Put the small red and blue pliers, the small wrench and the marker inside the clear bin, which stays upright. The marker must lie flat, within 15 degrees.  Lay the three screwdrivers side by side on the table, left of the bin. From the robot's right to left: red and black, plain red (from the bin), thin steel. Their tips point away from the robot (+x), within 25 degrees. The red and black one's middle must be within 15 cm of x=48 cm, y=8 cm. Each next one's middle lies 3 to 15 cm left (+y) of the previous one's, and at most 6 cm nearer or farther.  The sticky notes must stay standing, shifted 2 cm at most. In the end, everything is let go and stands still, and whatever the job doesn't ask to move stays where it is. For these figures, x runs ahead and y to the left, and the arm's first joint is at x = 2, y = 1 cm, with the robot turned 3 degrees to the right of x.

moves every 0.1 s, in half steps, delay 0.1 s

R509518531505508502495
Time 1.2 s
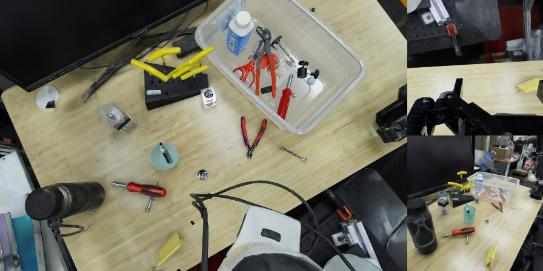C581 R512619203507596471410494457088e603525156

R517536564510516503495
R529562609521534505487
R540578639527546505491
R548588653536558504482
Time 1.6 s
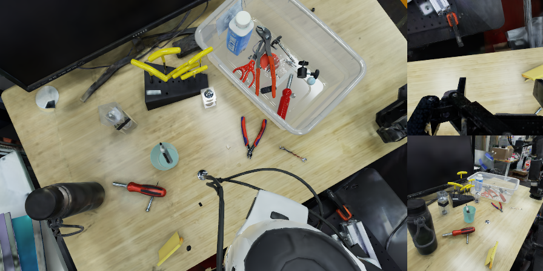C581 R513624212502597476406494465077e602524156

R551590656541566502489
R550588654546572498479
R550586652547574493488
R548586648545572490478
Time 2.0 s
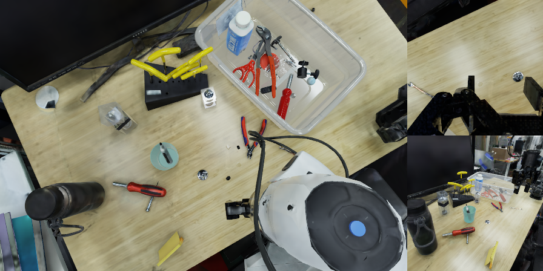C581 R520637235496600497400496497057e597524157

R546586647542568487488
R539580635536560487483
R531576625529552487491
R520564606520540491490
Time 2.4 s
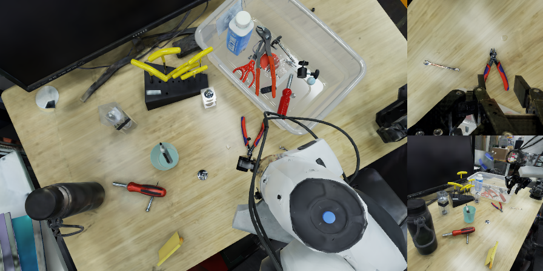C581 R528649256505598519404500529037e585522163

R509552595515532494500
R501542583510524498495
R498534575508518499500
R494522553504512500500
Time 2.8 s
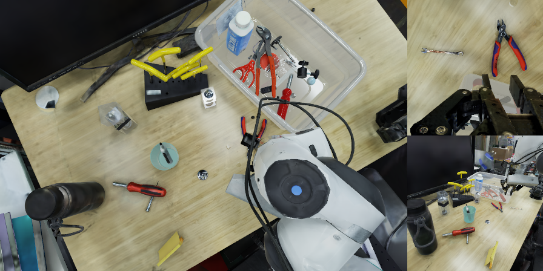C581 R532656267513596526410501543030e577522176

R490512536503508501500
R489504521
R489498517
R492496514
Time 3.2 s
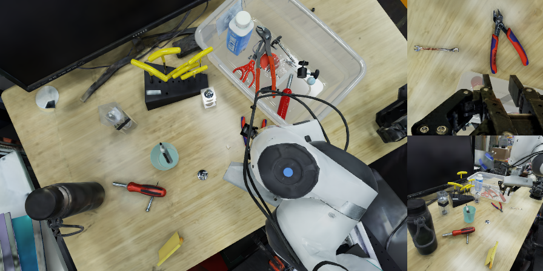C581 R532660272515596526412501547028e576522184

R494496513
R498496511
R498500507
hold
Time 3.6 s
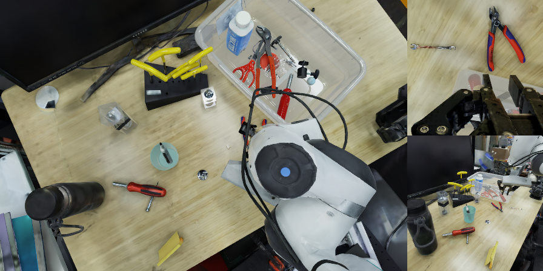C581 R532659274515595527412500548028e576522185

hold
hold
hold
hold
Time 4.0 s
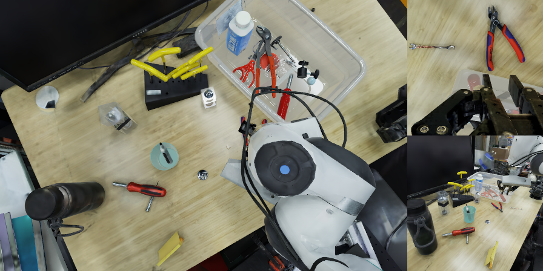C581 R531659274515595527412500548028e576522186

hold
R501526497
R501554497
R500588496
R496610495
R493604498496500506500
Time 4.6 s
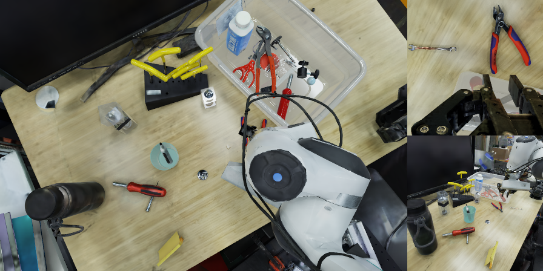C581 R533666274517594529412501547028e576523192

R491592503494502507500
R490570508494502507500
R493554509496502506500
R492542507
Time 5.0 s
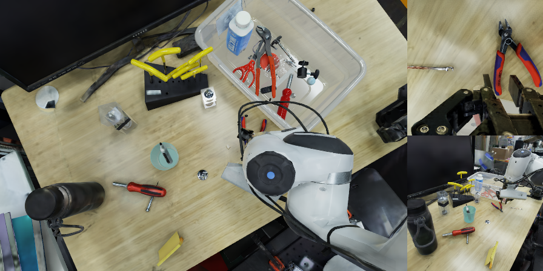C581 R533678274516595528412501548028e578528207

R494536507
R495532504
R495530504
R496528501
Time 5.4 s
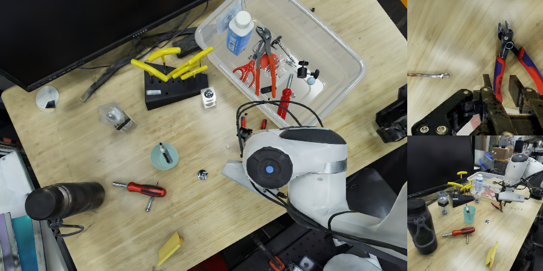C581 R533683275515595527412500548028e578530214

R498526501
R497520499
R497516497
R495514498
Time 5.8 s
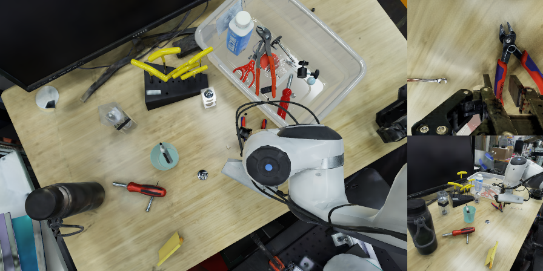C581 R533686276515595527412500548028e578532217

R495512498
R497512497
R496510495
R498508494
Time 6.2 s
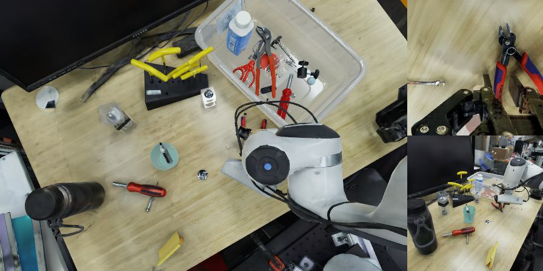C581 R533687276515595527412500548028e578533219

R498506494
R499506496
R499504496
R499504496
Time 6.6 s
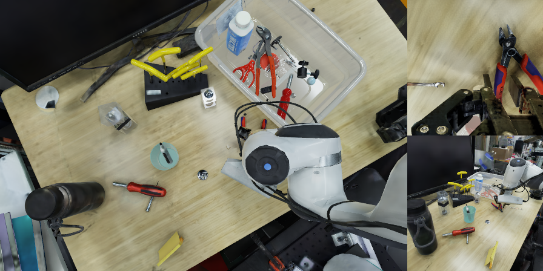C581 R533687276515595527412500548028e578533219

R500500500
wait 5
R500500496
R501498491
R502498493498500501491
R502498493499500498491
R502498493499500498493
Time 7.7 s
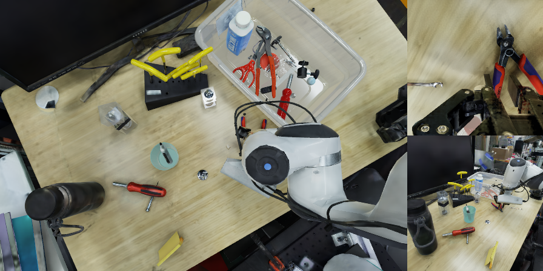C581 R533687276514595527412499548022e578533219

R500500500500500500500
hold
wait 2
R500500500500500500482
R500500500500500500482
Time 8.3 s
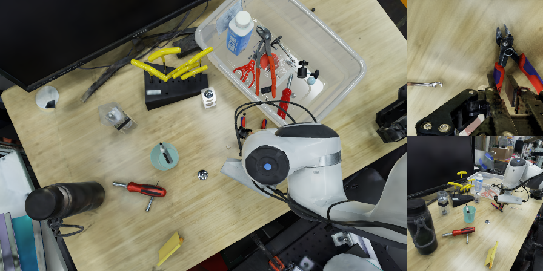C581 R532687276514595527412499548017e578533219

R500500500500500500484
R500500500500500500488
R497488497500500500488
R493474494500500500488
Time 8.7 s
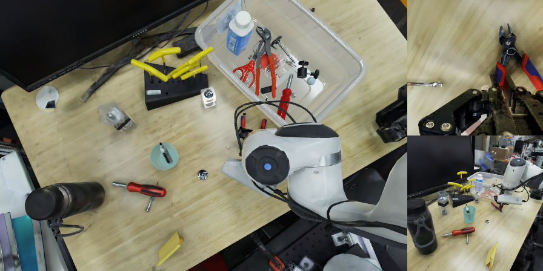C581 R532687276514595527412499548012e578533219

R487454488
R483434483
R485416478
R491406471
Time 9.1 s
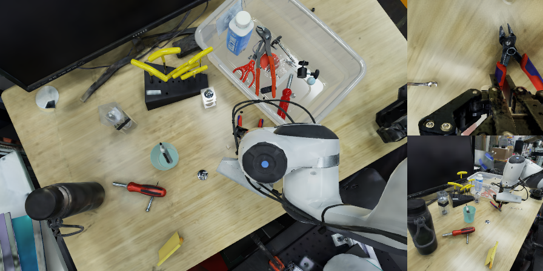C581 R530685276513596526413499549012e577532217

R507426474504498494490
R520448478504498492490
R529472481502498493490
R529486485500500494490
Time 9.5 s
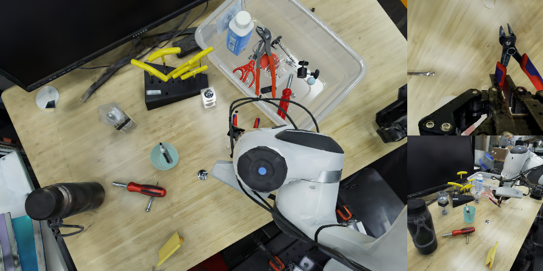C581 R525675274511595527412497548012e576527207

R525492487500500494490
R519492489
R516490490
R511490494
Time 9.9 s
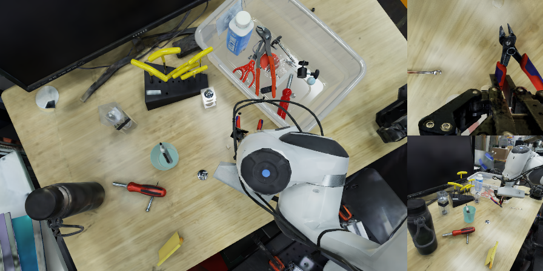C581 R527674273513596527412498548012e577527205

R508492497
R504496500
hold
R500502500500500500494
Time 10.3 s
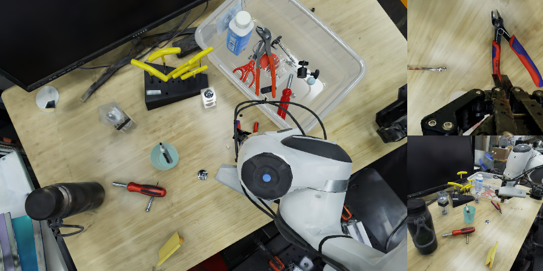C581 R529673272514595528412499548006e576526202

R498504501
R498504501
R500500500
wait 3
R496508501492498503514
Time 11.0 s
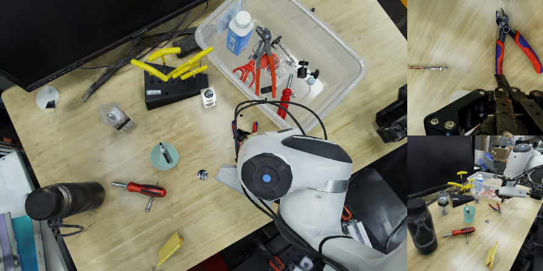C581 R529673273514595528412499548000e576526202

R492516501486496507508
R490524502478492510516
R484530504474490516507
R479536506471490519517
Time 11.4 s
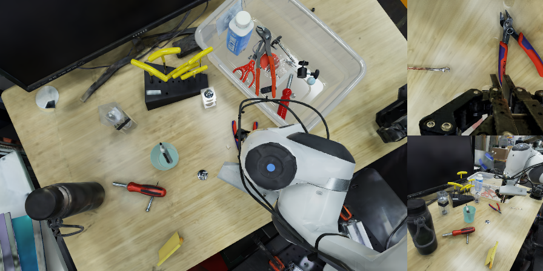C581 R530674272513597522411501546015e577526203

R476540509471490519509
R473542512478492517508
R471544513487496511500
R470542511493498509500
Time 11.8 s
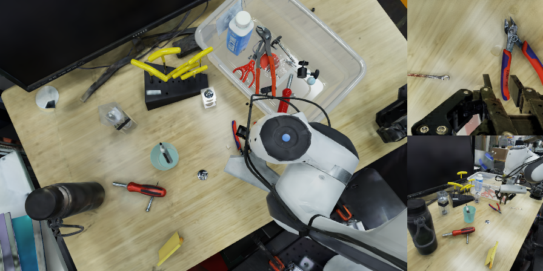C581 R530678272507599510410502543028e579528208

R473540512496498508500
R478538517498498507500
R483538517
R482536515
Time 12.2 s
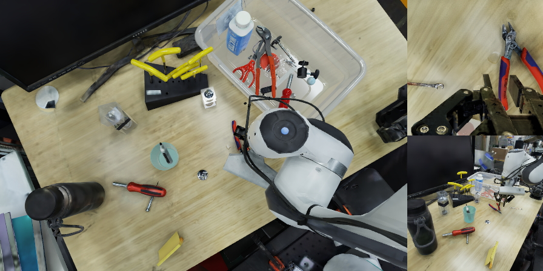C581 R529682272505600507409502542028e580530214

R481536513
R481534513
R481532513
R481526513
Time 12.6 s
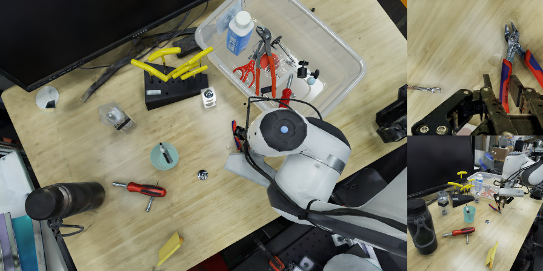C581 R529685272504600506409501541028e580532217

R483520513
R485518512
R485516512
R484514510503502501472
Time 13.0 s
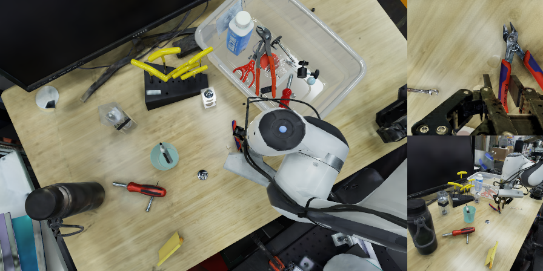C581 R528686272504600506409501541028e580533219

R484514510503502501472
R488514509503502501475
R493512505501502502485
R494502502501502502488
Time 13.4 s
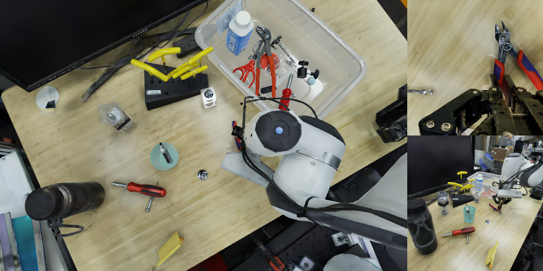C581 R527686273504600508409500541012e579533219

R494492500499502503489
R491480499499502503489
R488466496
R485448493
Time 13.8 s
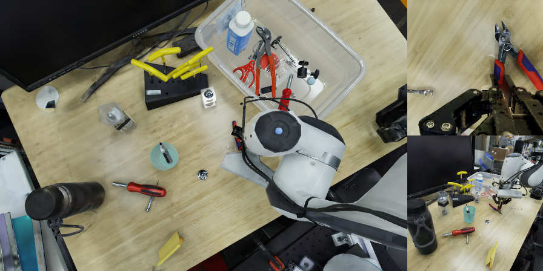C581 R527686273504600508409500542011e579533219

R490432491
R498424490
R509422484502498493490
R519440482502498493490
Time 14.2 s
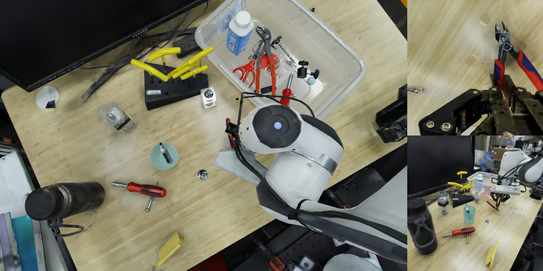C581 R521679274500600507410497543011e579531215

R525460480499498492490
R530478483499496492490
R528488483498496494490
R524492485498498494490
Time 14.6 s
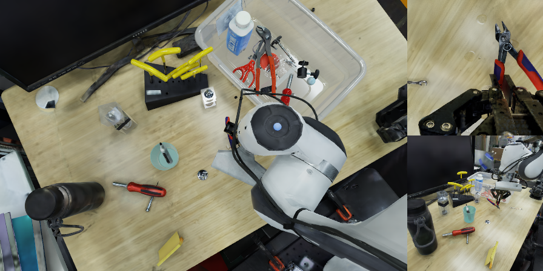C581 R521674273501600509410497543011e578528209

R522490485
R519490489
R512490493
R508492497
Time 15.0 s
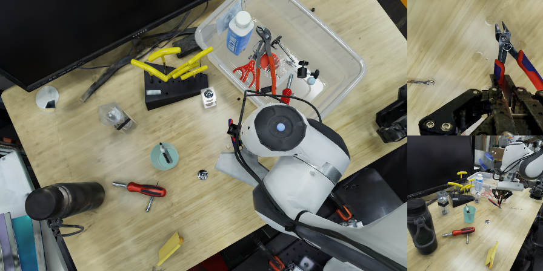C581 R523674272503600507409499542011e578527207

R502496499
hold
hold
R496504501
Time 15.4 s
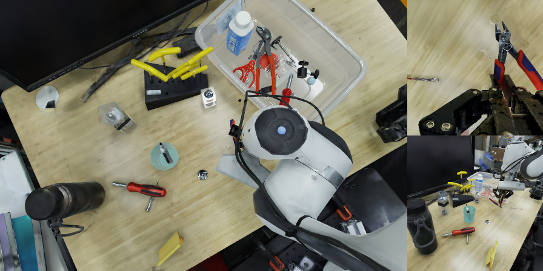C581 R524673271504600508409500542011e578526205

R496504501
R496504501
R496504501
R496504501
R496504501
R496504501
R496480500
R496456500
R494406496500498500490
R498360494
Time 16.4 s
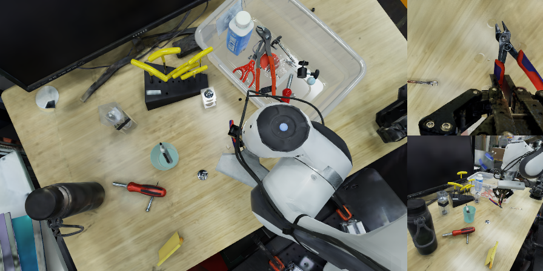C581 R523671270502600506410499543011e578526202

R502322493507494495490
R505302490511492494490
R519298495511492494490
R535302502509492495490
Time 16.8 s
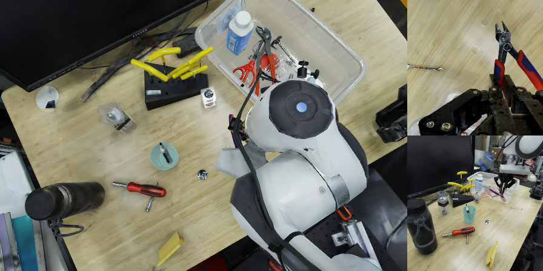C581 R522650270502600504409500541011e574523182

R576354534508494497490
R608408562504494500490
R622474594
R621518615498496501490
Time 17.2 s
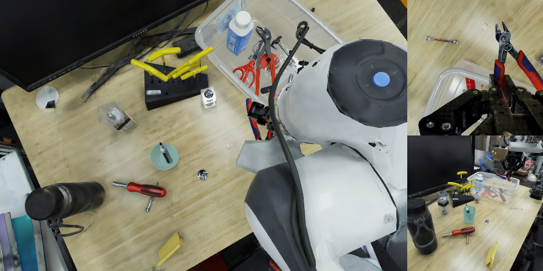C581 R532629275503600509408500539011e574523166

R592544641497494499490
R557554667500492500490
R513564679499492503490
R485574685499494503490
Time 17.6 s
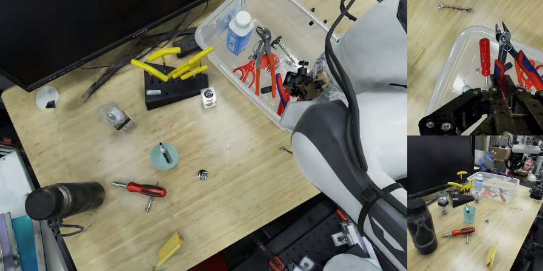C581 R547633292504600508407501537011e577522181

R474606665499496503490
R470634645
R475660605
R478670574501502504490
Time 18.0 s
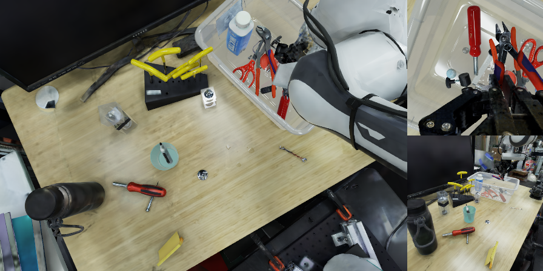C581 R546647312504600507406501533011e584527208

R482648549
R485618533
R487580528506502498490
R490552525508502497490
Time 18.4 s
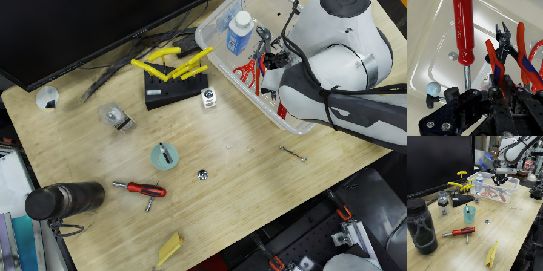C581 R545670316501600505406500533011e586537225

R491536522508502497490
R492530520508502497490
R494528519508502497490
R494528519508502497490
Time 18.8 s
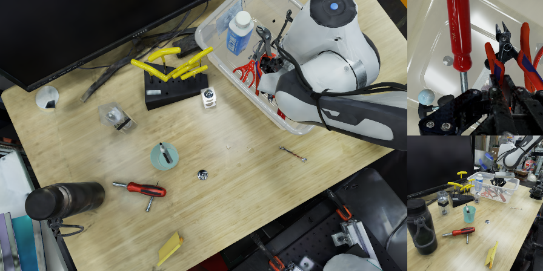C581 R545676317501600505406500533011e586540229

R494526519508502497490
R494526517506502498490
R495518517506502498490
R495512517508502497490
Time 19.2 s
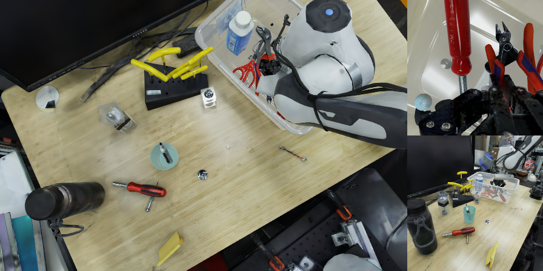C581 R544679317502600505406500533011e585541231

R496506518508502497490
R495504517508502497490
R495504517508502497514
R495504517508502497513
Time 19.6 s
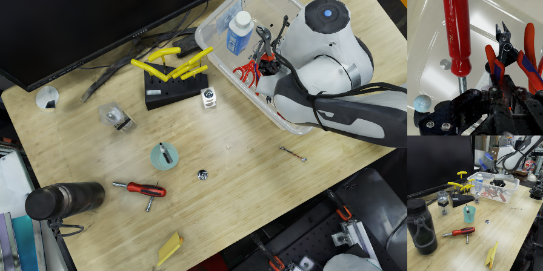C581 R545680317502600505406500533011e585542232

R494504513506500498513
R496504508502500499505
R499502503
hold
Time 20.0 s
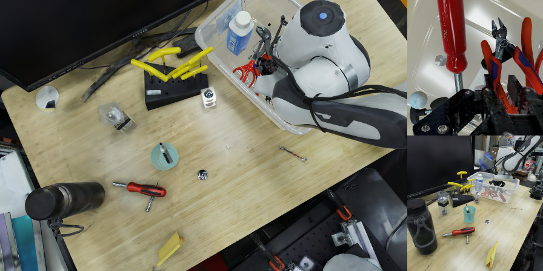C581 R544681319503600508406500533024e584543232

hold
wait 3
R499482498
R499464498
R501428497
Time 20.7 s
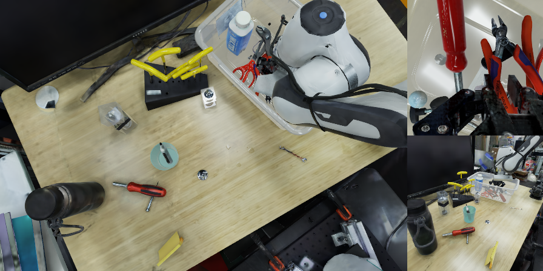C581 R544680320503600508406500534024e584542232

R502394493
R500352483
R499322475
R471324445494488500500
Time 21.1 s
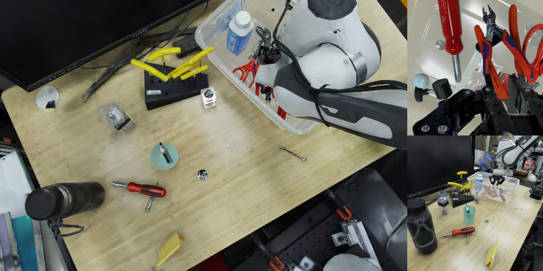C581 R543668322503599510406499535024e584538227

R444338418494478500500
R410388384493460498500
R391434361491446499500
R384480347491434499507
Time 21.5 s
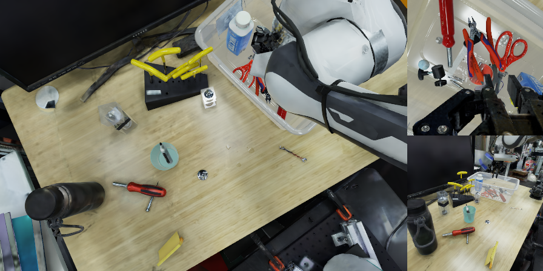C581 R535646318502599511404499528024e582530214

R383506345489426498507
R387516350490418497508
R385516357491412499500
R385514361493408498506
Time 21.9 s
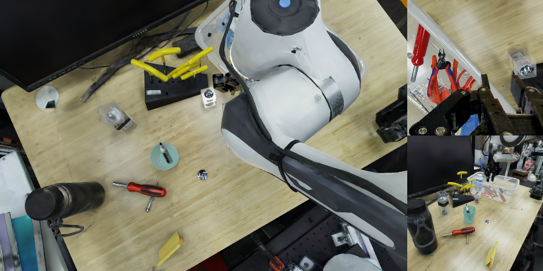C581 R512645296499600507401500488033e577527206

R382514365493404498500
R381514367493404498507
R379516370493404498500
R380520372493404498506
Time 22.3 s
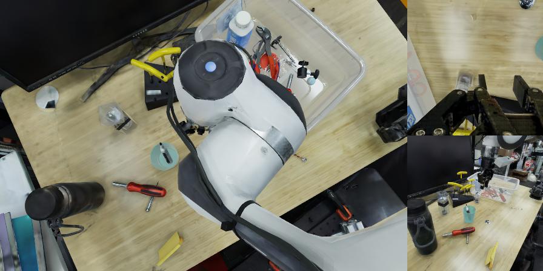C581 R492647277498600504417501444040e572527204

R378522377494406496500
R374522383494410496506
R370520384494416496500
R371532388493424494505
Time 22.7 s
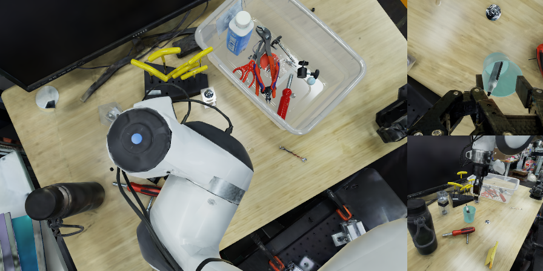C581 R472650257498600503450502413046e567529205

R373544391493432494500
R395574413493450494500
R418600434492466495500
R454606468494482496500
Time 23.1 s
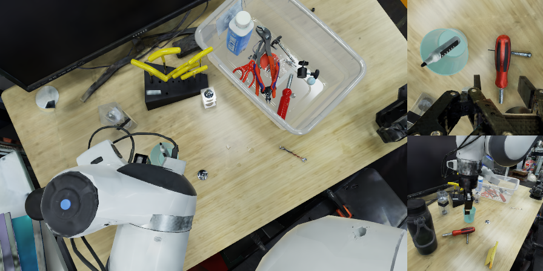C581 R456655242498600503477502403049e559535211

R475600490495492498500
R485566501
R491532503
R491506503
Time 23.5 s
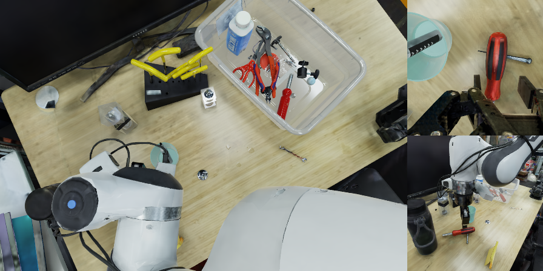C581 R451670238500600500485500401049e551543219

R492492501
R494490500
R495492498
R499494498
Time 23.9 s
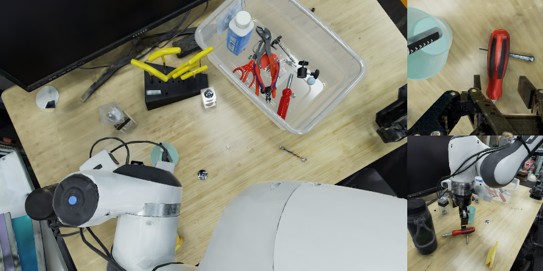C581 R450671238500600499485499401049e551545220

R502496499
R504498500
R505498502
R505498502
R504496500
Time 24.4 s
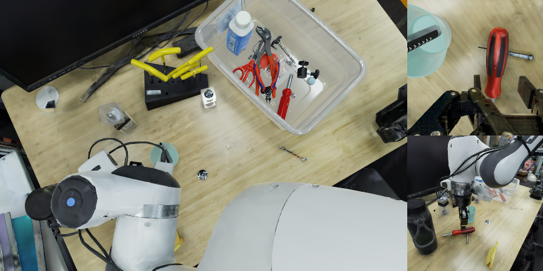C581 R450671238500600499485499401049e550545219

R504496499
R504498499
R504500499
R504500499
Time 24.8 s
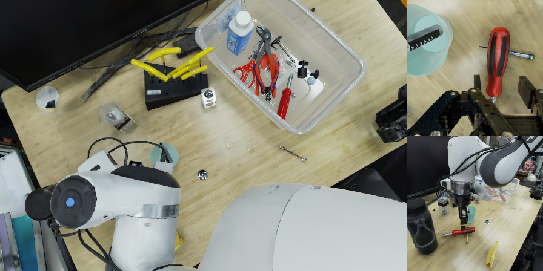C581 R450671238499600500485500401049e551544219

R506502498
R505500496
R504518494499502498500
R505534492
R505548490499504498500
R498558490
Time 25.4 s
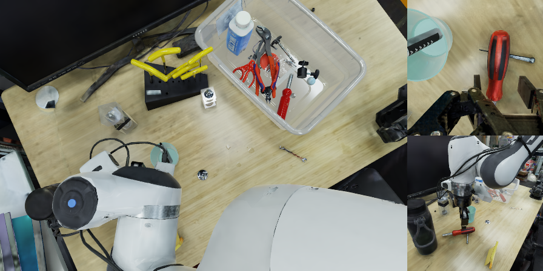C581 R451672238501600500484500401049e550545219

R493560492
R490558495
R489552498
R487546499
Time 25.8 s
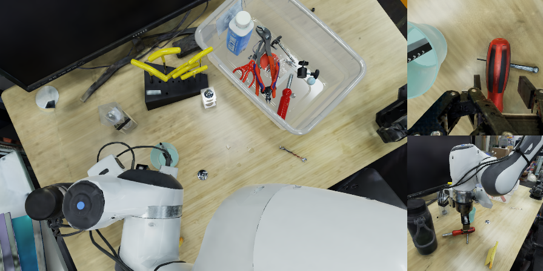C581 R452678237502600500483501401049e548546219

R485542499
R485538499
R484536497
R482534498
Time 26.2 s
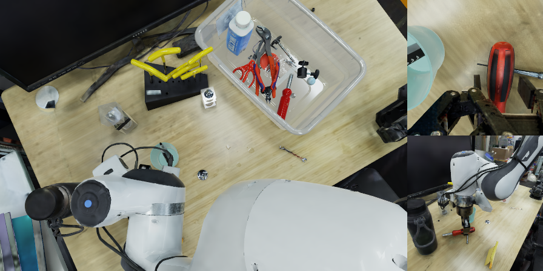C581 R453683237502600500483501401049e546549221

R483528500
R483524500
R481518501
R481516501
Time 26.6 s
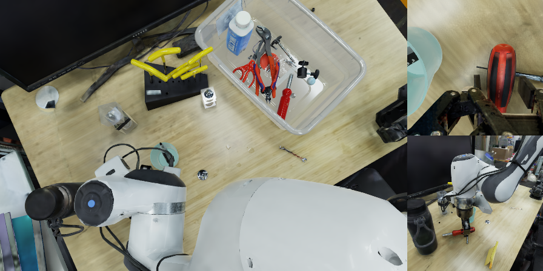C581 R453685237503600500483501401049e546550221

R481516501497500503460
R481516501497500503460
R483514500497500503460
R485510501499500503463
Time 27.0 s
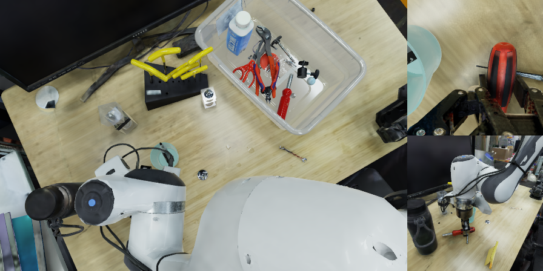C581 R452686237502600500483500401034e545550222

R491506499498500501470
R495506498498500501470
R498506494498500501470
R500506494
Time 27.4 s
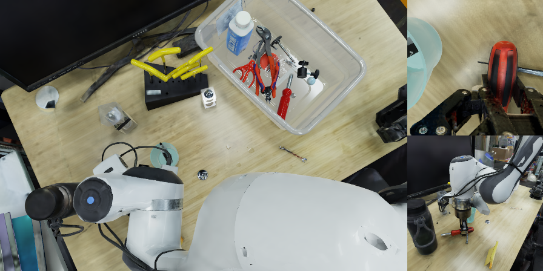C581 R450686238501600500483500401030e545551222

R502506493
R502506493
R502506493
R502506493
R502504493
R502492493
R502480495
R502456495
R503432497
R506410500
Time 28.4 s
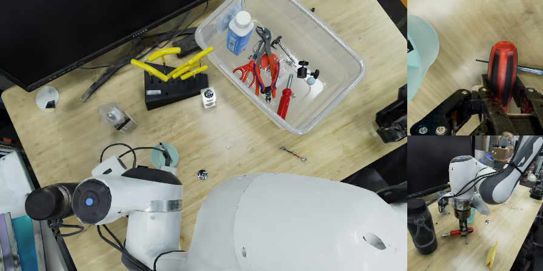C581 R449686237500600500484500401030e545551222

R513394506
R520408508
R525428506500498494490
R527450503500496494490
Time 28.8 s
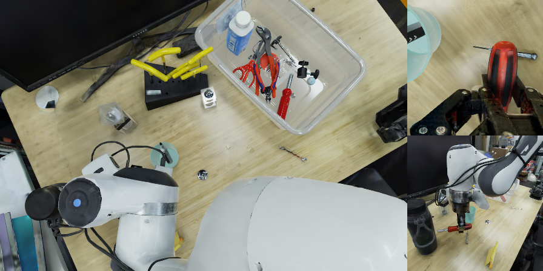C581 R447677237498600499482499402030e547548221

R527464499500496494490
R525470499500496494490
R525470499498496494490
R522470501
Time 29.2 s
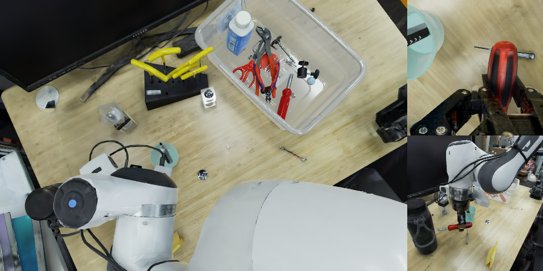C581 R448675237500600499482499402030e548547220

R518474502
R513484501
R510494498
R505502496
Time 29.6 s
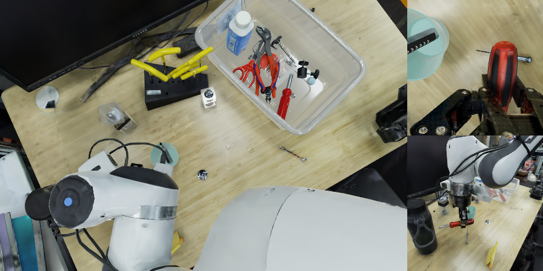C581 R450671237501600499483499401030e550544219

R499506498
R496504500
R494504502
R492502503
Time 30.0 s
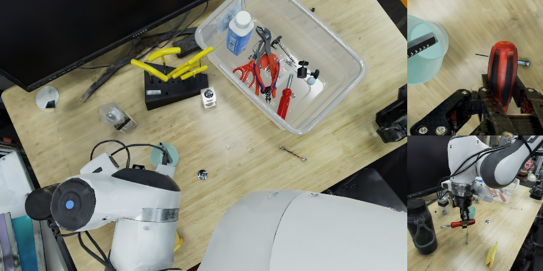C581 R451672237502600499484499401030e550544218

R492502501
R492502501
R492502501
R492502501
R492502501
R496468501501506502490
R499432503501510504490
R531414514501516504490
R569406526504520500490
R618432536506524498490
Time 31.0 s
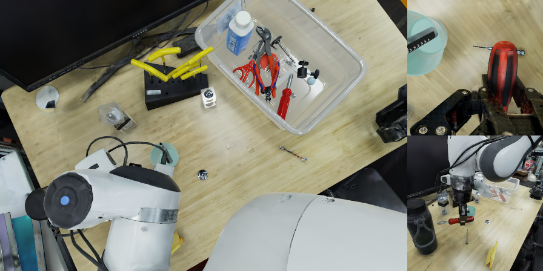C581 R450665238498600497478497403030e553541216

R653458539508528497490
R678488543508534497490
R690508547509540501490
R699518548511544502490
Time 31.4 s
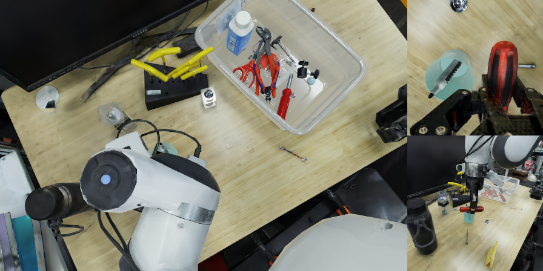C581 R466659244497600497463496407030e563532208

R704520550511546502490
R707520552513546501490
R705516554513546501490
R697526555515544501490
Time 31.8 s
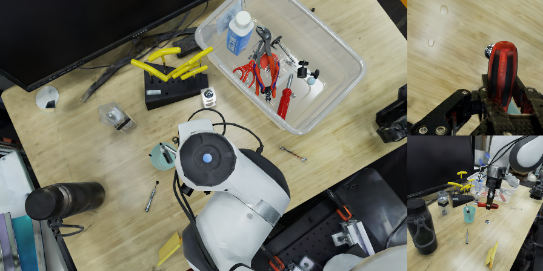C581 R493664252494600499442495419030e571526198

R690536553513540501490
R653556544511532500490
R617572534508524499490
R569566519506514500490
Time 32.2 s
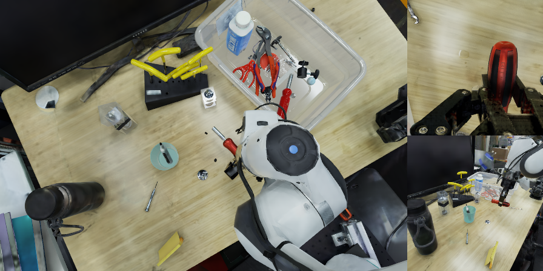C581 R519671261494600505426499432030e575524195

R534560511504510499490
R510548503
R499538503
R494530502
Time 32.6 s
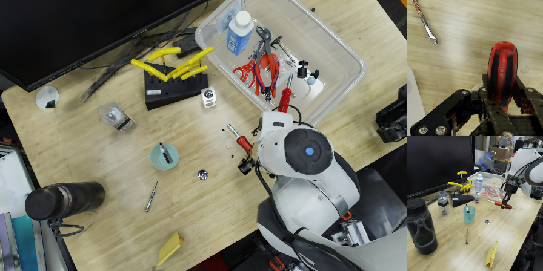C581 R527678263494600507423500436030e576526202

R491526503
R491522505
R489522506
R492520507
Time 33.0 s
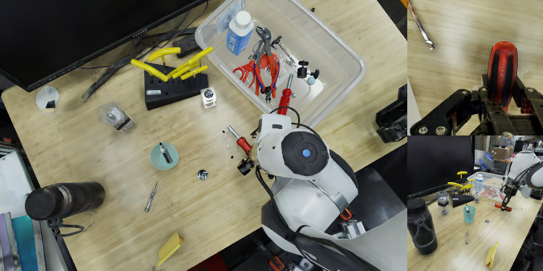C581 R527682262494600507423500436030e575528206

R492520507
R492520507
R491518505
R491518505
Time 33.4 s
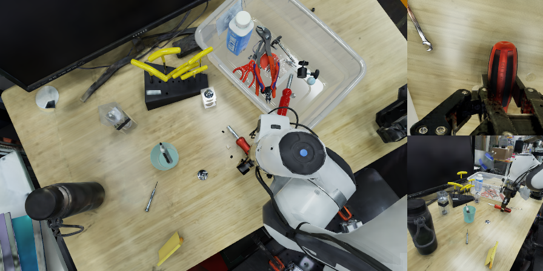C581 R527685263494600507423500436030e575529209

R491518505
R493514505
R493510505
R493506505
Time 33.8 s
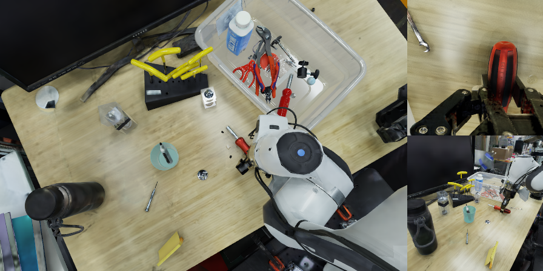C581 R526686263494600507423500436030e574530211

R493504505
R495502504502500499514
R495502504500500500513
R497502503500500500513
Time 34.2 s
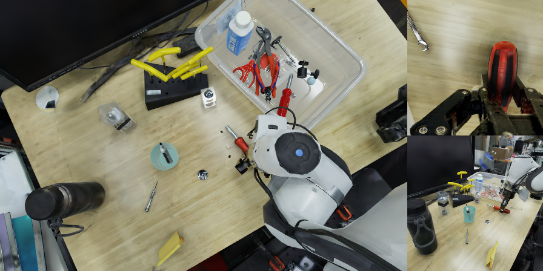C581 R526687263494600507423500436033e574530212

R500502500500500500507
R501504497
R503504497
hold
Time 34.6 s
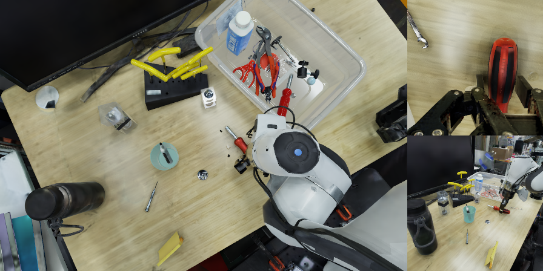C581 R525687264494600507423500436043e573530212

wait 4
R500492500
R500486500
R500478500
R500470500
R502458499
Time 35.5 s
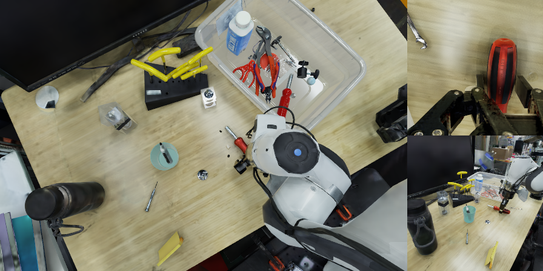C581 R525687264494600507423500437043e574530212

R508452499
R510438492
R508426488
R475410467498506494500
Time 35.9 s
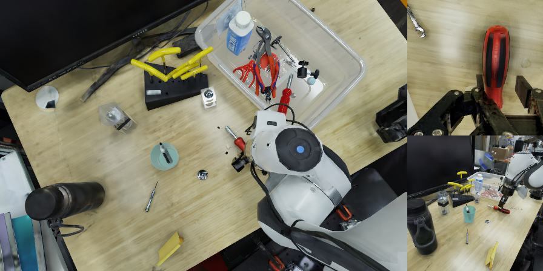C581 R523683265492599508422499437043e575529209

R440396447497514492500
R408410430497530492500
R388430422495544493500
R381458420493556494493
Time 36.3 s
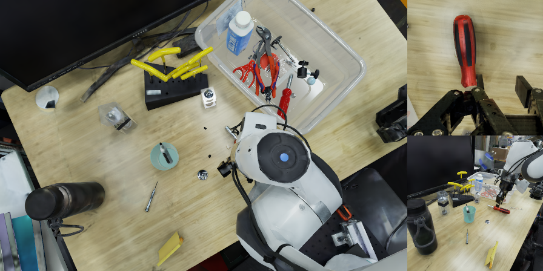C581 R514671261493599508418499442043e574525197

R385480425491562493493
R383492432491568493491
R376500435487574494500
R364506431485578495493
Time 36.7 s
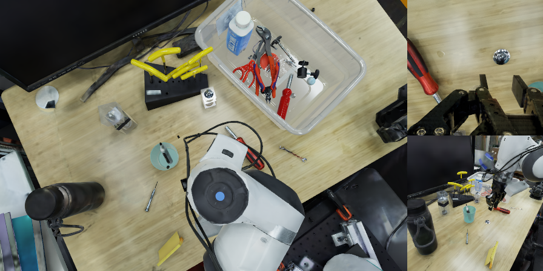C581 R494665248497600508404499473034e570525194

R354508428483580495500
R350512428486574497493
R350514429488570496500
R369526440490554495500
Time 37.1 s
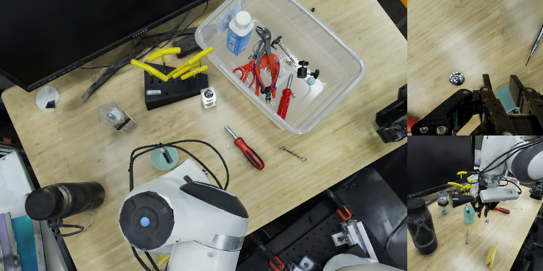C581 R472665237498600504401498512027e562529201

R387536448490542495500
R424552468492526495500
R453564483493514494500
R479550495495506493500
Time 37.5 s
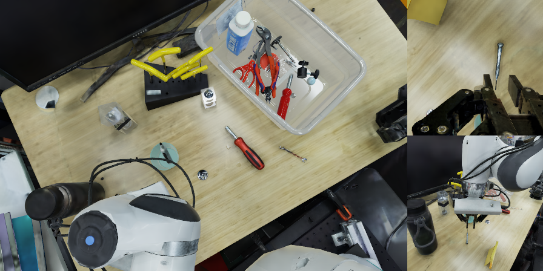C581 R456670229498600501405498531026e553536207

R489530500498504494500
R491510499
R493498498
R496494495
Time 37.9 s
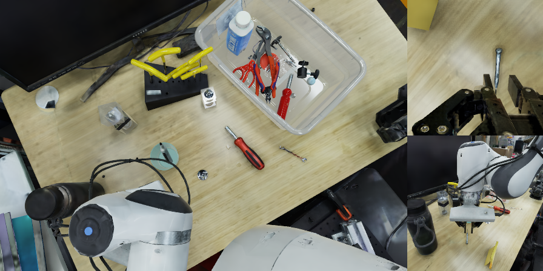C581 R454676229500600500406500533026e548540211

R498494494
R500496496
R503498497
R504498499
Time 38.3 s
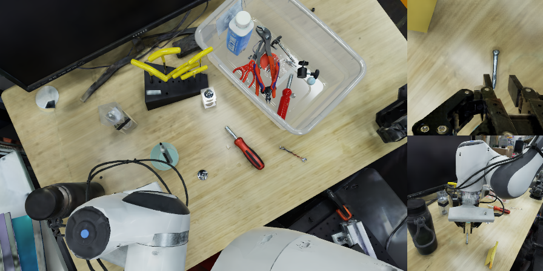C581 R453675229499600500406500533026e548540210

hold
hold
hold
hold
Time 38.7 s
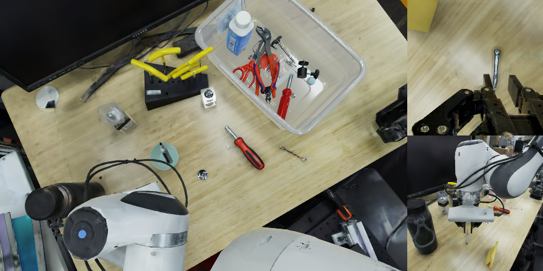C581 R454675229501600500406501533026e548541210

R498514501
R498530501
R496542501
R494548500
R488546502
R486544503
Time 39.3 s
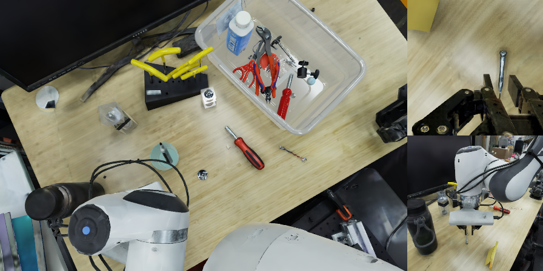C581 R455679228503600500406503534026e546542211

R486538503500500506500
R485534501500500506500
R485530501500500506500
R485528501500498506500
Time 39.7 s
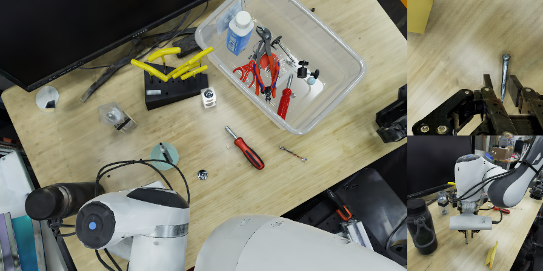C581 R455684229503600499406503534026e544545213

R485522501500498506500
R487518500500498506500
R487514500500500506500
R488512502500500506500
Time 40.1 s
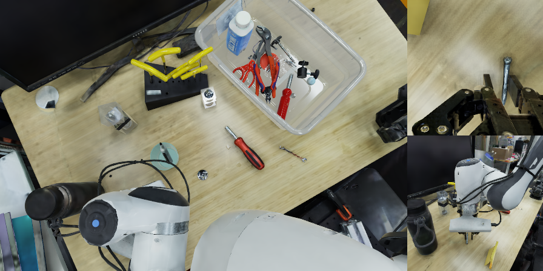C581 R455687229503600499406503534026e543547214

R488512502502498506500
R487512500502498506500
R487510500502498506500
R489510500500500506500
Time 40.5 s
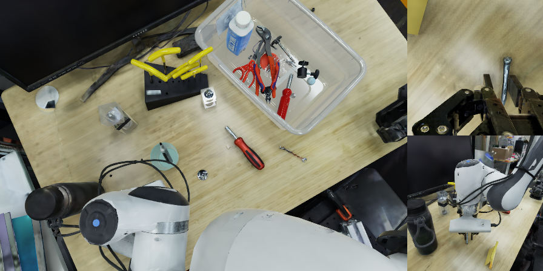C581 R455688229503600499406503534026e542547214

R489510500500500506500
R489510500500500506500
R493510498
R497510499
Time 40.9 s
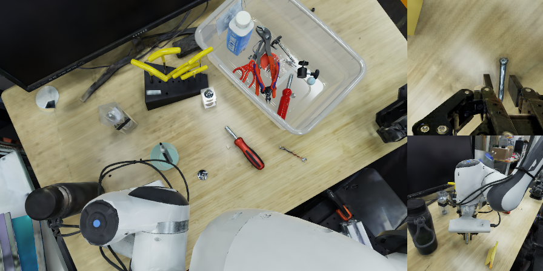C581 R454688229502600499406502534026e542547214

R501510497
R501510497
R503510497
R503510497
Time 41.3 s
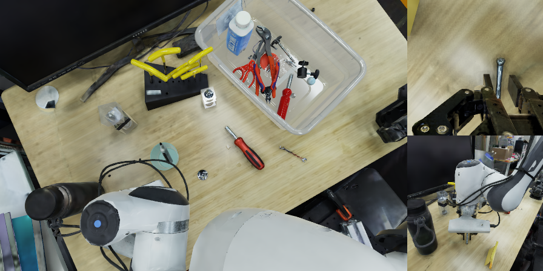C581 R453688229500600500406501534026e542547214

R505510496
R505510496
R505510496
R505510496
R505502496
R505496496
R505496496499500498490
R505496496499500498490
R505496496499500498493
R507496495
R507496495
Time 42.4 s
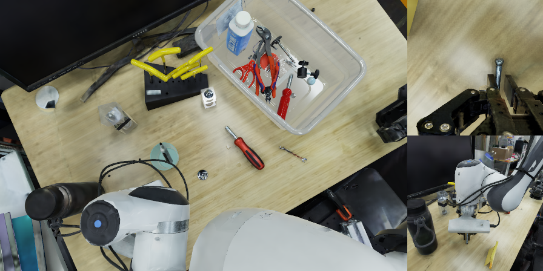C581 R453688229500600500406500534016e542547214

R508496497
R508496497
R508496497
R507496495
R508496497
R508496497499500498483
R507496495499500498483
R507496495499500498486
R509490497499500498494
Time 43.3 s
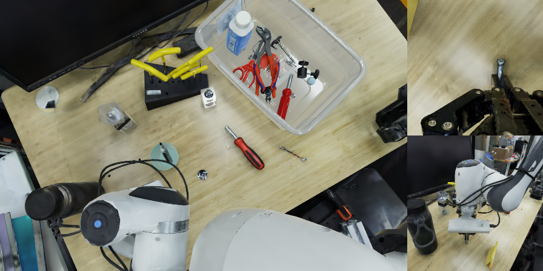C581 R453688229500600500406500534006e542547214

R509478497499500498494
R509466497499500498494
R509440497
R508416497
R509396497
R512386498
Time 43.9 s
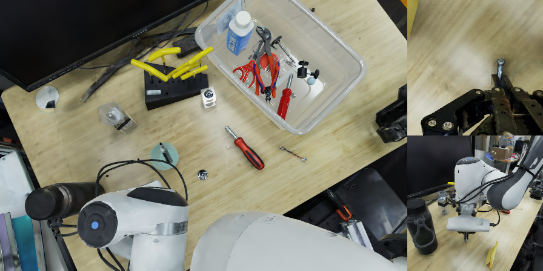C581 R452684229500600500406500535006e543546213

R516408496
R519434495
R521460494497496497494
R523474492495496498494
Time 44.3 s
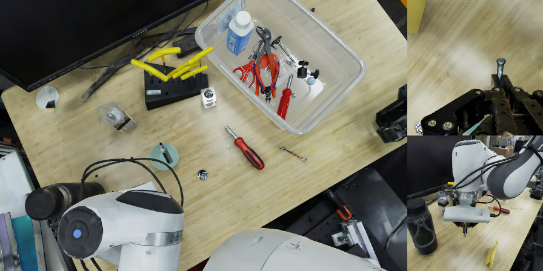C581 R451675230499600501407499535006e546541210

R521476492495496498494
R519474493495496498494
R516474496
R512478498
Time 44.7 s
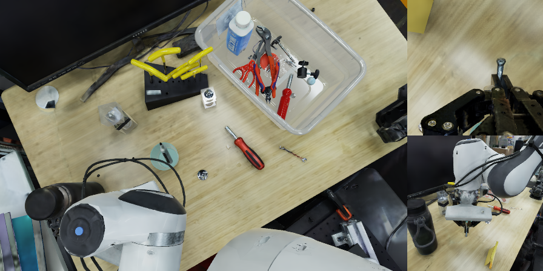C581 R452674229500600499406500535006e548540210

R508486497
R504496499
hold
R498506501
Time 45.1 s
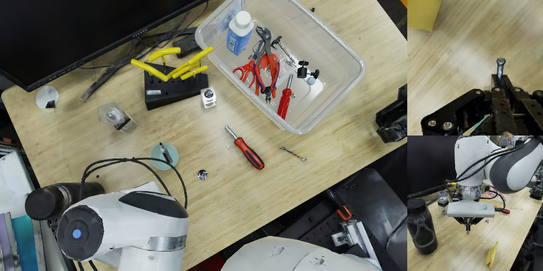C581 R454671229501600499406501534006e549538208

R496504501
R494504502
R494504502
R494504502
R494504502
R494504502
R494504502
R503480501500492500494
R510458498501484502494
R538454492501474502494
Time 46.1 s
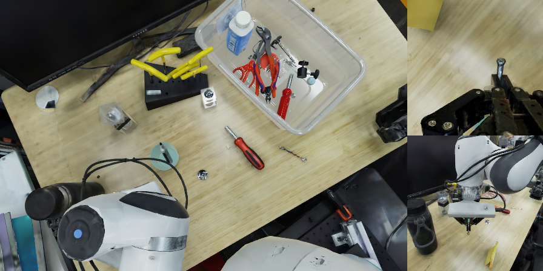C581 R454671228501600499406501533006e549538208

R568456488502468499494
R609476479504456499494
R635494474504444499494
R654508484504432500494
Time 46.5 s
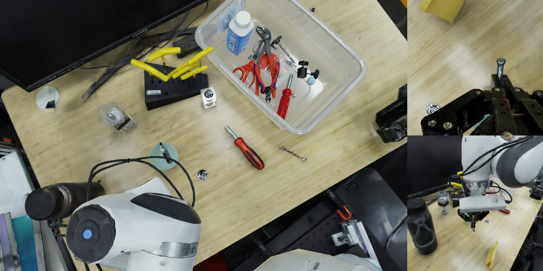C581 R461667227501600497401501515006e555534205

R664518499506422504494
R662522534508418504494
R658524563508416505494
R639528594508418505494
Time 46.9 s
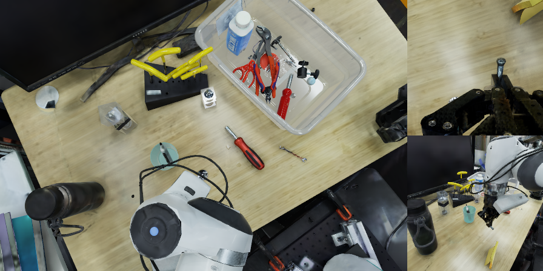C581 R482671228501600496403500476006e563528200

R622532611506422504494
R592536598506440504494
R566540580506456504494
R537542548505472502494
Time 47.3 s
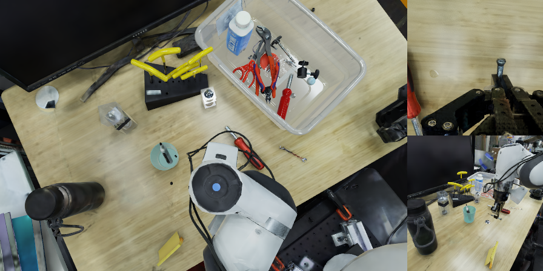C581 R499676241501600497416499446006e568527201

R519544527505482502494
R505540513503488503494
R499536509503492503494
R494530507503496503494
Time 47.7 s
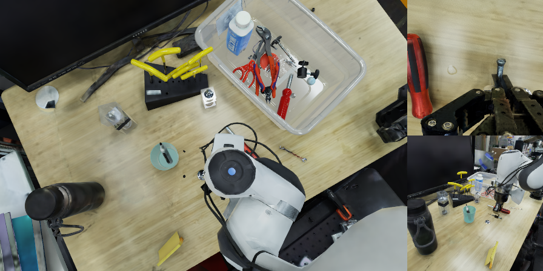C581 R505682247501600497422499438006e568530207

R491528505505496502494
R489524506505498502494
R487522505
R488514507
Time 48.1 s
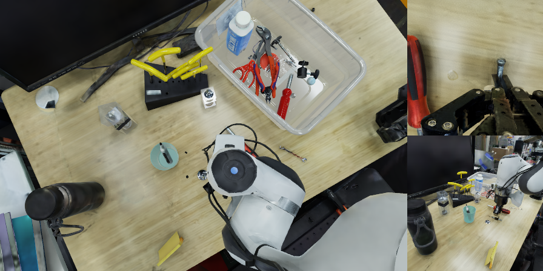C581 R506686247501600497423499436006e567531211

R486508507
R488504507
R488502507505500502494
R488502507505500502514
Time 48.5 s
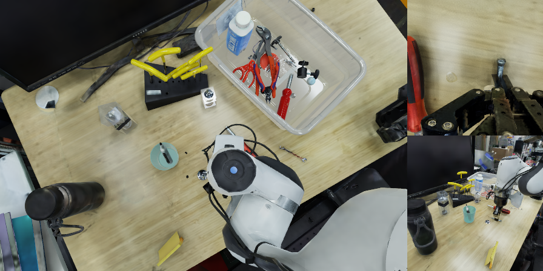C581 R506687247501600497423499436006e567532212

R488500507505500502513
R489500504504502500513
R492500503
hold
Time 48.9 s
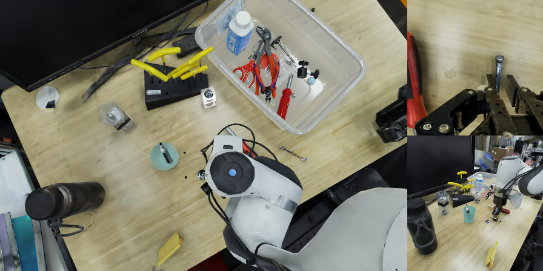C581 R504687248500600499423499436019e566532212

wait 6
R502492499
R502482499
R506472498
R511462496
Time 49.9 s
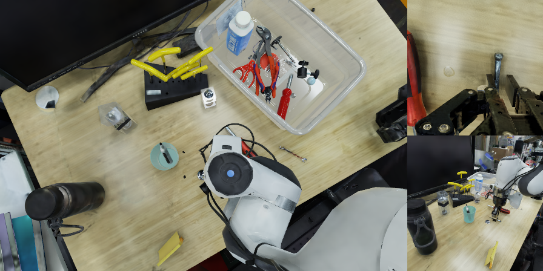C581 R504687248500600500423500436019e566532212

R526452490500496500500
R543448484499494498500
R574444475499490496500
R596442467500488494500
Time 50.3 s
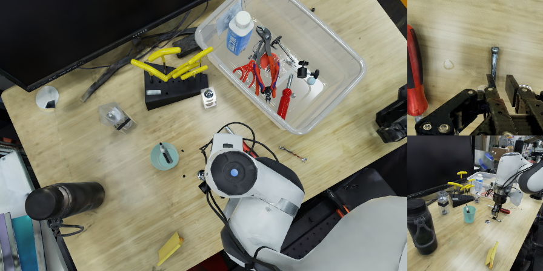C581 R503683248498600499423498436019e568530208

R629438457500484494500
R654434450502480493500
R678428462504474494500
R691424474506470493500
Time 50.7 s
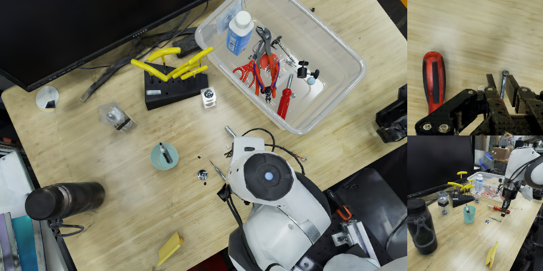C581 R516677244497600496427495432019e573525194

R693420508507468495500
R684420530505468496500
R666430558504468499500
R654444576502470499500
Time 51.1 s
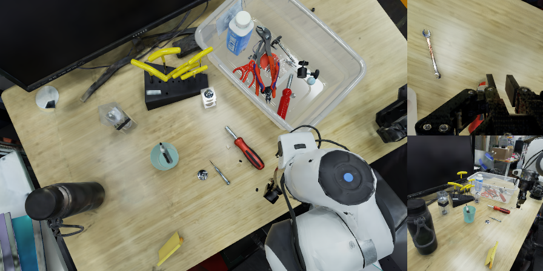C581 R542667248500600499437499422019e580521173

R631498571500472500500
R608548561497474499500
R564576534496480500505
R530590519494484500505
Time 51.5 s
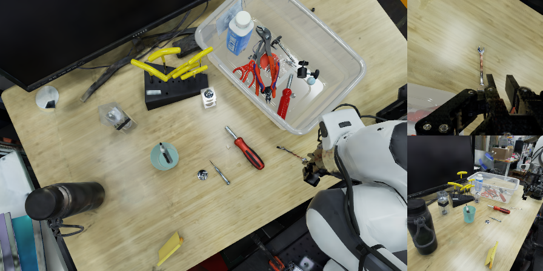C581 R561665258501600502447502415020e583521173

R509570507494488502500
R503542508496490501500
R503518509498494501500
R507504508
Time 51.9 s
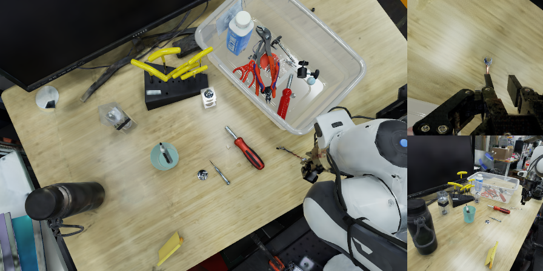C581 R563674259500600500450500413024e582522186

R509498507
R510498505
R510498503
R505500502
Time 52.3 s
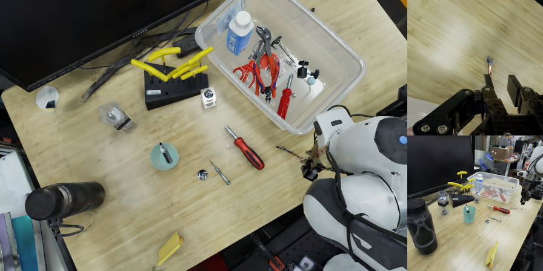C581 R563675260500600500451500413024e582522188

R502500499
hold
R497500497
hold
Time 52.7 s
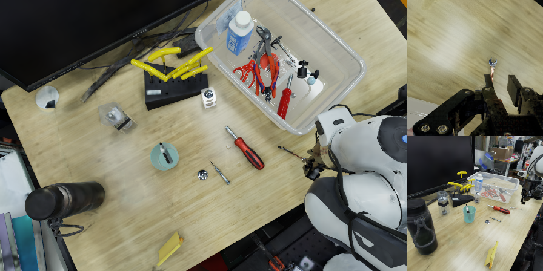C581 R564675260500600500452500412024e582522188

hold
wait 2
R499504503501500504500
R497510503503500509500
R496514506505500513500
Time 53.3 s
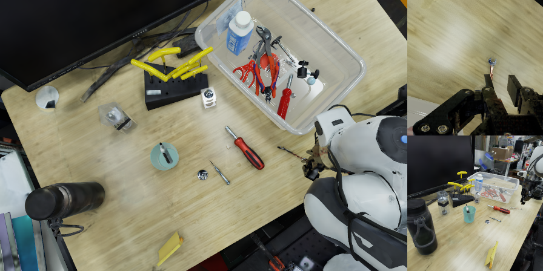C581 R564675260500600500452500412024e582522188

R497520503507500514500
R497528499507500512500
R497532497506500511500
R496538495503500508500
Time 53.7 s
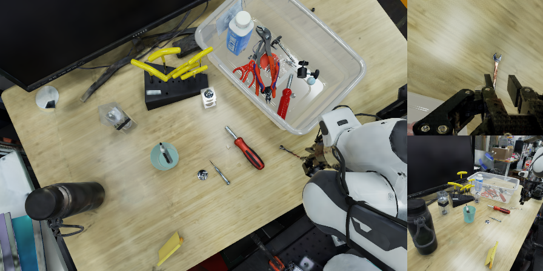C581 R563677262494600503453500412024e581522191

R497540497
R497540497
R496538500
R494534502
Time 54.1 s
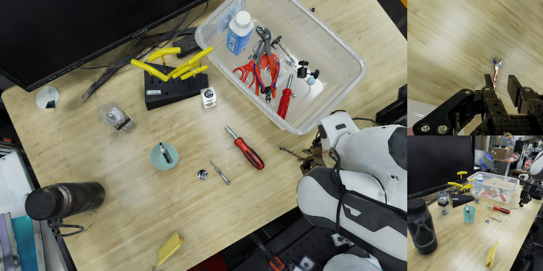C581 R563681261491600504453500412024e581524196

R493532505
R494528507
R491526505
R491522505
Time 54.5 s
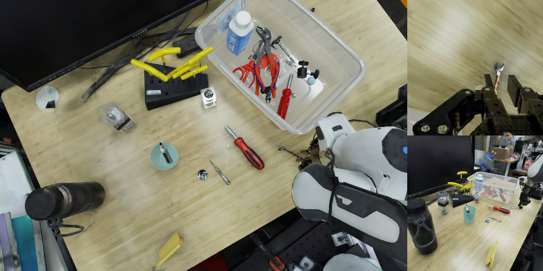C581 R563685261491600504453500412024e580525201

R491518503
R492514503
R492512503
R494512502
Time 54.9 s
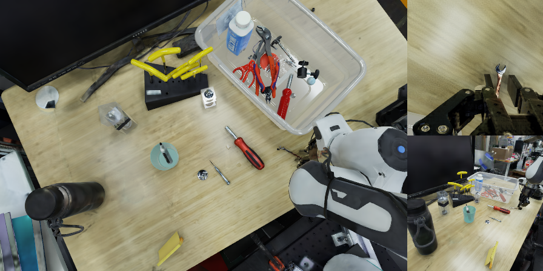C581 R563687262491600504453499412024e579526204

R494512502
R494510502
R496508501
R496506501
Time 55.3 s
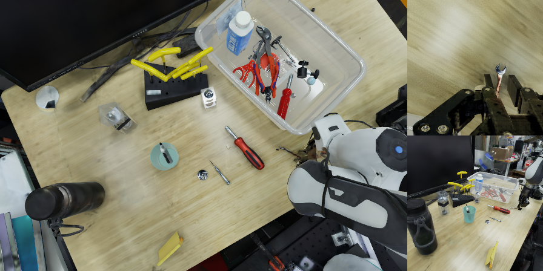C581 R562688262491600504453499412024e579526205

R496506501
R496506501
R496506501
R496506501
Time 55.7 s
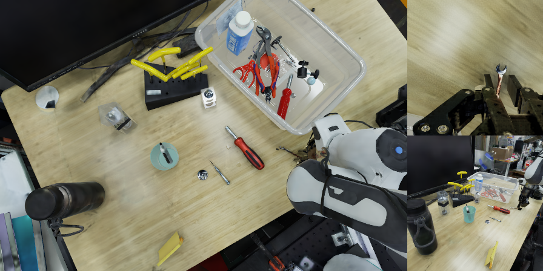C581 R562688262491599504453500412024e579527206

R498506501
R497506499
R499506498
R499506498
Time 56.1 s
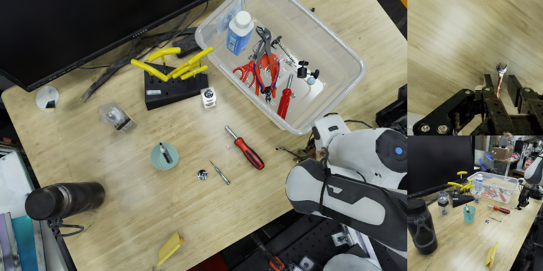C581 R562688262491599505453500412024e579527206

R499506498
R499506498
R499502498498500501491
R499500498498500501491
R499500498498500501478
R503494497498500501485
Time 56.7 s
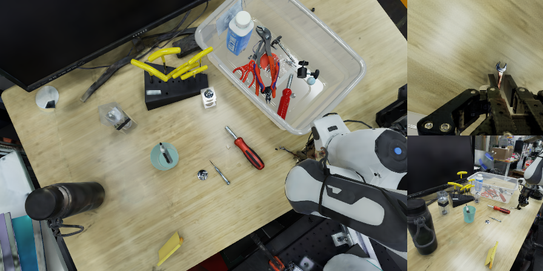C581 R562688262491599505453500412014e579527206

R503494497498500501487
R503494497498500501494
R502486495498500501494
R504478494498500501494
R504468492
R503456490
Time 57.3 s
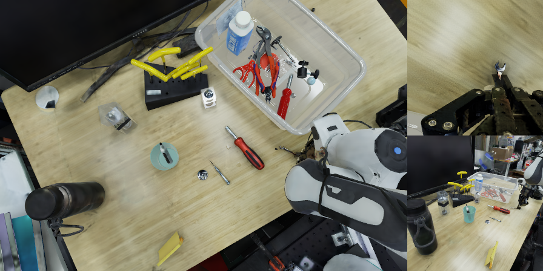C581 R562688262491599505453500412006e579527205

R502436489
R503418484
R507408478
R511404472
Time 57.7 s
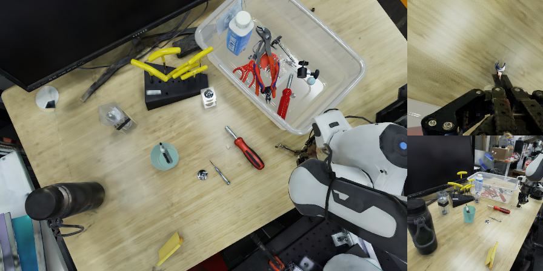C581 R560683263490599504454499411006e580525200

R517424470
R519446472
R522468473499504496494
R522480473498504494494
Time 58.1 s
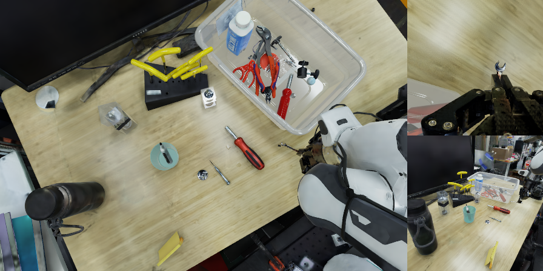C581 R559674263489599505454500411006e581522189

R521486475496504495494
R520486478496504495494
R518484485
R514484493
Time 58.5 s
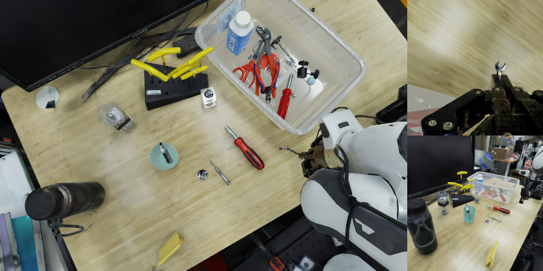C581 R560674260490599504454499411006e582522186

R508488497
R504492500
R501498502
hold
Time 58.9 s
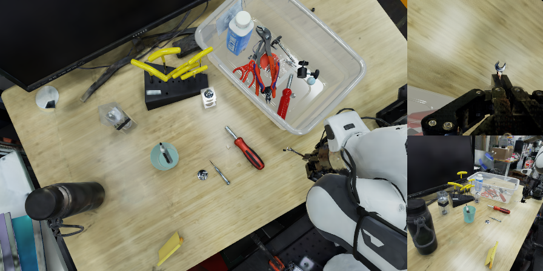C581 R562672260491600504453499412006e582521182

R497504503
R497506503
R497506503
R497506503
R497506503
R497504503
R497504503
R498502505
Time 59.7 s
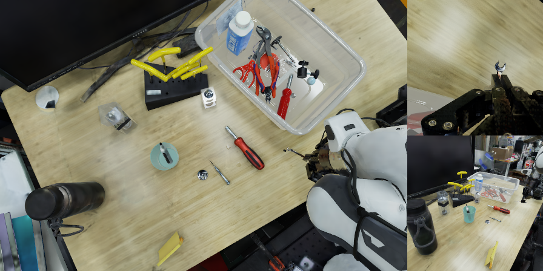C581 R562672259491600504453499412006e583521182

R496500506
R496500506
R498500505
hold
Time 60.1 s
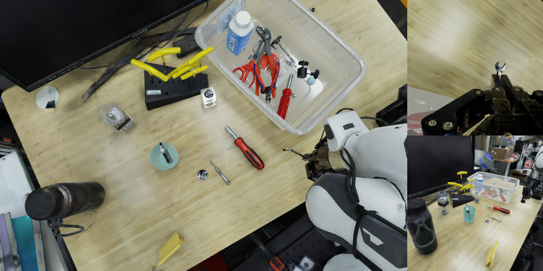C581 R562672259491600504453499412006e582521182

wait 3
R499464496
R497428492
R496376484502504499494
R497332475502510499494
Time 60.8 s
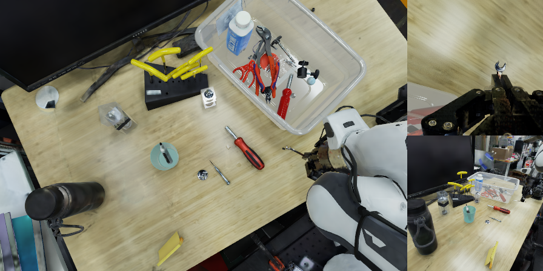C581 R561670260491600504453499412006e583521181

R493310492502518499494
R490306508504526499494
R480360556504534499494
R470418598502540499494
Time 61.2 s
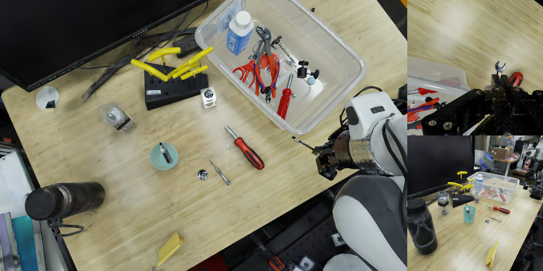C581 R559647262490599505448499415006e585523158

R462480629496542500494
R457522648489544500494
R450544665490544502494
R447552673491546503494
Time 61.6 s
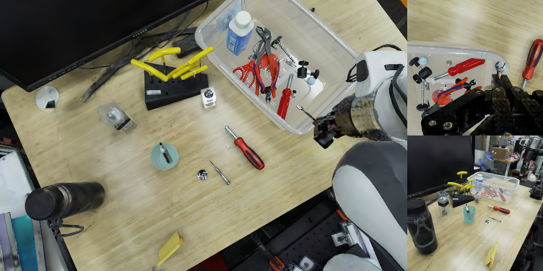C581 R555636279494599511430503429006e582522166

R442552679493546505494
R441548680495548504494
R440544673495544504494
R441542664495542504494
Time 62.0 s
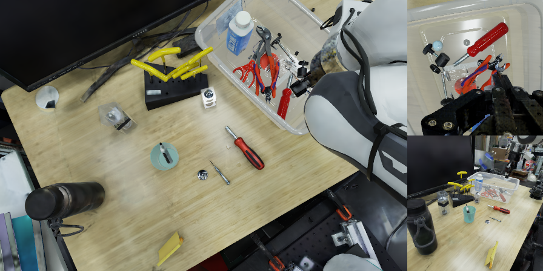C581 R549642304496599511416502446006e582523195

R447554650497538503494
R449568634497534503494
R455596610496530501494
R462616593496528500494
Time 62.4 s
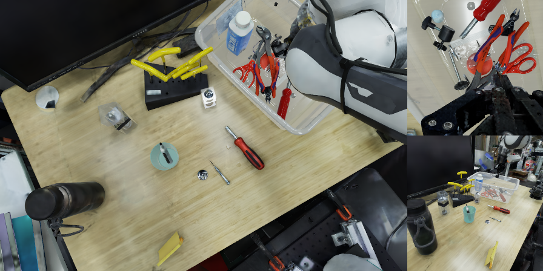C581 R543650325496599511407500463006e582532217

R468618569496520500494
R474608552497514499494
R479582535499508498494
R484558525
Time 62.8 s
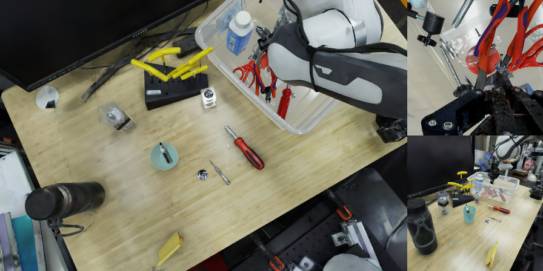C581 R540667334496599509404499472006e581542232

R485540518
R488530513
R489524510
R491524510
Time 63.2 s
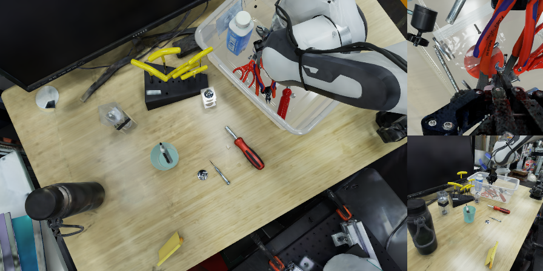C581 R539674336496599509404499473006e579547237

R490522508
R490522508
R491516505
R491510505
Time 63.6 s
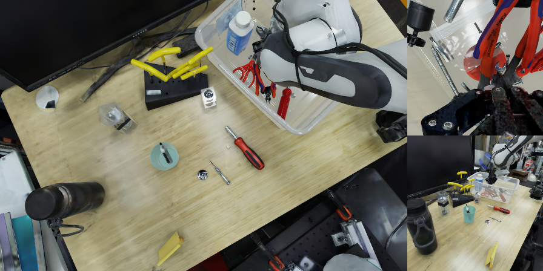C581 R539677337496599509404499474006e579549238

R492504503
R492500503
R492498501501502497514
R492498501501502497513
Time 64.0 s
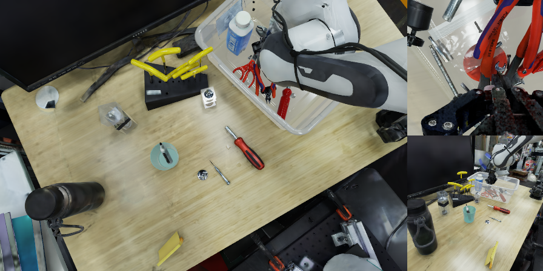C581 R539678338496599509404498474006e579550239

R493500498501500497513
R496500500
hold
hold
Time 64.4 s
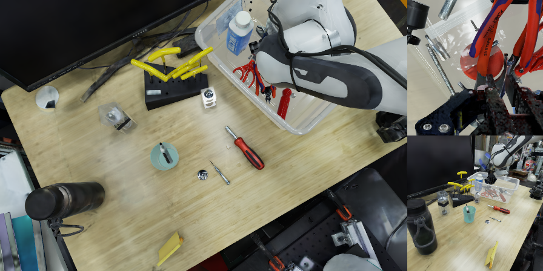C581 R537678338497599510403500474019e577550239

R504500500
hold
hold
hold
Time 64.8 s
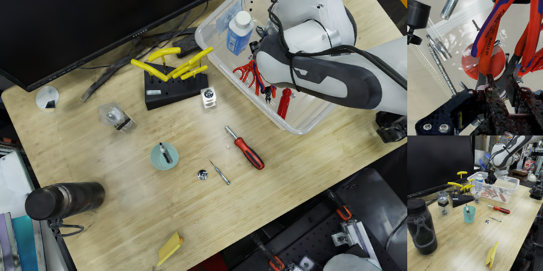C581 R538678338497599510403500474019e577550238

hold
R502482493
R503464486498502501500
R511454462495512498500
R521448435489520493500
R538452384474542488512
R551454343461560482512
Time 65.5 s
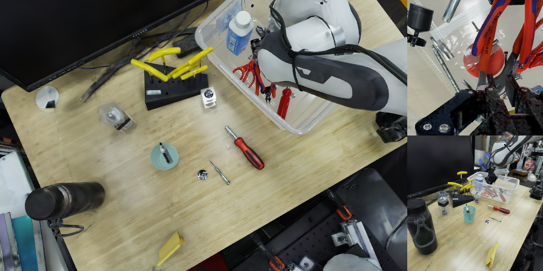C581 R539674336499600509402501480020e577548236

R555458320456570484517
R554462312455574487508
R545468334463560492510
R539474358471544496500
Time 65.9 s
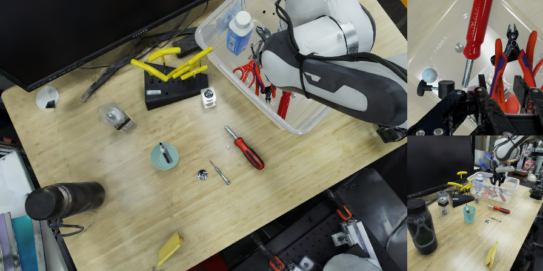C581 R547670316507599488401509512039e577541229

R523480400480528499500
R510484430488516502500
R502486452492510503500
R497488463492506503500
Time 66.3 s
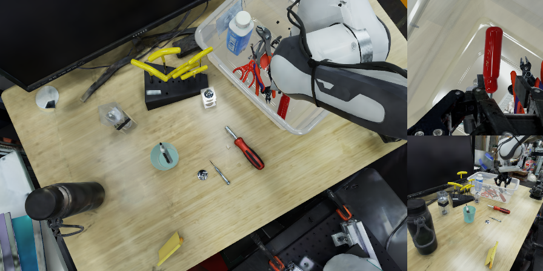C581 R551669305508598480404512524041e578537224

R496488467495504504500
R495488470495504504500
R497488475
R499488481
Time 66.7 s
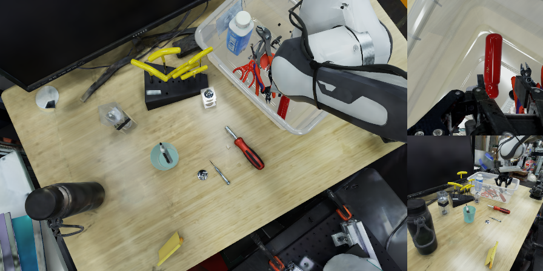C581 R551669302506597478404512526041e578536223

R500492489
R500498496
hold
R500504504
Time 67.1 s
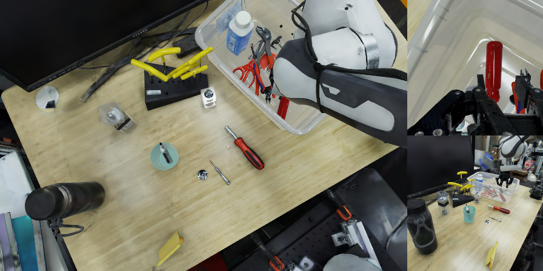C581 R550667300506597477404512527041e578534221

R500504504
R500504504
R498504505
R498504505
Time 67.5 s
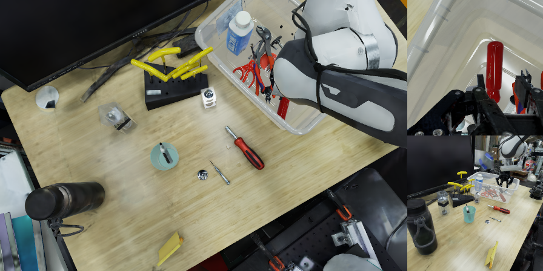C581 R551667300506597477404512526041e578534221

R498504505
R498504505
R498504505
R498522505
R499542503500502500500
R499562503
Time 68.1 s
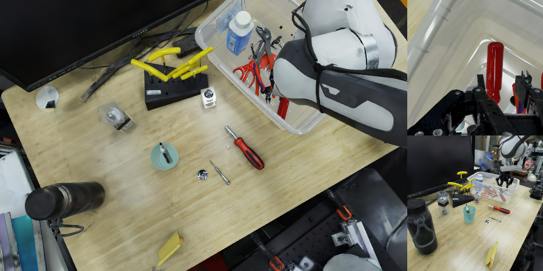C581 R551668299506597477404512526041e578535222

R499576503500504500500
R500572500
R500562500
R498548501
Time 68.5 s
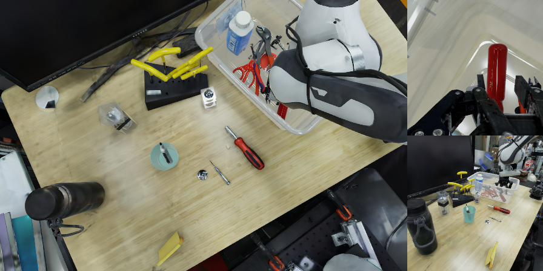C581 R551677298505597475404512526041e577538226

R498536501504504500500
R498530501506504500500
R500528500506504498500
R501526497
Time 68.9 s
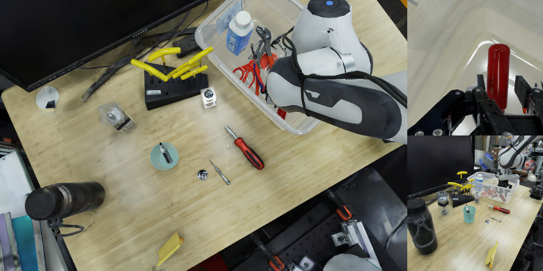C581 R551683298505597475404512526041e577541229

R500524496
R499518498
R500510500
R501506502
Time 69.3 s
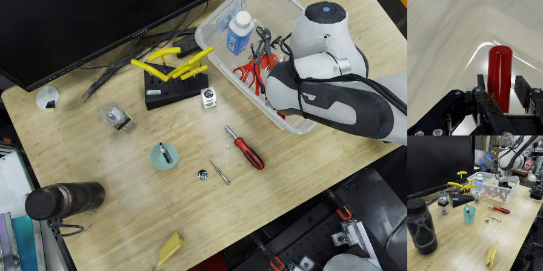C581 R551686298505597475404512526041e576542230

hold
R501502502504504499460
R501502502504504499460
R500502500504502499462
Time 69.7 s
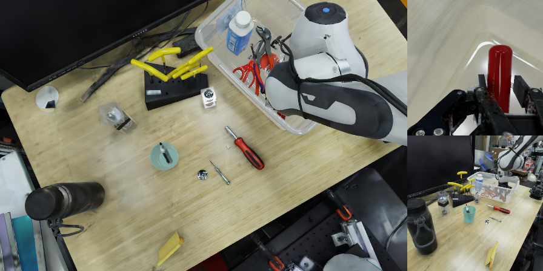C581 R551686298505597475404512527034e576542230

R502502499504502499471
R501490502502500499472
R501478504502500499472
R499452509502500499472
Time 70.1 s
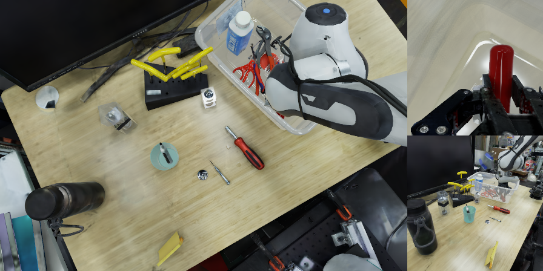C581 R551686298505597476405512528028e576542230

R497426514
R498410518
R497402514
R498422507
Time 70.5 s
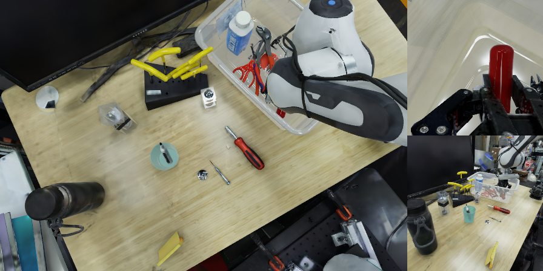C581 R550680301505598478405511528028e577540228

R498448501
R499470496
R498482494494500500490
R498484494494500500490
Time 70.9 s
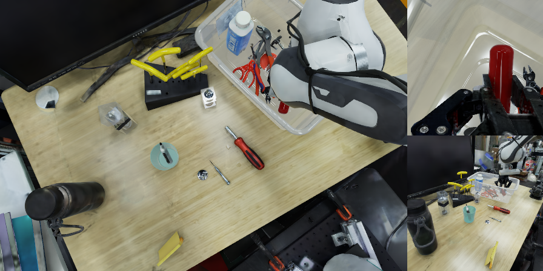C581 R550674302505598479405511528028e577537224

R498484494494500500490
R497486499
R496488501
R496492501
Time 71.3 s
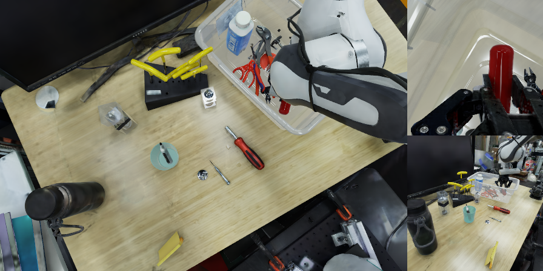C581 R551673301505597477405512528028e577537224

R497496499
hold
hold
hold
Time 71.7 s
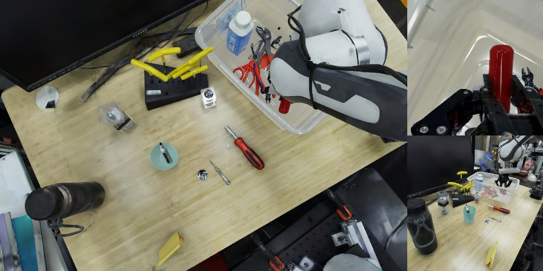C581 R550672301505597476405512528028e577537224

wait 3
R499462509
R498424518
R493374528
R488338536
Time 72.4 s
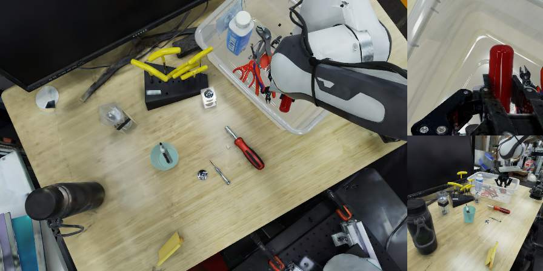C581 R550667302505597476405512528028e577536222

R463338503503490501490
R438354470503480501490
R413412419502456506490
R398464384500436506490
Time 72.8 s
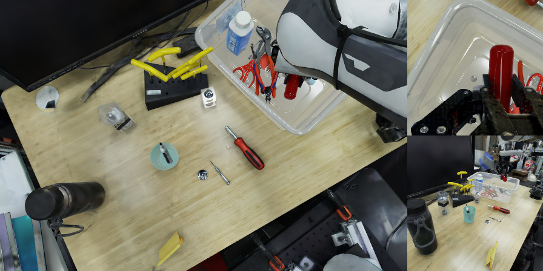C581 R544643302505597477403511522028e578530214

R396510362501416508490
R402536349500404511490
R409552352502402512490
R416560358503402514490
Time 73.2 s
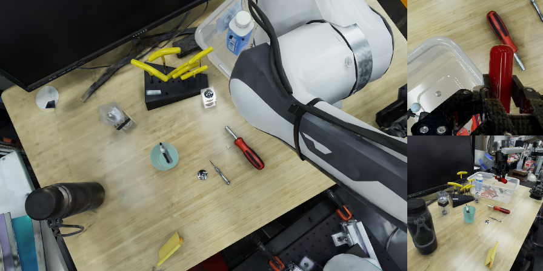C581 R526641282510597478402506480028e575526203

R435588375502418512490
R450614388502430512490
R475642415503456509490
R494662438505476507490
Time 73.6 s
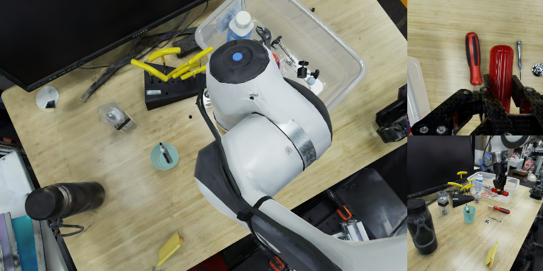C581 R516651264514597481417501445028e573525197

R507652466503488503490
R511636483505492502490
R506602500504496500490
R502576506506498500490
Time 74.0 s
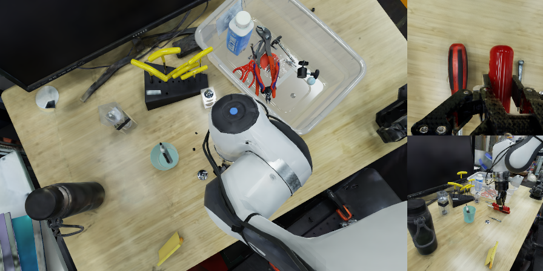C581 R516674253513597481423498437028e569528204

R502556510506500500490
R500548511509500501490
R499542509508500499490
R500540506508500499490
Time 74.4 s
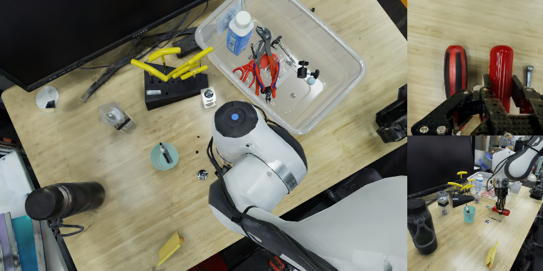C581 R517681253513597480423497436028e567531209

R500538506508500499490
R500538506508502499490
R499530509508502499490
R499524509508502499490
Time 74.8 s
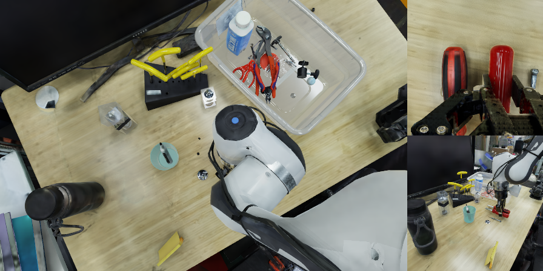C581 R517685252513597480423497436028e566532211

R497518510508500499490
R497514510508500499490
R497514510508500499514
R497512510508500499513
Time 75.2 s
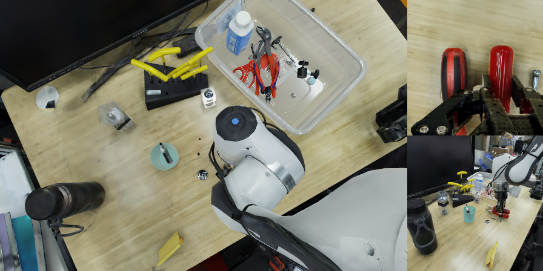C581 R517686252513597480423497436028e566532212

R498512507506500500513
R499510503504500499506
R501506502
hold
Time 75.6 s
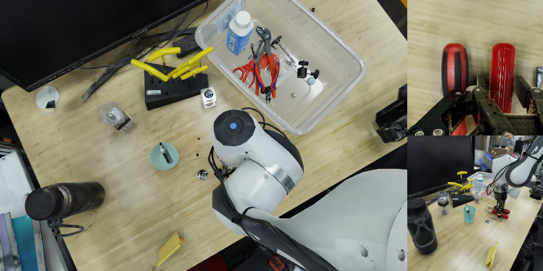C581 R517687253513598484423500436041e565533212

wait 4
R497476503
R492454507
R469410516504506505500
R449370519507512506500
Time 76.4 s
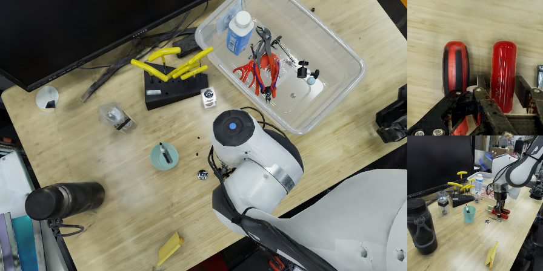C581 R516686254513598485423500436041e565532211

R407358513513524512495
R374360506521534518495
R347388495527542520493
R331414488531546521500
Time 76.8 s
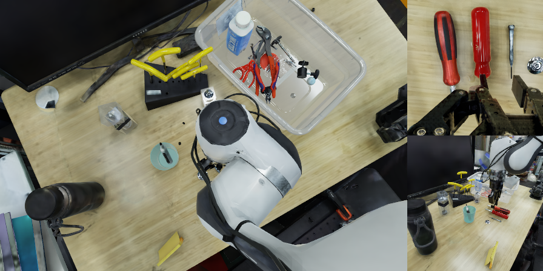C581 R506671260506600493418501443036e568528203

R331440492530544519495
R335456499529542515500
R363470506521532511500
R385480512514524508500
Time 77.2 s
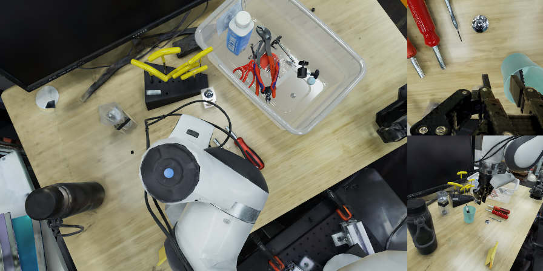C581 R479657257496599512406501465030e565527198

R429494516506514504500
R462502518503508501500
R485504516
R493502511
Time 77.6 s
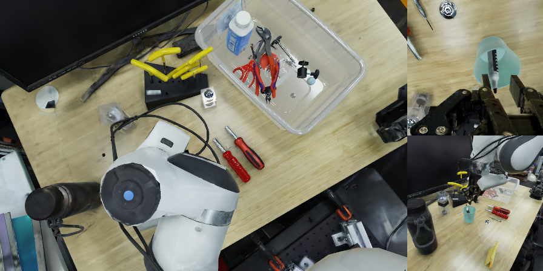C581 R468656258494598517404499472030e561530200

R494500507
R495500504
R497500503
hold
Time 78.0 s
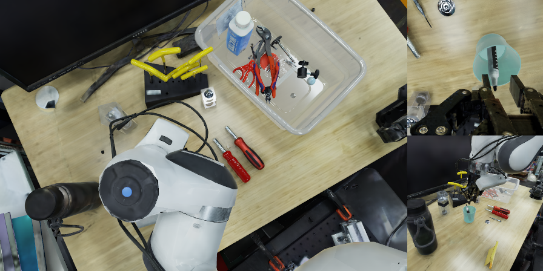C581 R467656259494598517404499472030e560530201

hold
hold
hold
hold
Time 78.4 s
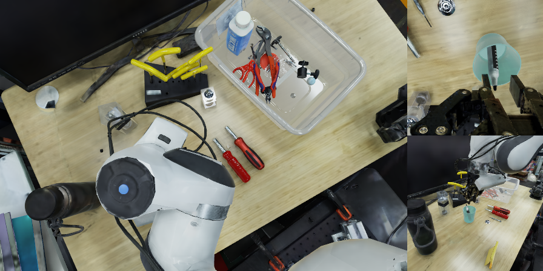C581 R467656259495598517404500473030e560530202

hold
hold
R498518501500496500500
R496538501500494500500
R493560505498490501500
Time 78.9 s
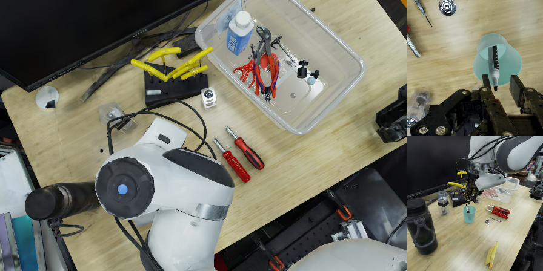C581 R467657259495598517404500472030e559531202

R489576506498486501500
R484572510499488503500
R483562511500492504500
R482548509500494506500
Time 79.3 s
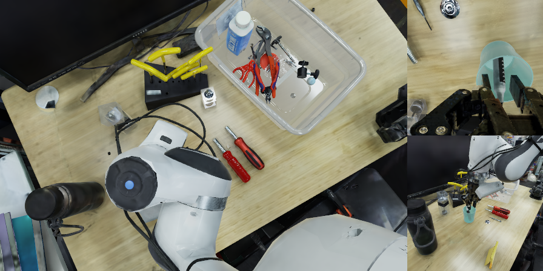C581 R468665260497599516405503468030e556533206

R482536509500496506500
R484528508500498506500
R485526506500500506500
R487524505500500506500
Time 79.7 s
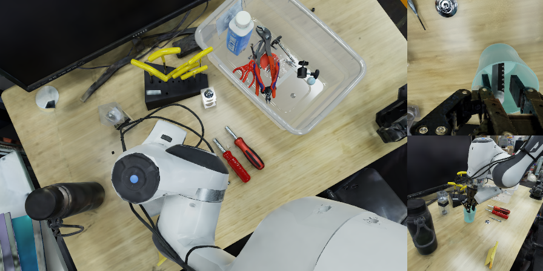C581 R467672261497599516406503466030e553537209

R487522505500500506500
R487516505500500506500
R489510504500500506500
R488504502502500506500
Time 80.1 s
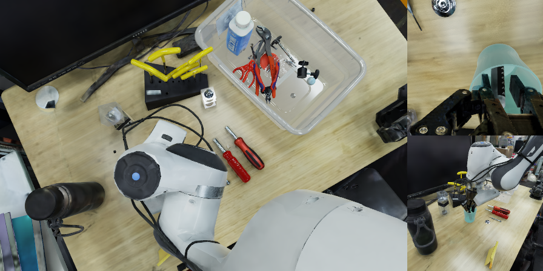C581 R467675261497599515406502466030e552538211

R490502502502500506500
R489500500502500506470
R489500500500500506470
R494500500500500506473
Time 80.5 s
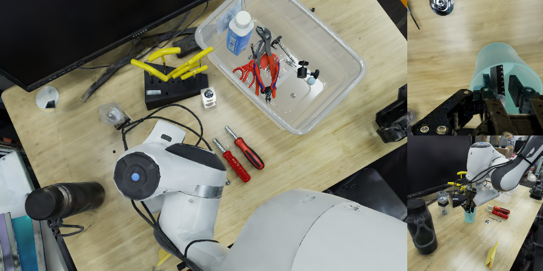C581 R466675262496599516406502466022e551539211

R497502499500500504483
R501502497499500503484
R503502497500500500484
R505502496500500500484
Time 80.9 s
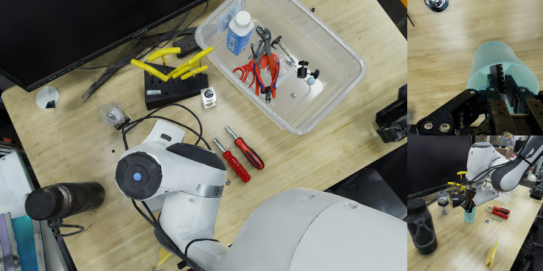C581 R465675262494598516406500466016e551539211

R505502496
R505502496
R505502496
R505502496
R505502496
R505502496
R505488496
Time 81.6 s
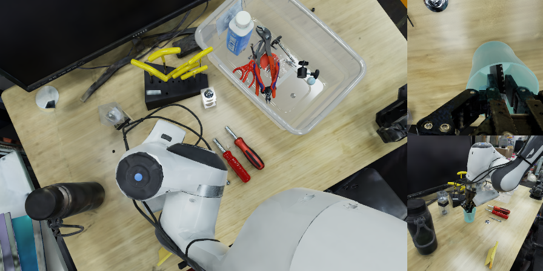C581 R465675262494598517406500466016e551539211

R505476496
R505448496
R503420497
R504382499
R506354498
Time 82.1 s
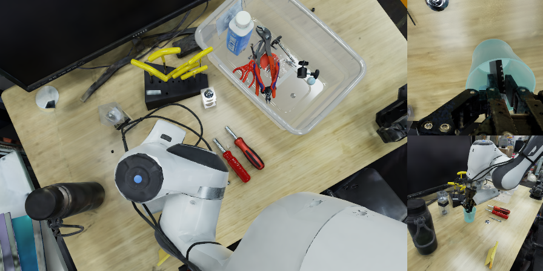C581 R465672262493598517406499467016e553537209

R509356497
R509370495
R508412493497496497490
R505448492495496498490
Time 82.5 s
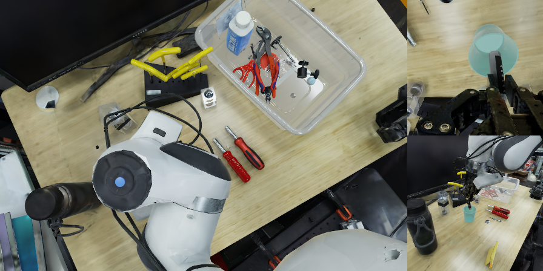C581 R465654263493598519405500468016e559531202

R504474492493496498490
R504486492493496498490
R504486492493496498490
R502484493495494498490
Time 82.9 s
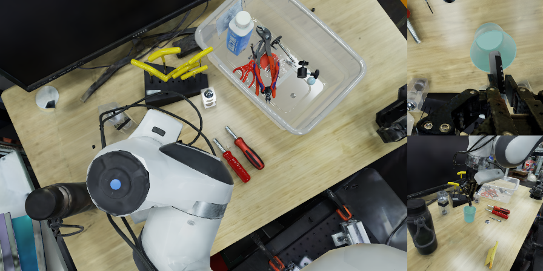C581 R465651262494598518405500468016e561530200

R500484496495496498490
R497484499
R496488501
R495492504
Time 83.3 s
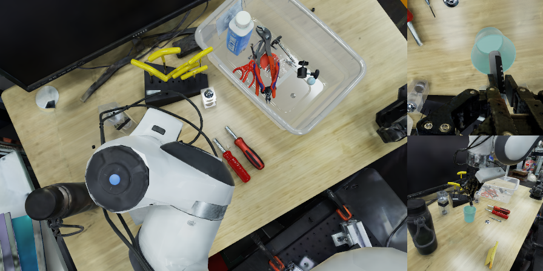C581 R466650261494599516406500466016e561529200

R497498503
R497502503
R498504501
R498504501
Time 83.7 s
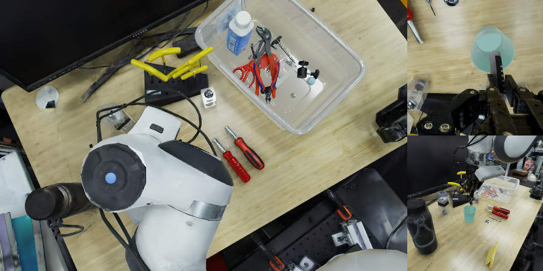C581 R466649261494599516406500466016e561529200

R498504501
R498504501
R498504501
R498504501
R498504501
R498504501
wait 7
R519470510500498500490
R537442520498496501490
R586432543490482495490
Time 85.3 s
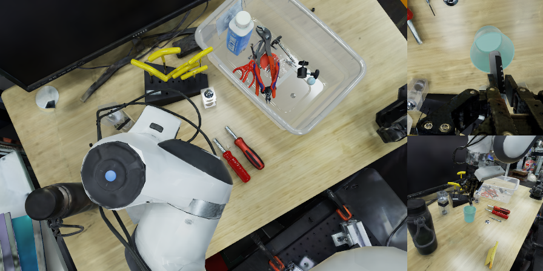C581 R466649262494599516406500466016e561529200

R633430560484468491490
R665442571477454485490
R681458574472444483490
R682472571468436478490
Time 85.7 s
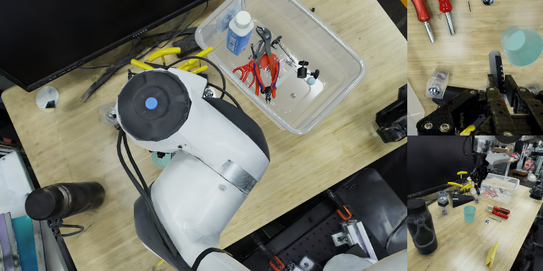C581 R483640272498600505412500452016e568527198

R673476570465430475490
R665478571466426470490
R658480576466424466490
R660484586472424459490
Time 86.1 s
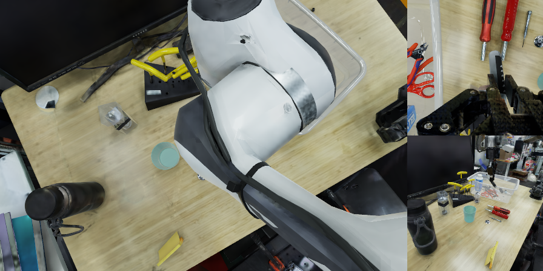C581 R507637281510599491430500429016e572526200

R662488592475424456490
R663488595481426454490
R666486597483430455490
R662504594489436459490
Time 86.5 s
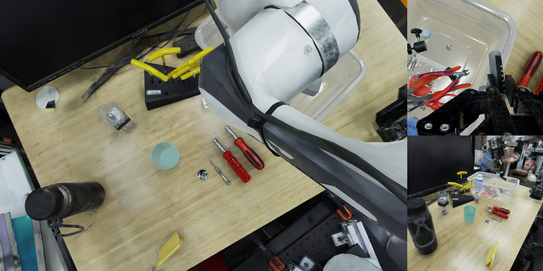C581 R535634295537592487466500406016e571530209

R661524590492442462490
R633574572495456470490
R604622556499468479490
R562662535500478489490
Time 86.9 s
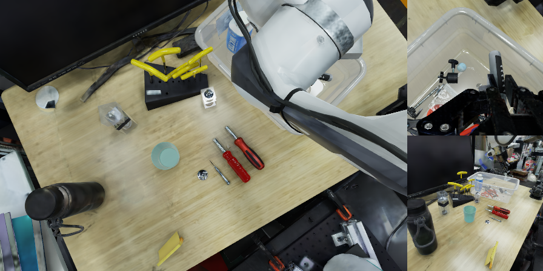C581 R558639307556583494491499400016e572533215

R535682519502486495490
R515662512503490497490
R508636510506494498490
R503596509508496499490
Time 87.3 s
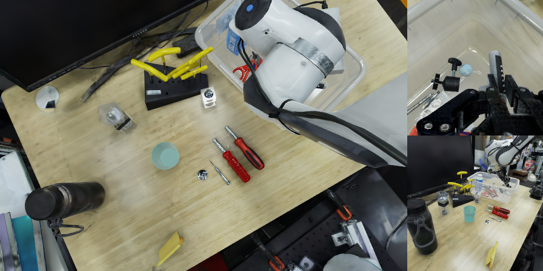C581 R564661309558581495498496400016e570539224

R502566512508498499490
R503542514510498498490
R501532515510498498490
R500528517510498498490
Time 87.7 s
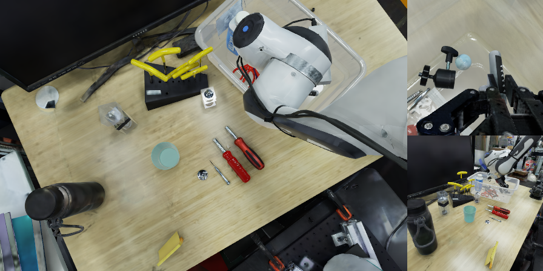C581 R564676308559581495498495400016e568544230

R499526515510498498490
R500526517508498499490
R500524517508498499490
R500518517508498499490
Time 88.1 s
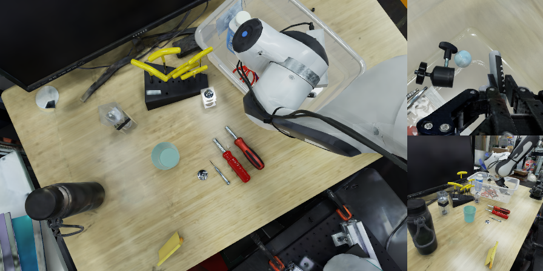C581 R564680308558581495498495400016e567546232

R500510517510498498490
R500506517510498498490
R499504515510498498490
R499504515508498499514
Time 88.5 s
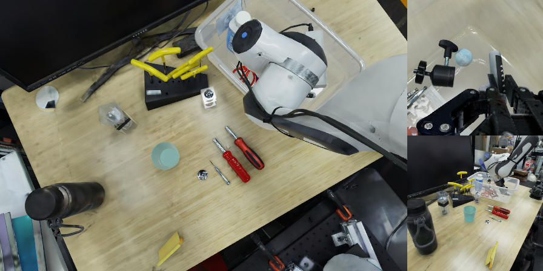C581 R564681308558581495498496400016e567547232

R499504515508496499513
R500504511508498497513
R500502506506498498506
hold
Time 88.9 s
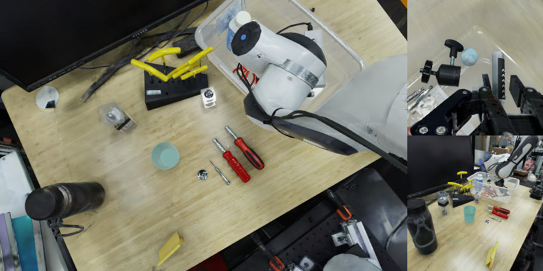C581 R564681310559581498499499400029e567547233

hold
R503498497
R503498497
R503498497
R502498495
R500498496
R500498496
R500498496
R500498496
R501496497
R501496497
R501496497
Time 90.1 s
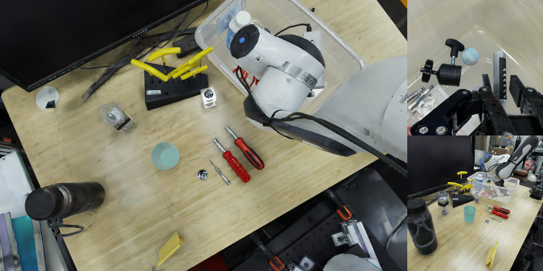C581 R564682310559581499499500400029e566547233

R499496498
hold
hold
hold
hold
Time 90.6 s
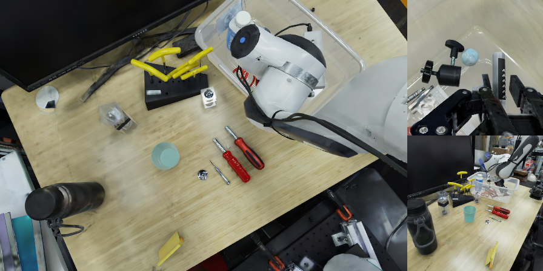C581 R564681310559581500499500400029e566546232

hold
R500478500
R500456500
R500414500498500507508
R500380496498500511508
R502350489493500528529
R502332482493500543523
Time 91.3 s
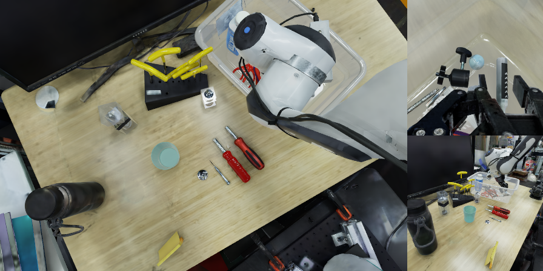C581 R564673313558582502500503400038e568543229

R502328478491500550540
R502332478494498553532
R498366477495498544530
R492398479495496534521
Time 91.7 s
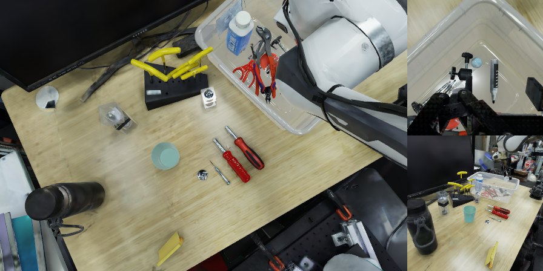C581 R564645313537593501497502400071e577530213

R489446481495496521512
R485480482492496514500
R486502484490496508500
R487508488491496505500
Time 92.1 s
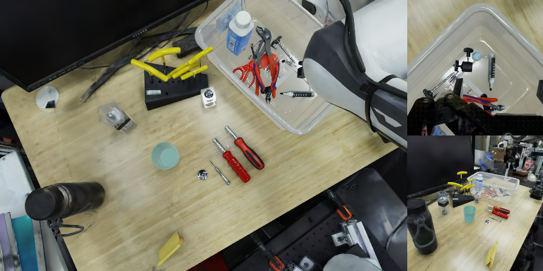C581 R565634312528596503498503400088e581526204

R490506491491496505500
R489504493491496505500
R492502496493498505500
R496500500
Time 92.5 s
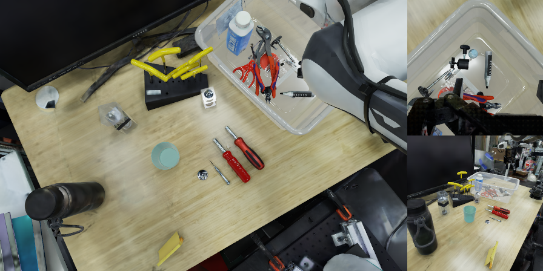C581 R564635310526597501499501400088e581526204

R497498503
R498498505
R498498507
R498500507
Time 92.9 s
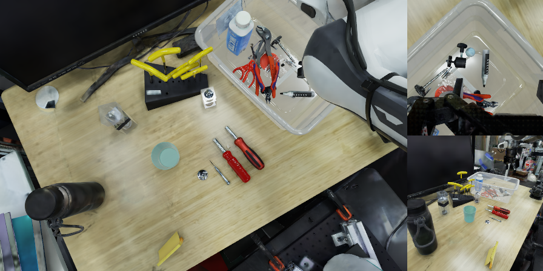C581 R563635310525597500499500400088e581526204

R498502505
R500502504
hold
hold
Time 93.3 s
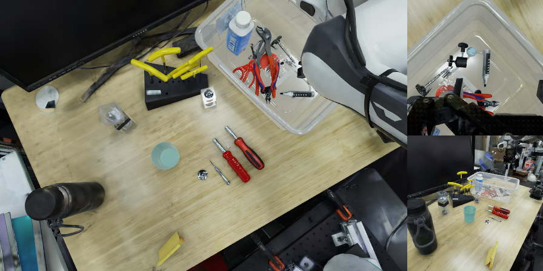C581 R563635310525597499499499400088e581526205

hold
hold
hold
hold
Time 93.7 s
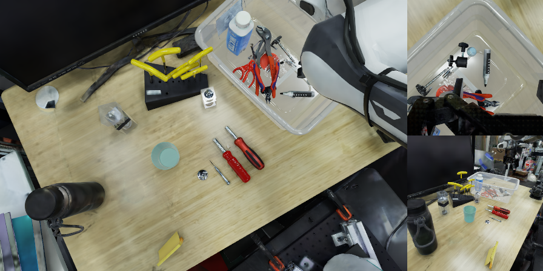C581 R563635311525597499499499400088e581526205

hold
hold
hold
hold
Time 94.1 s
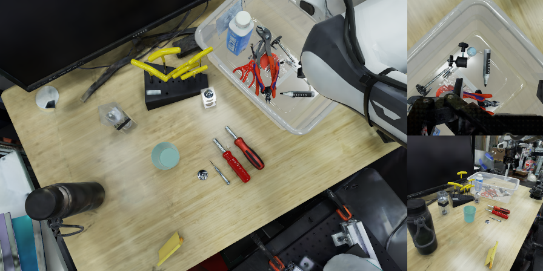C581 R563635311525597499499499400088e581526205

hold
hold
hold
hold
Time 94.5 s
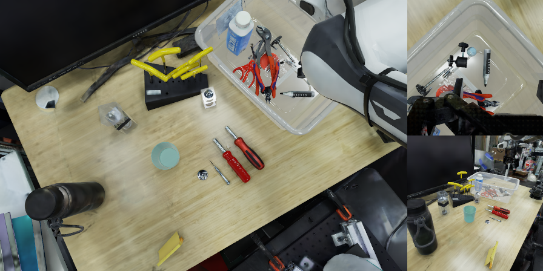C581 R563635311525597499499499400088e581526205

done
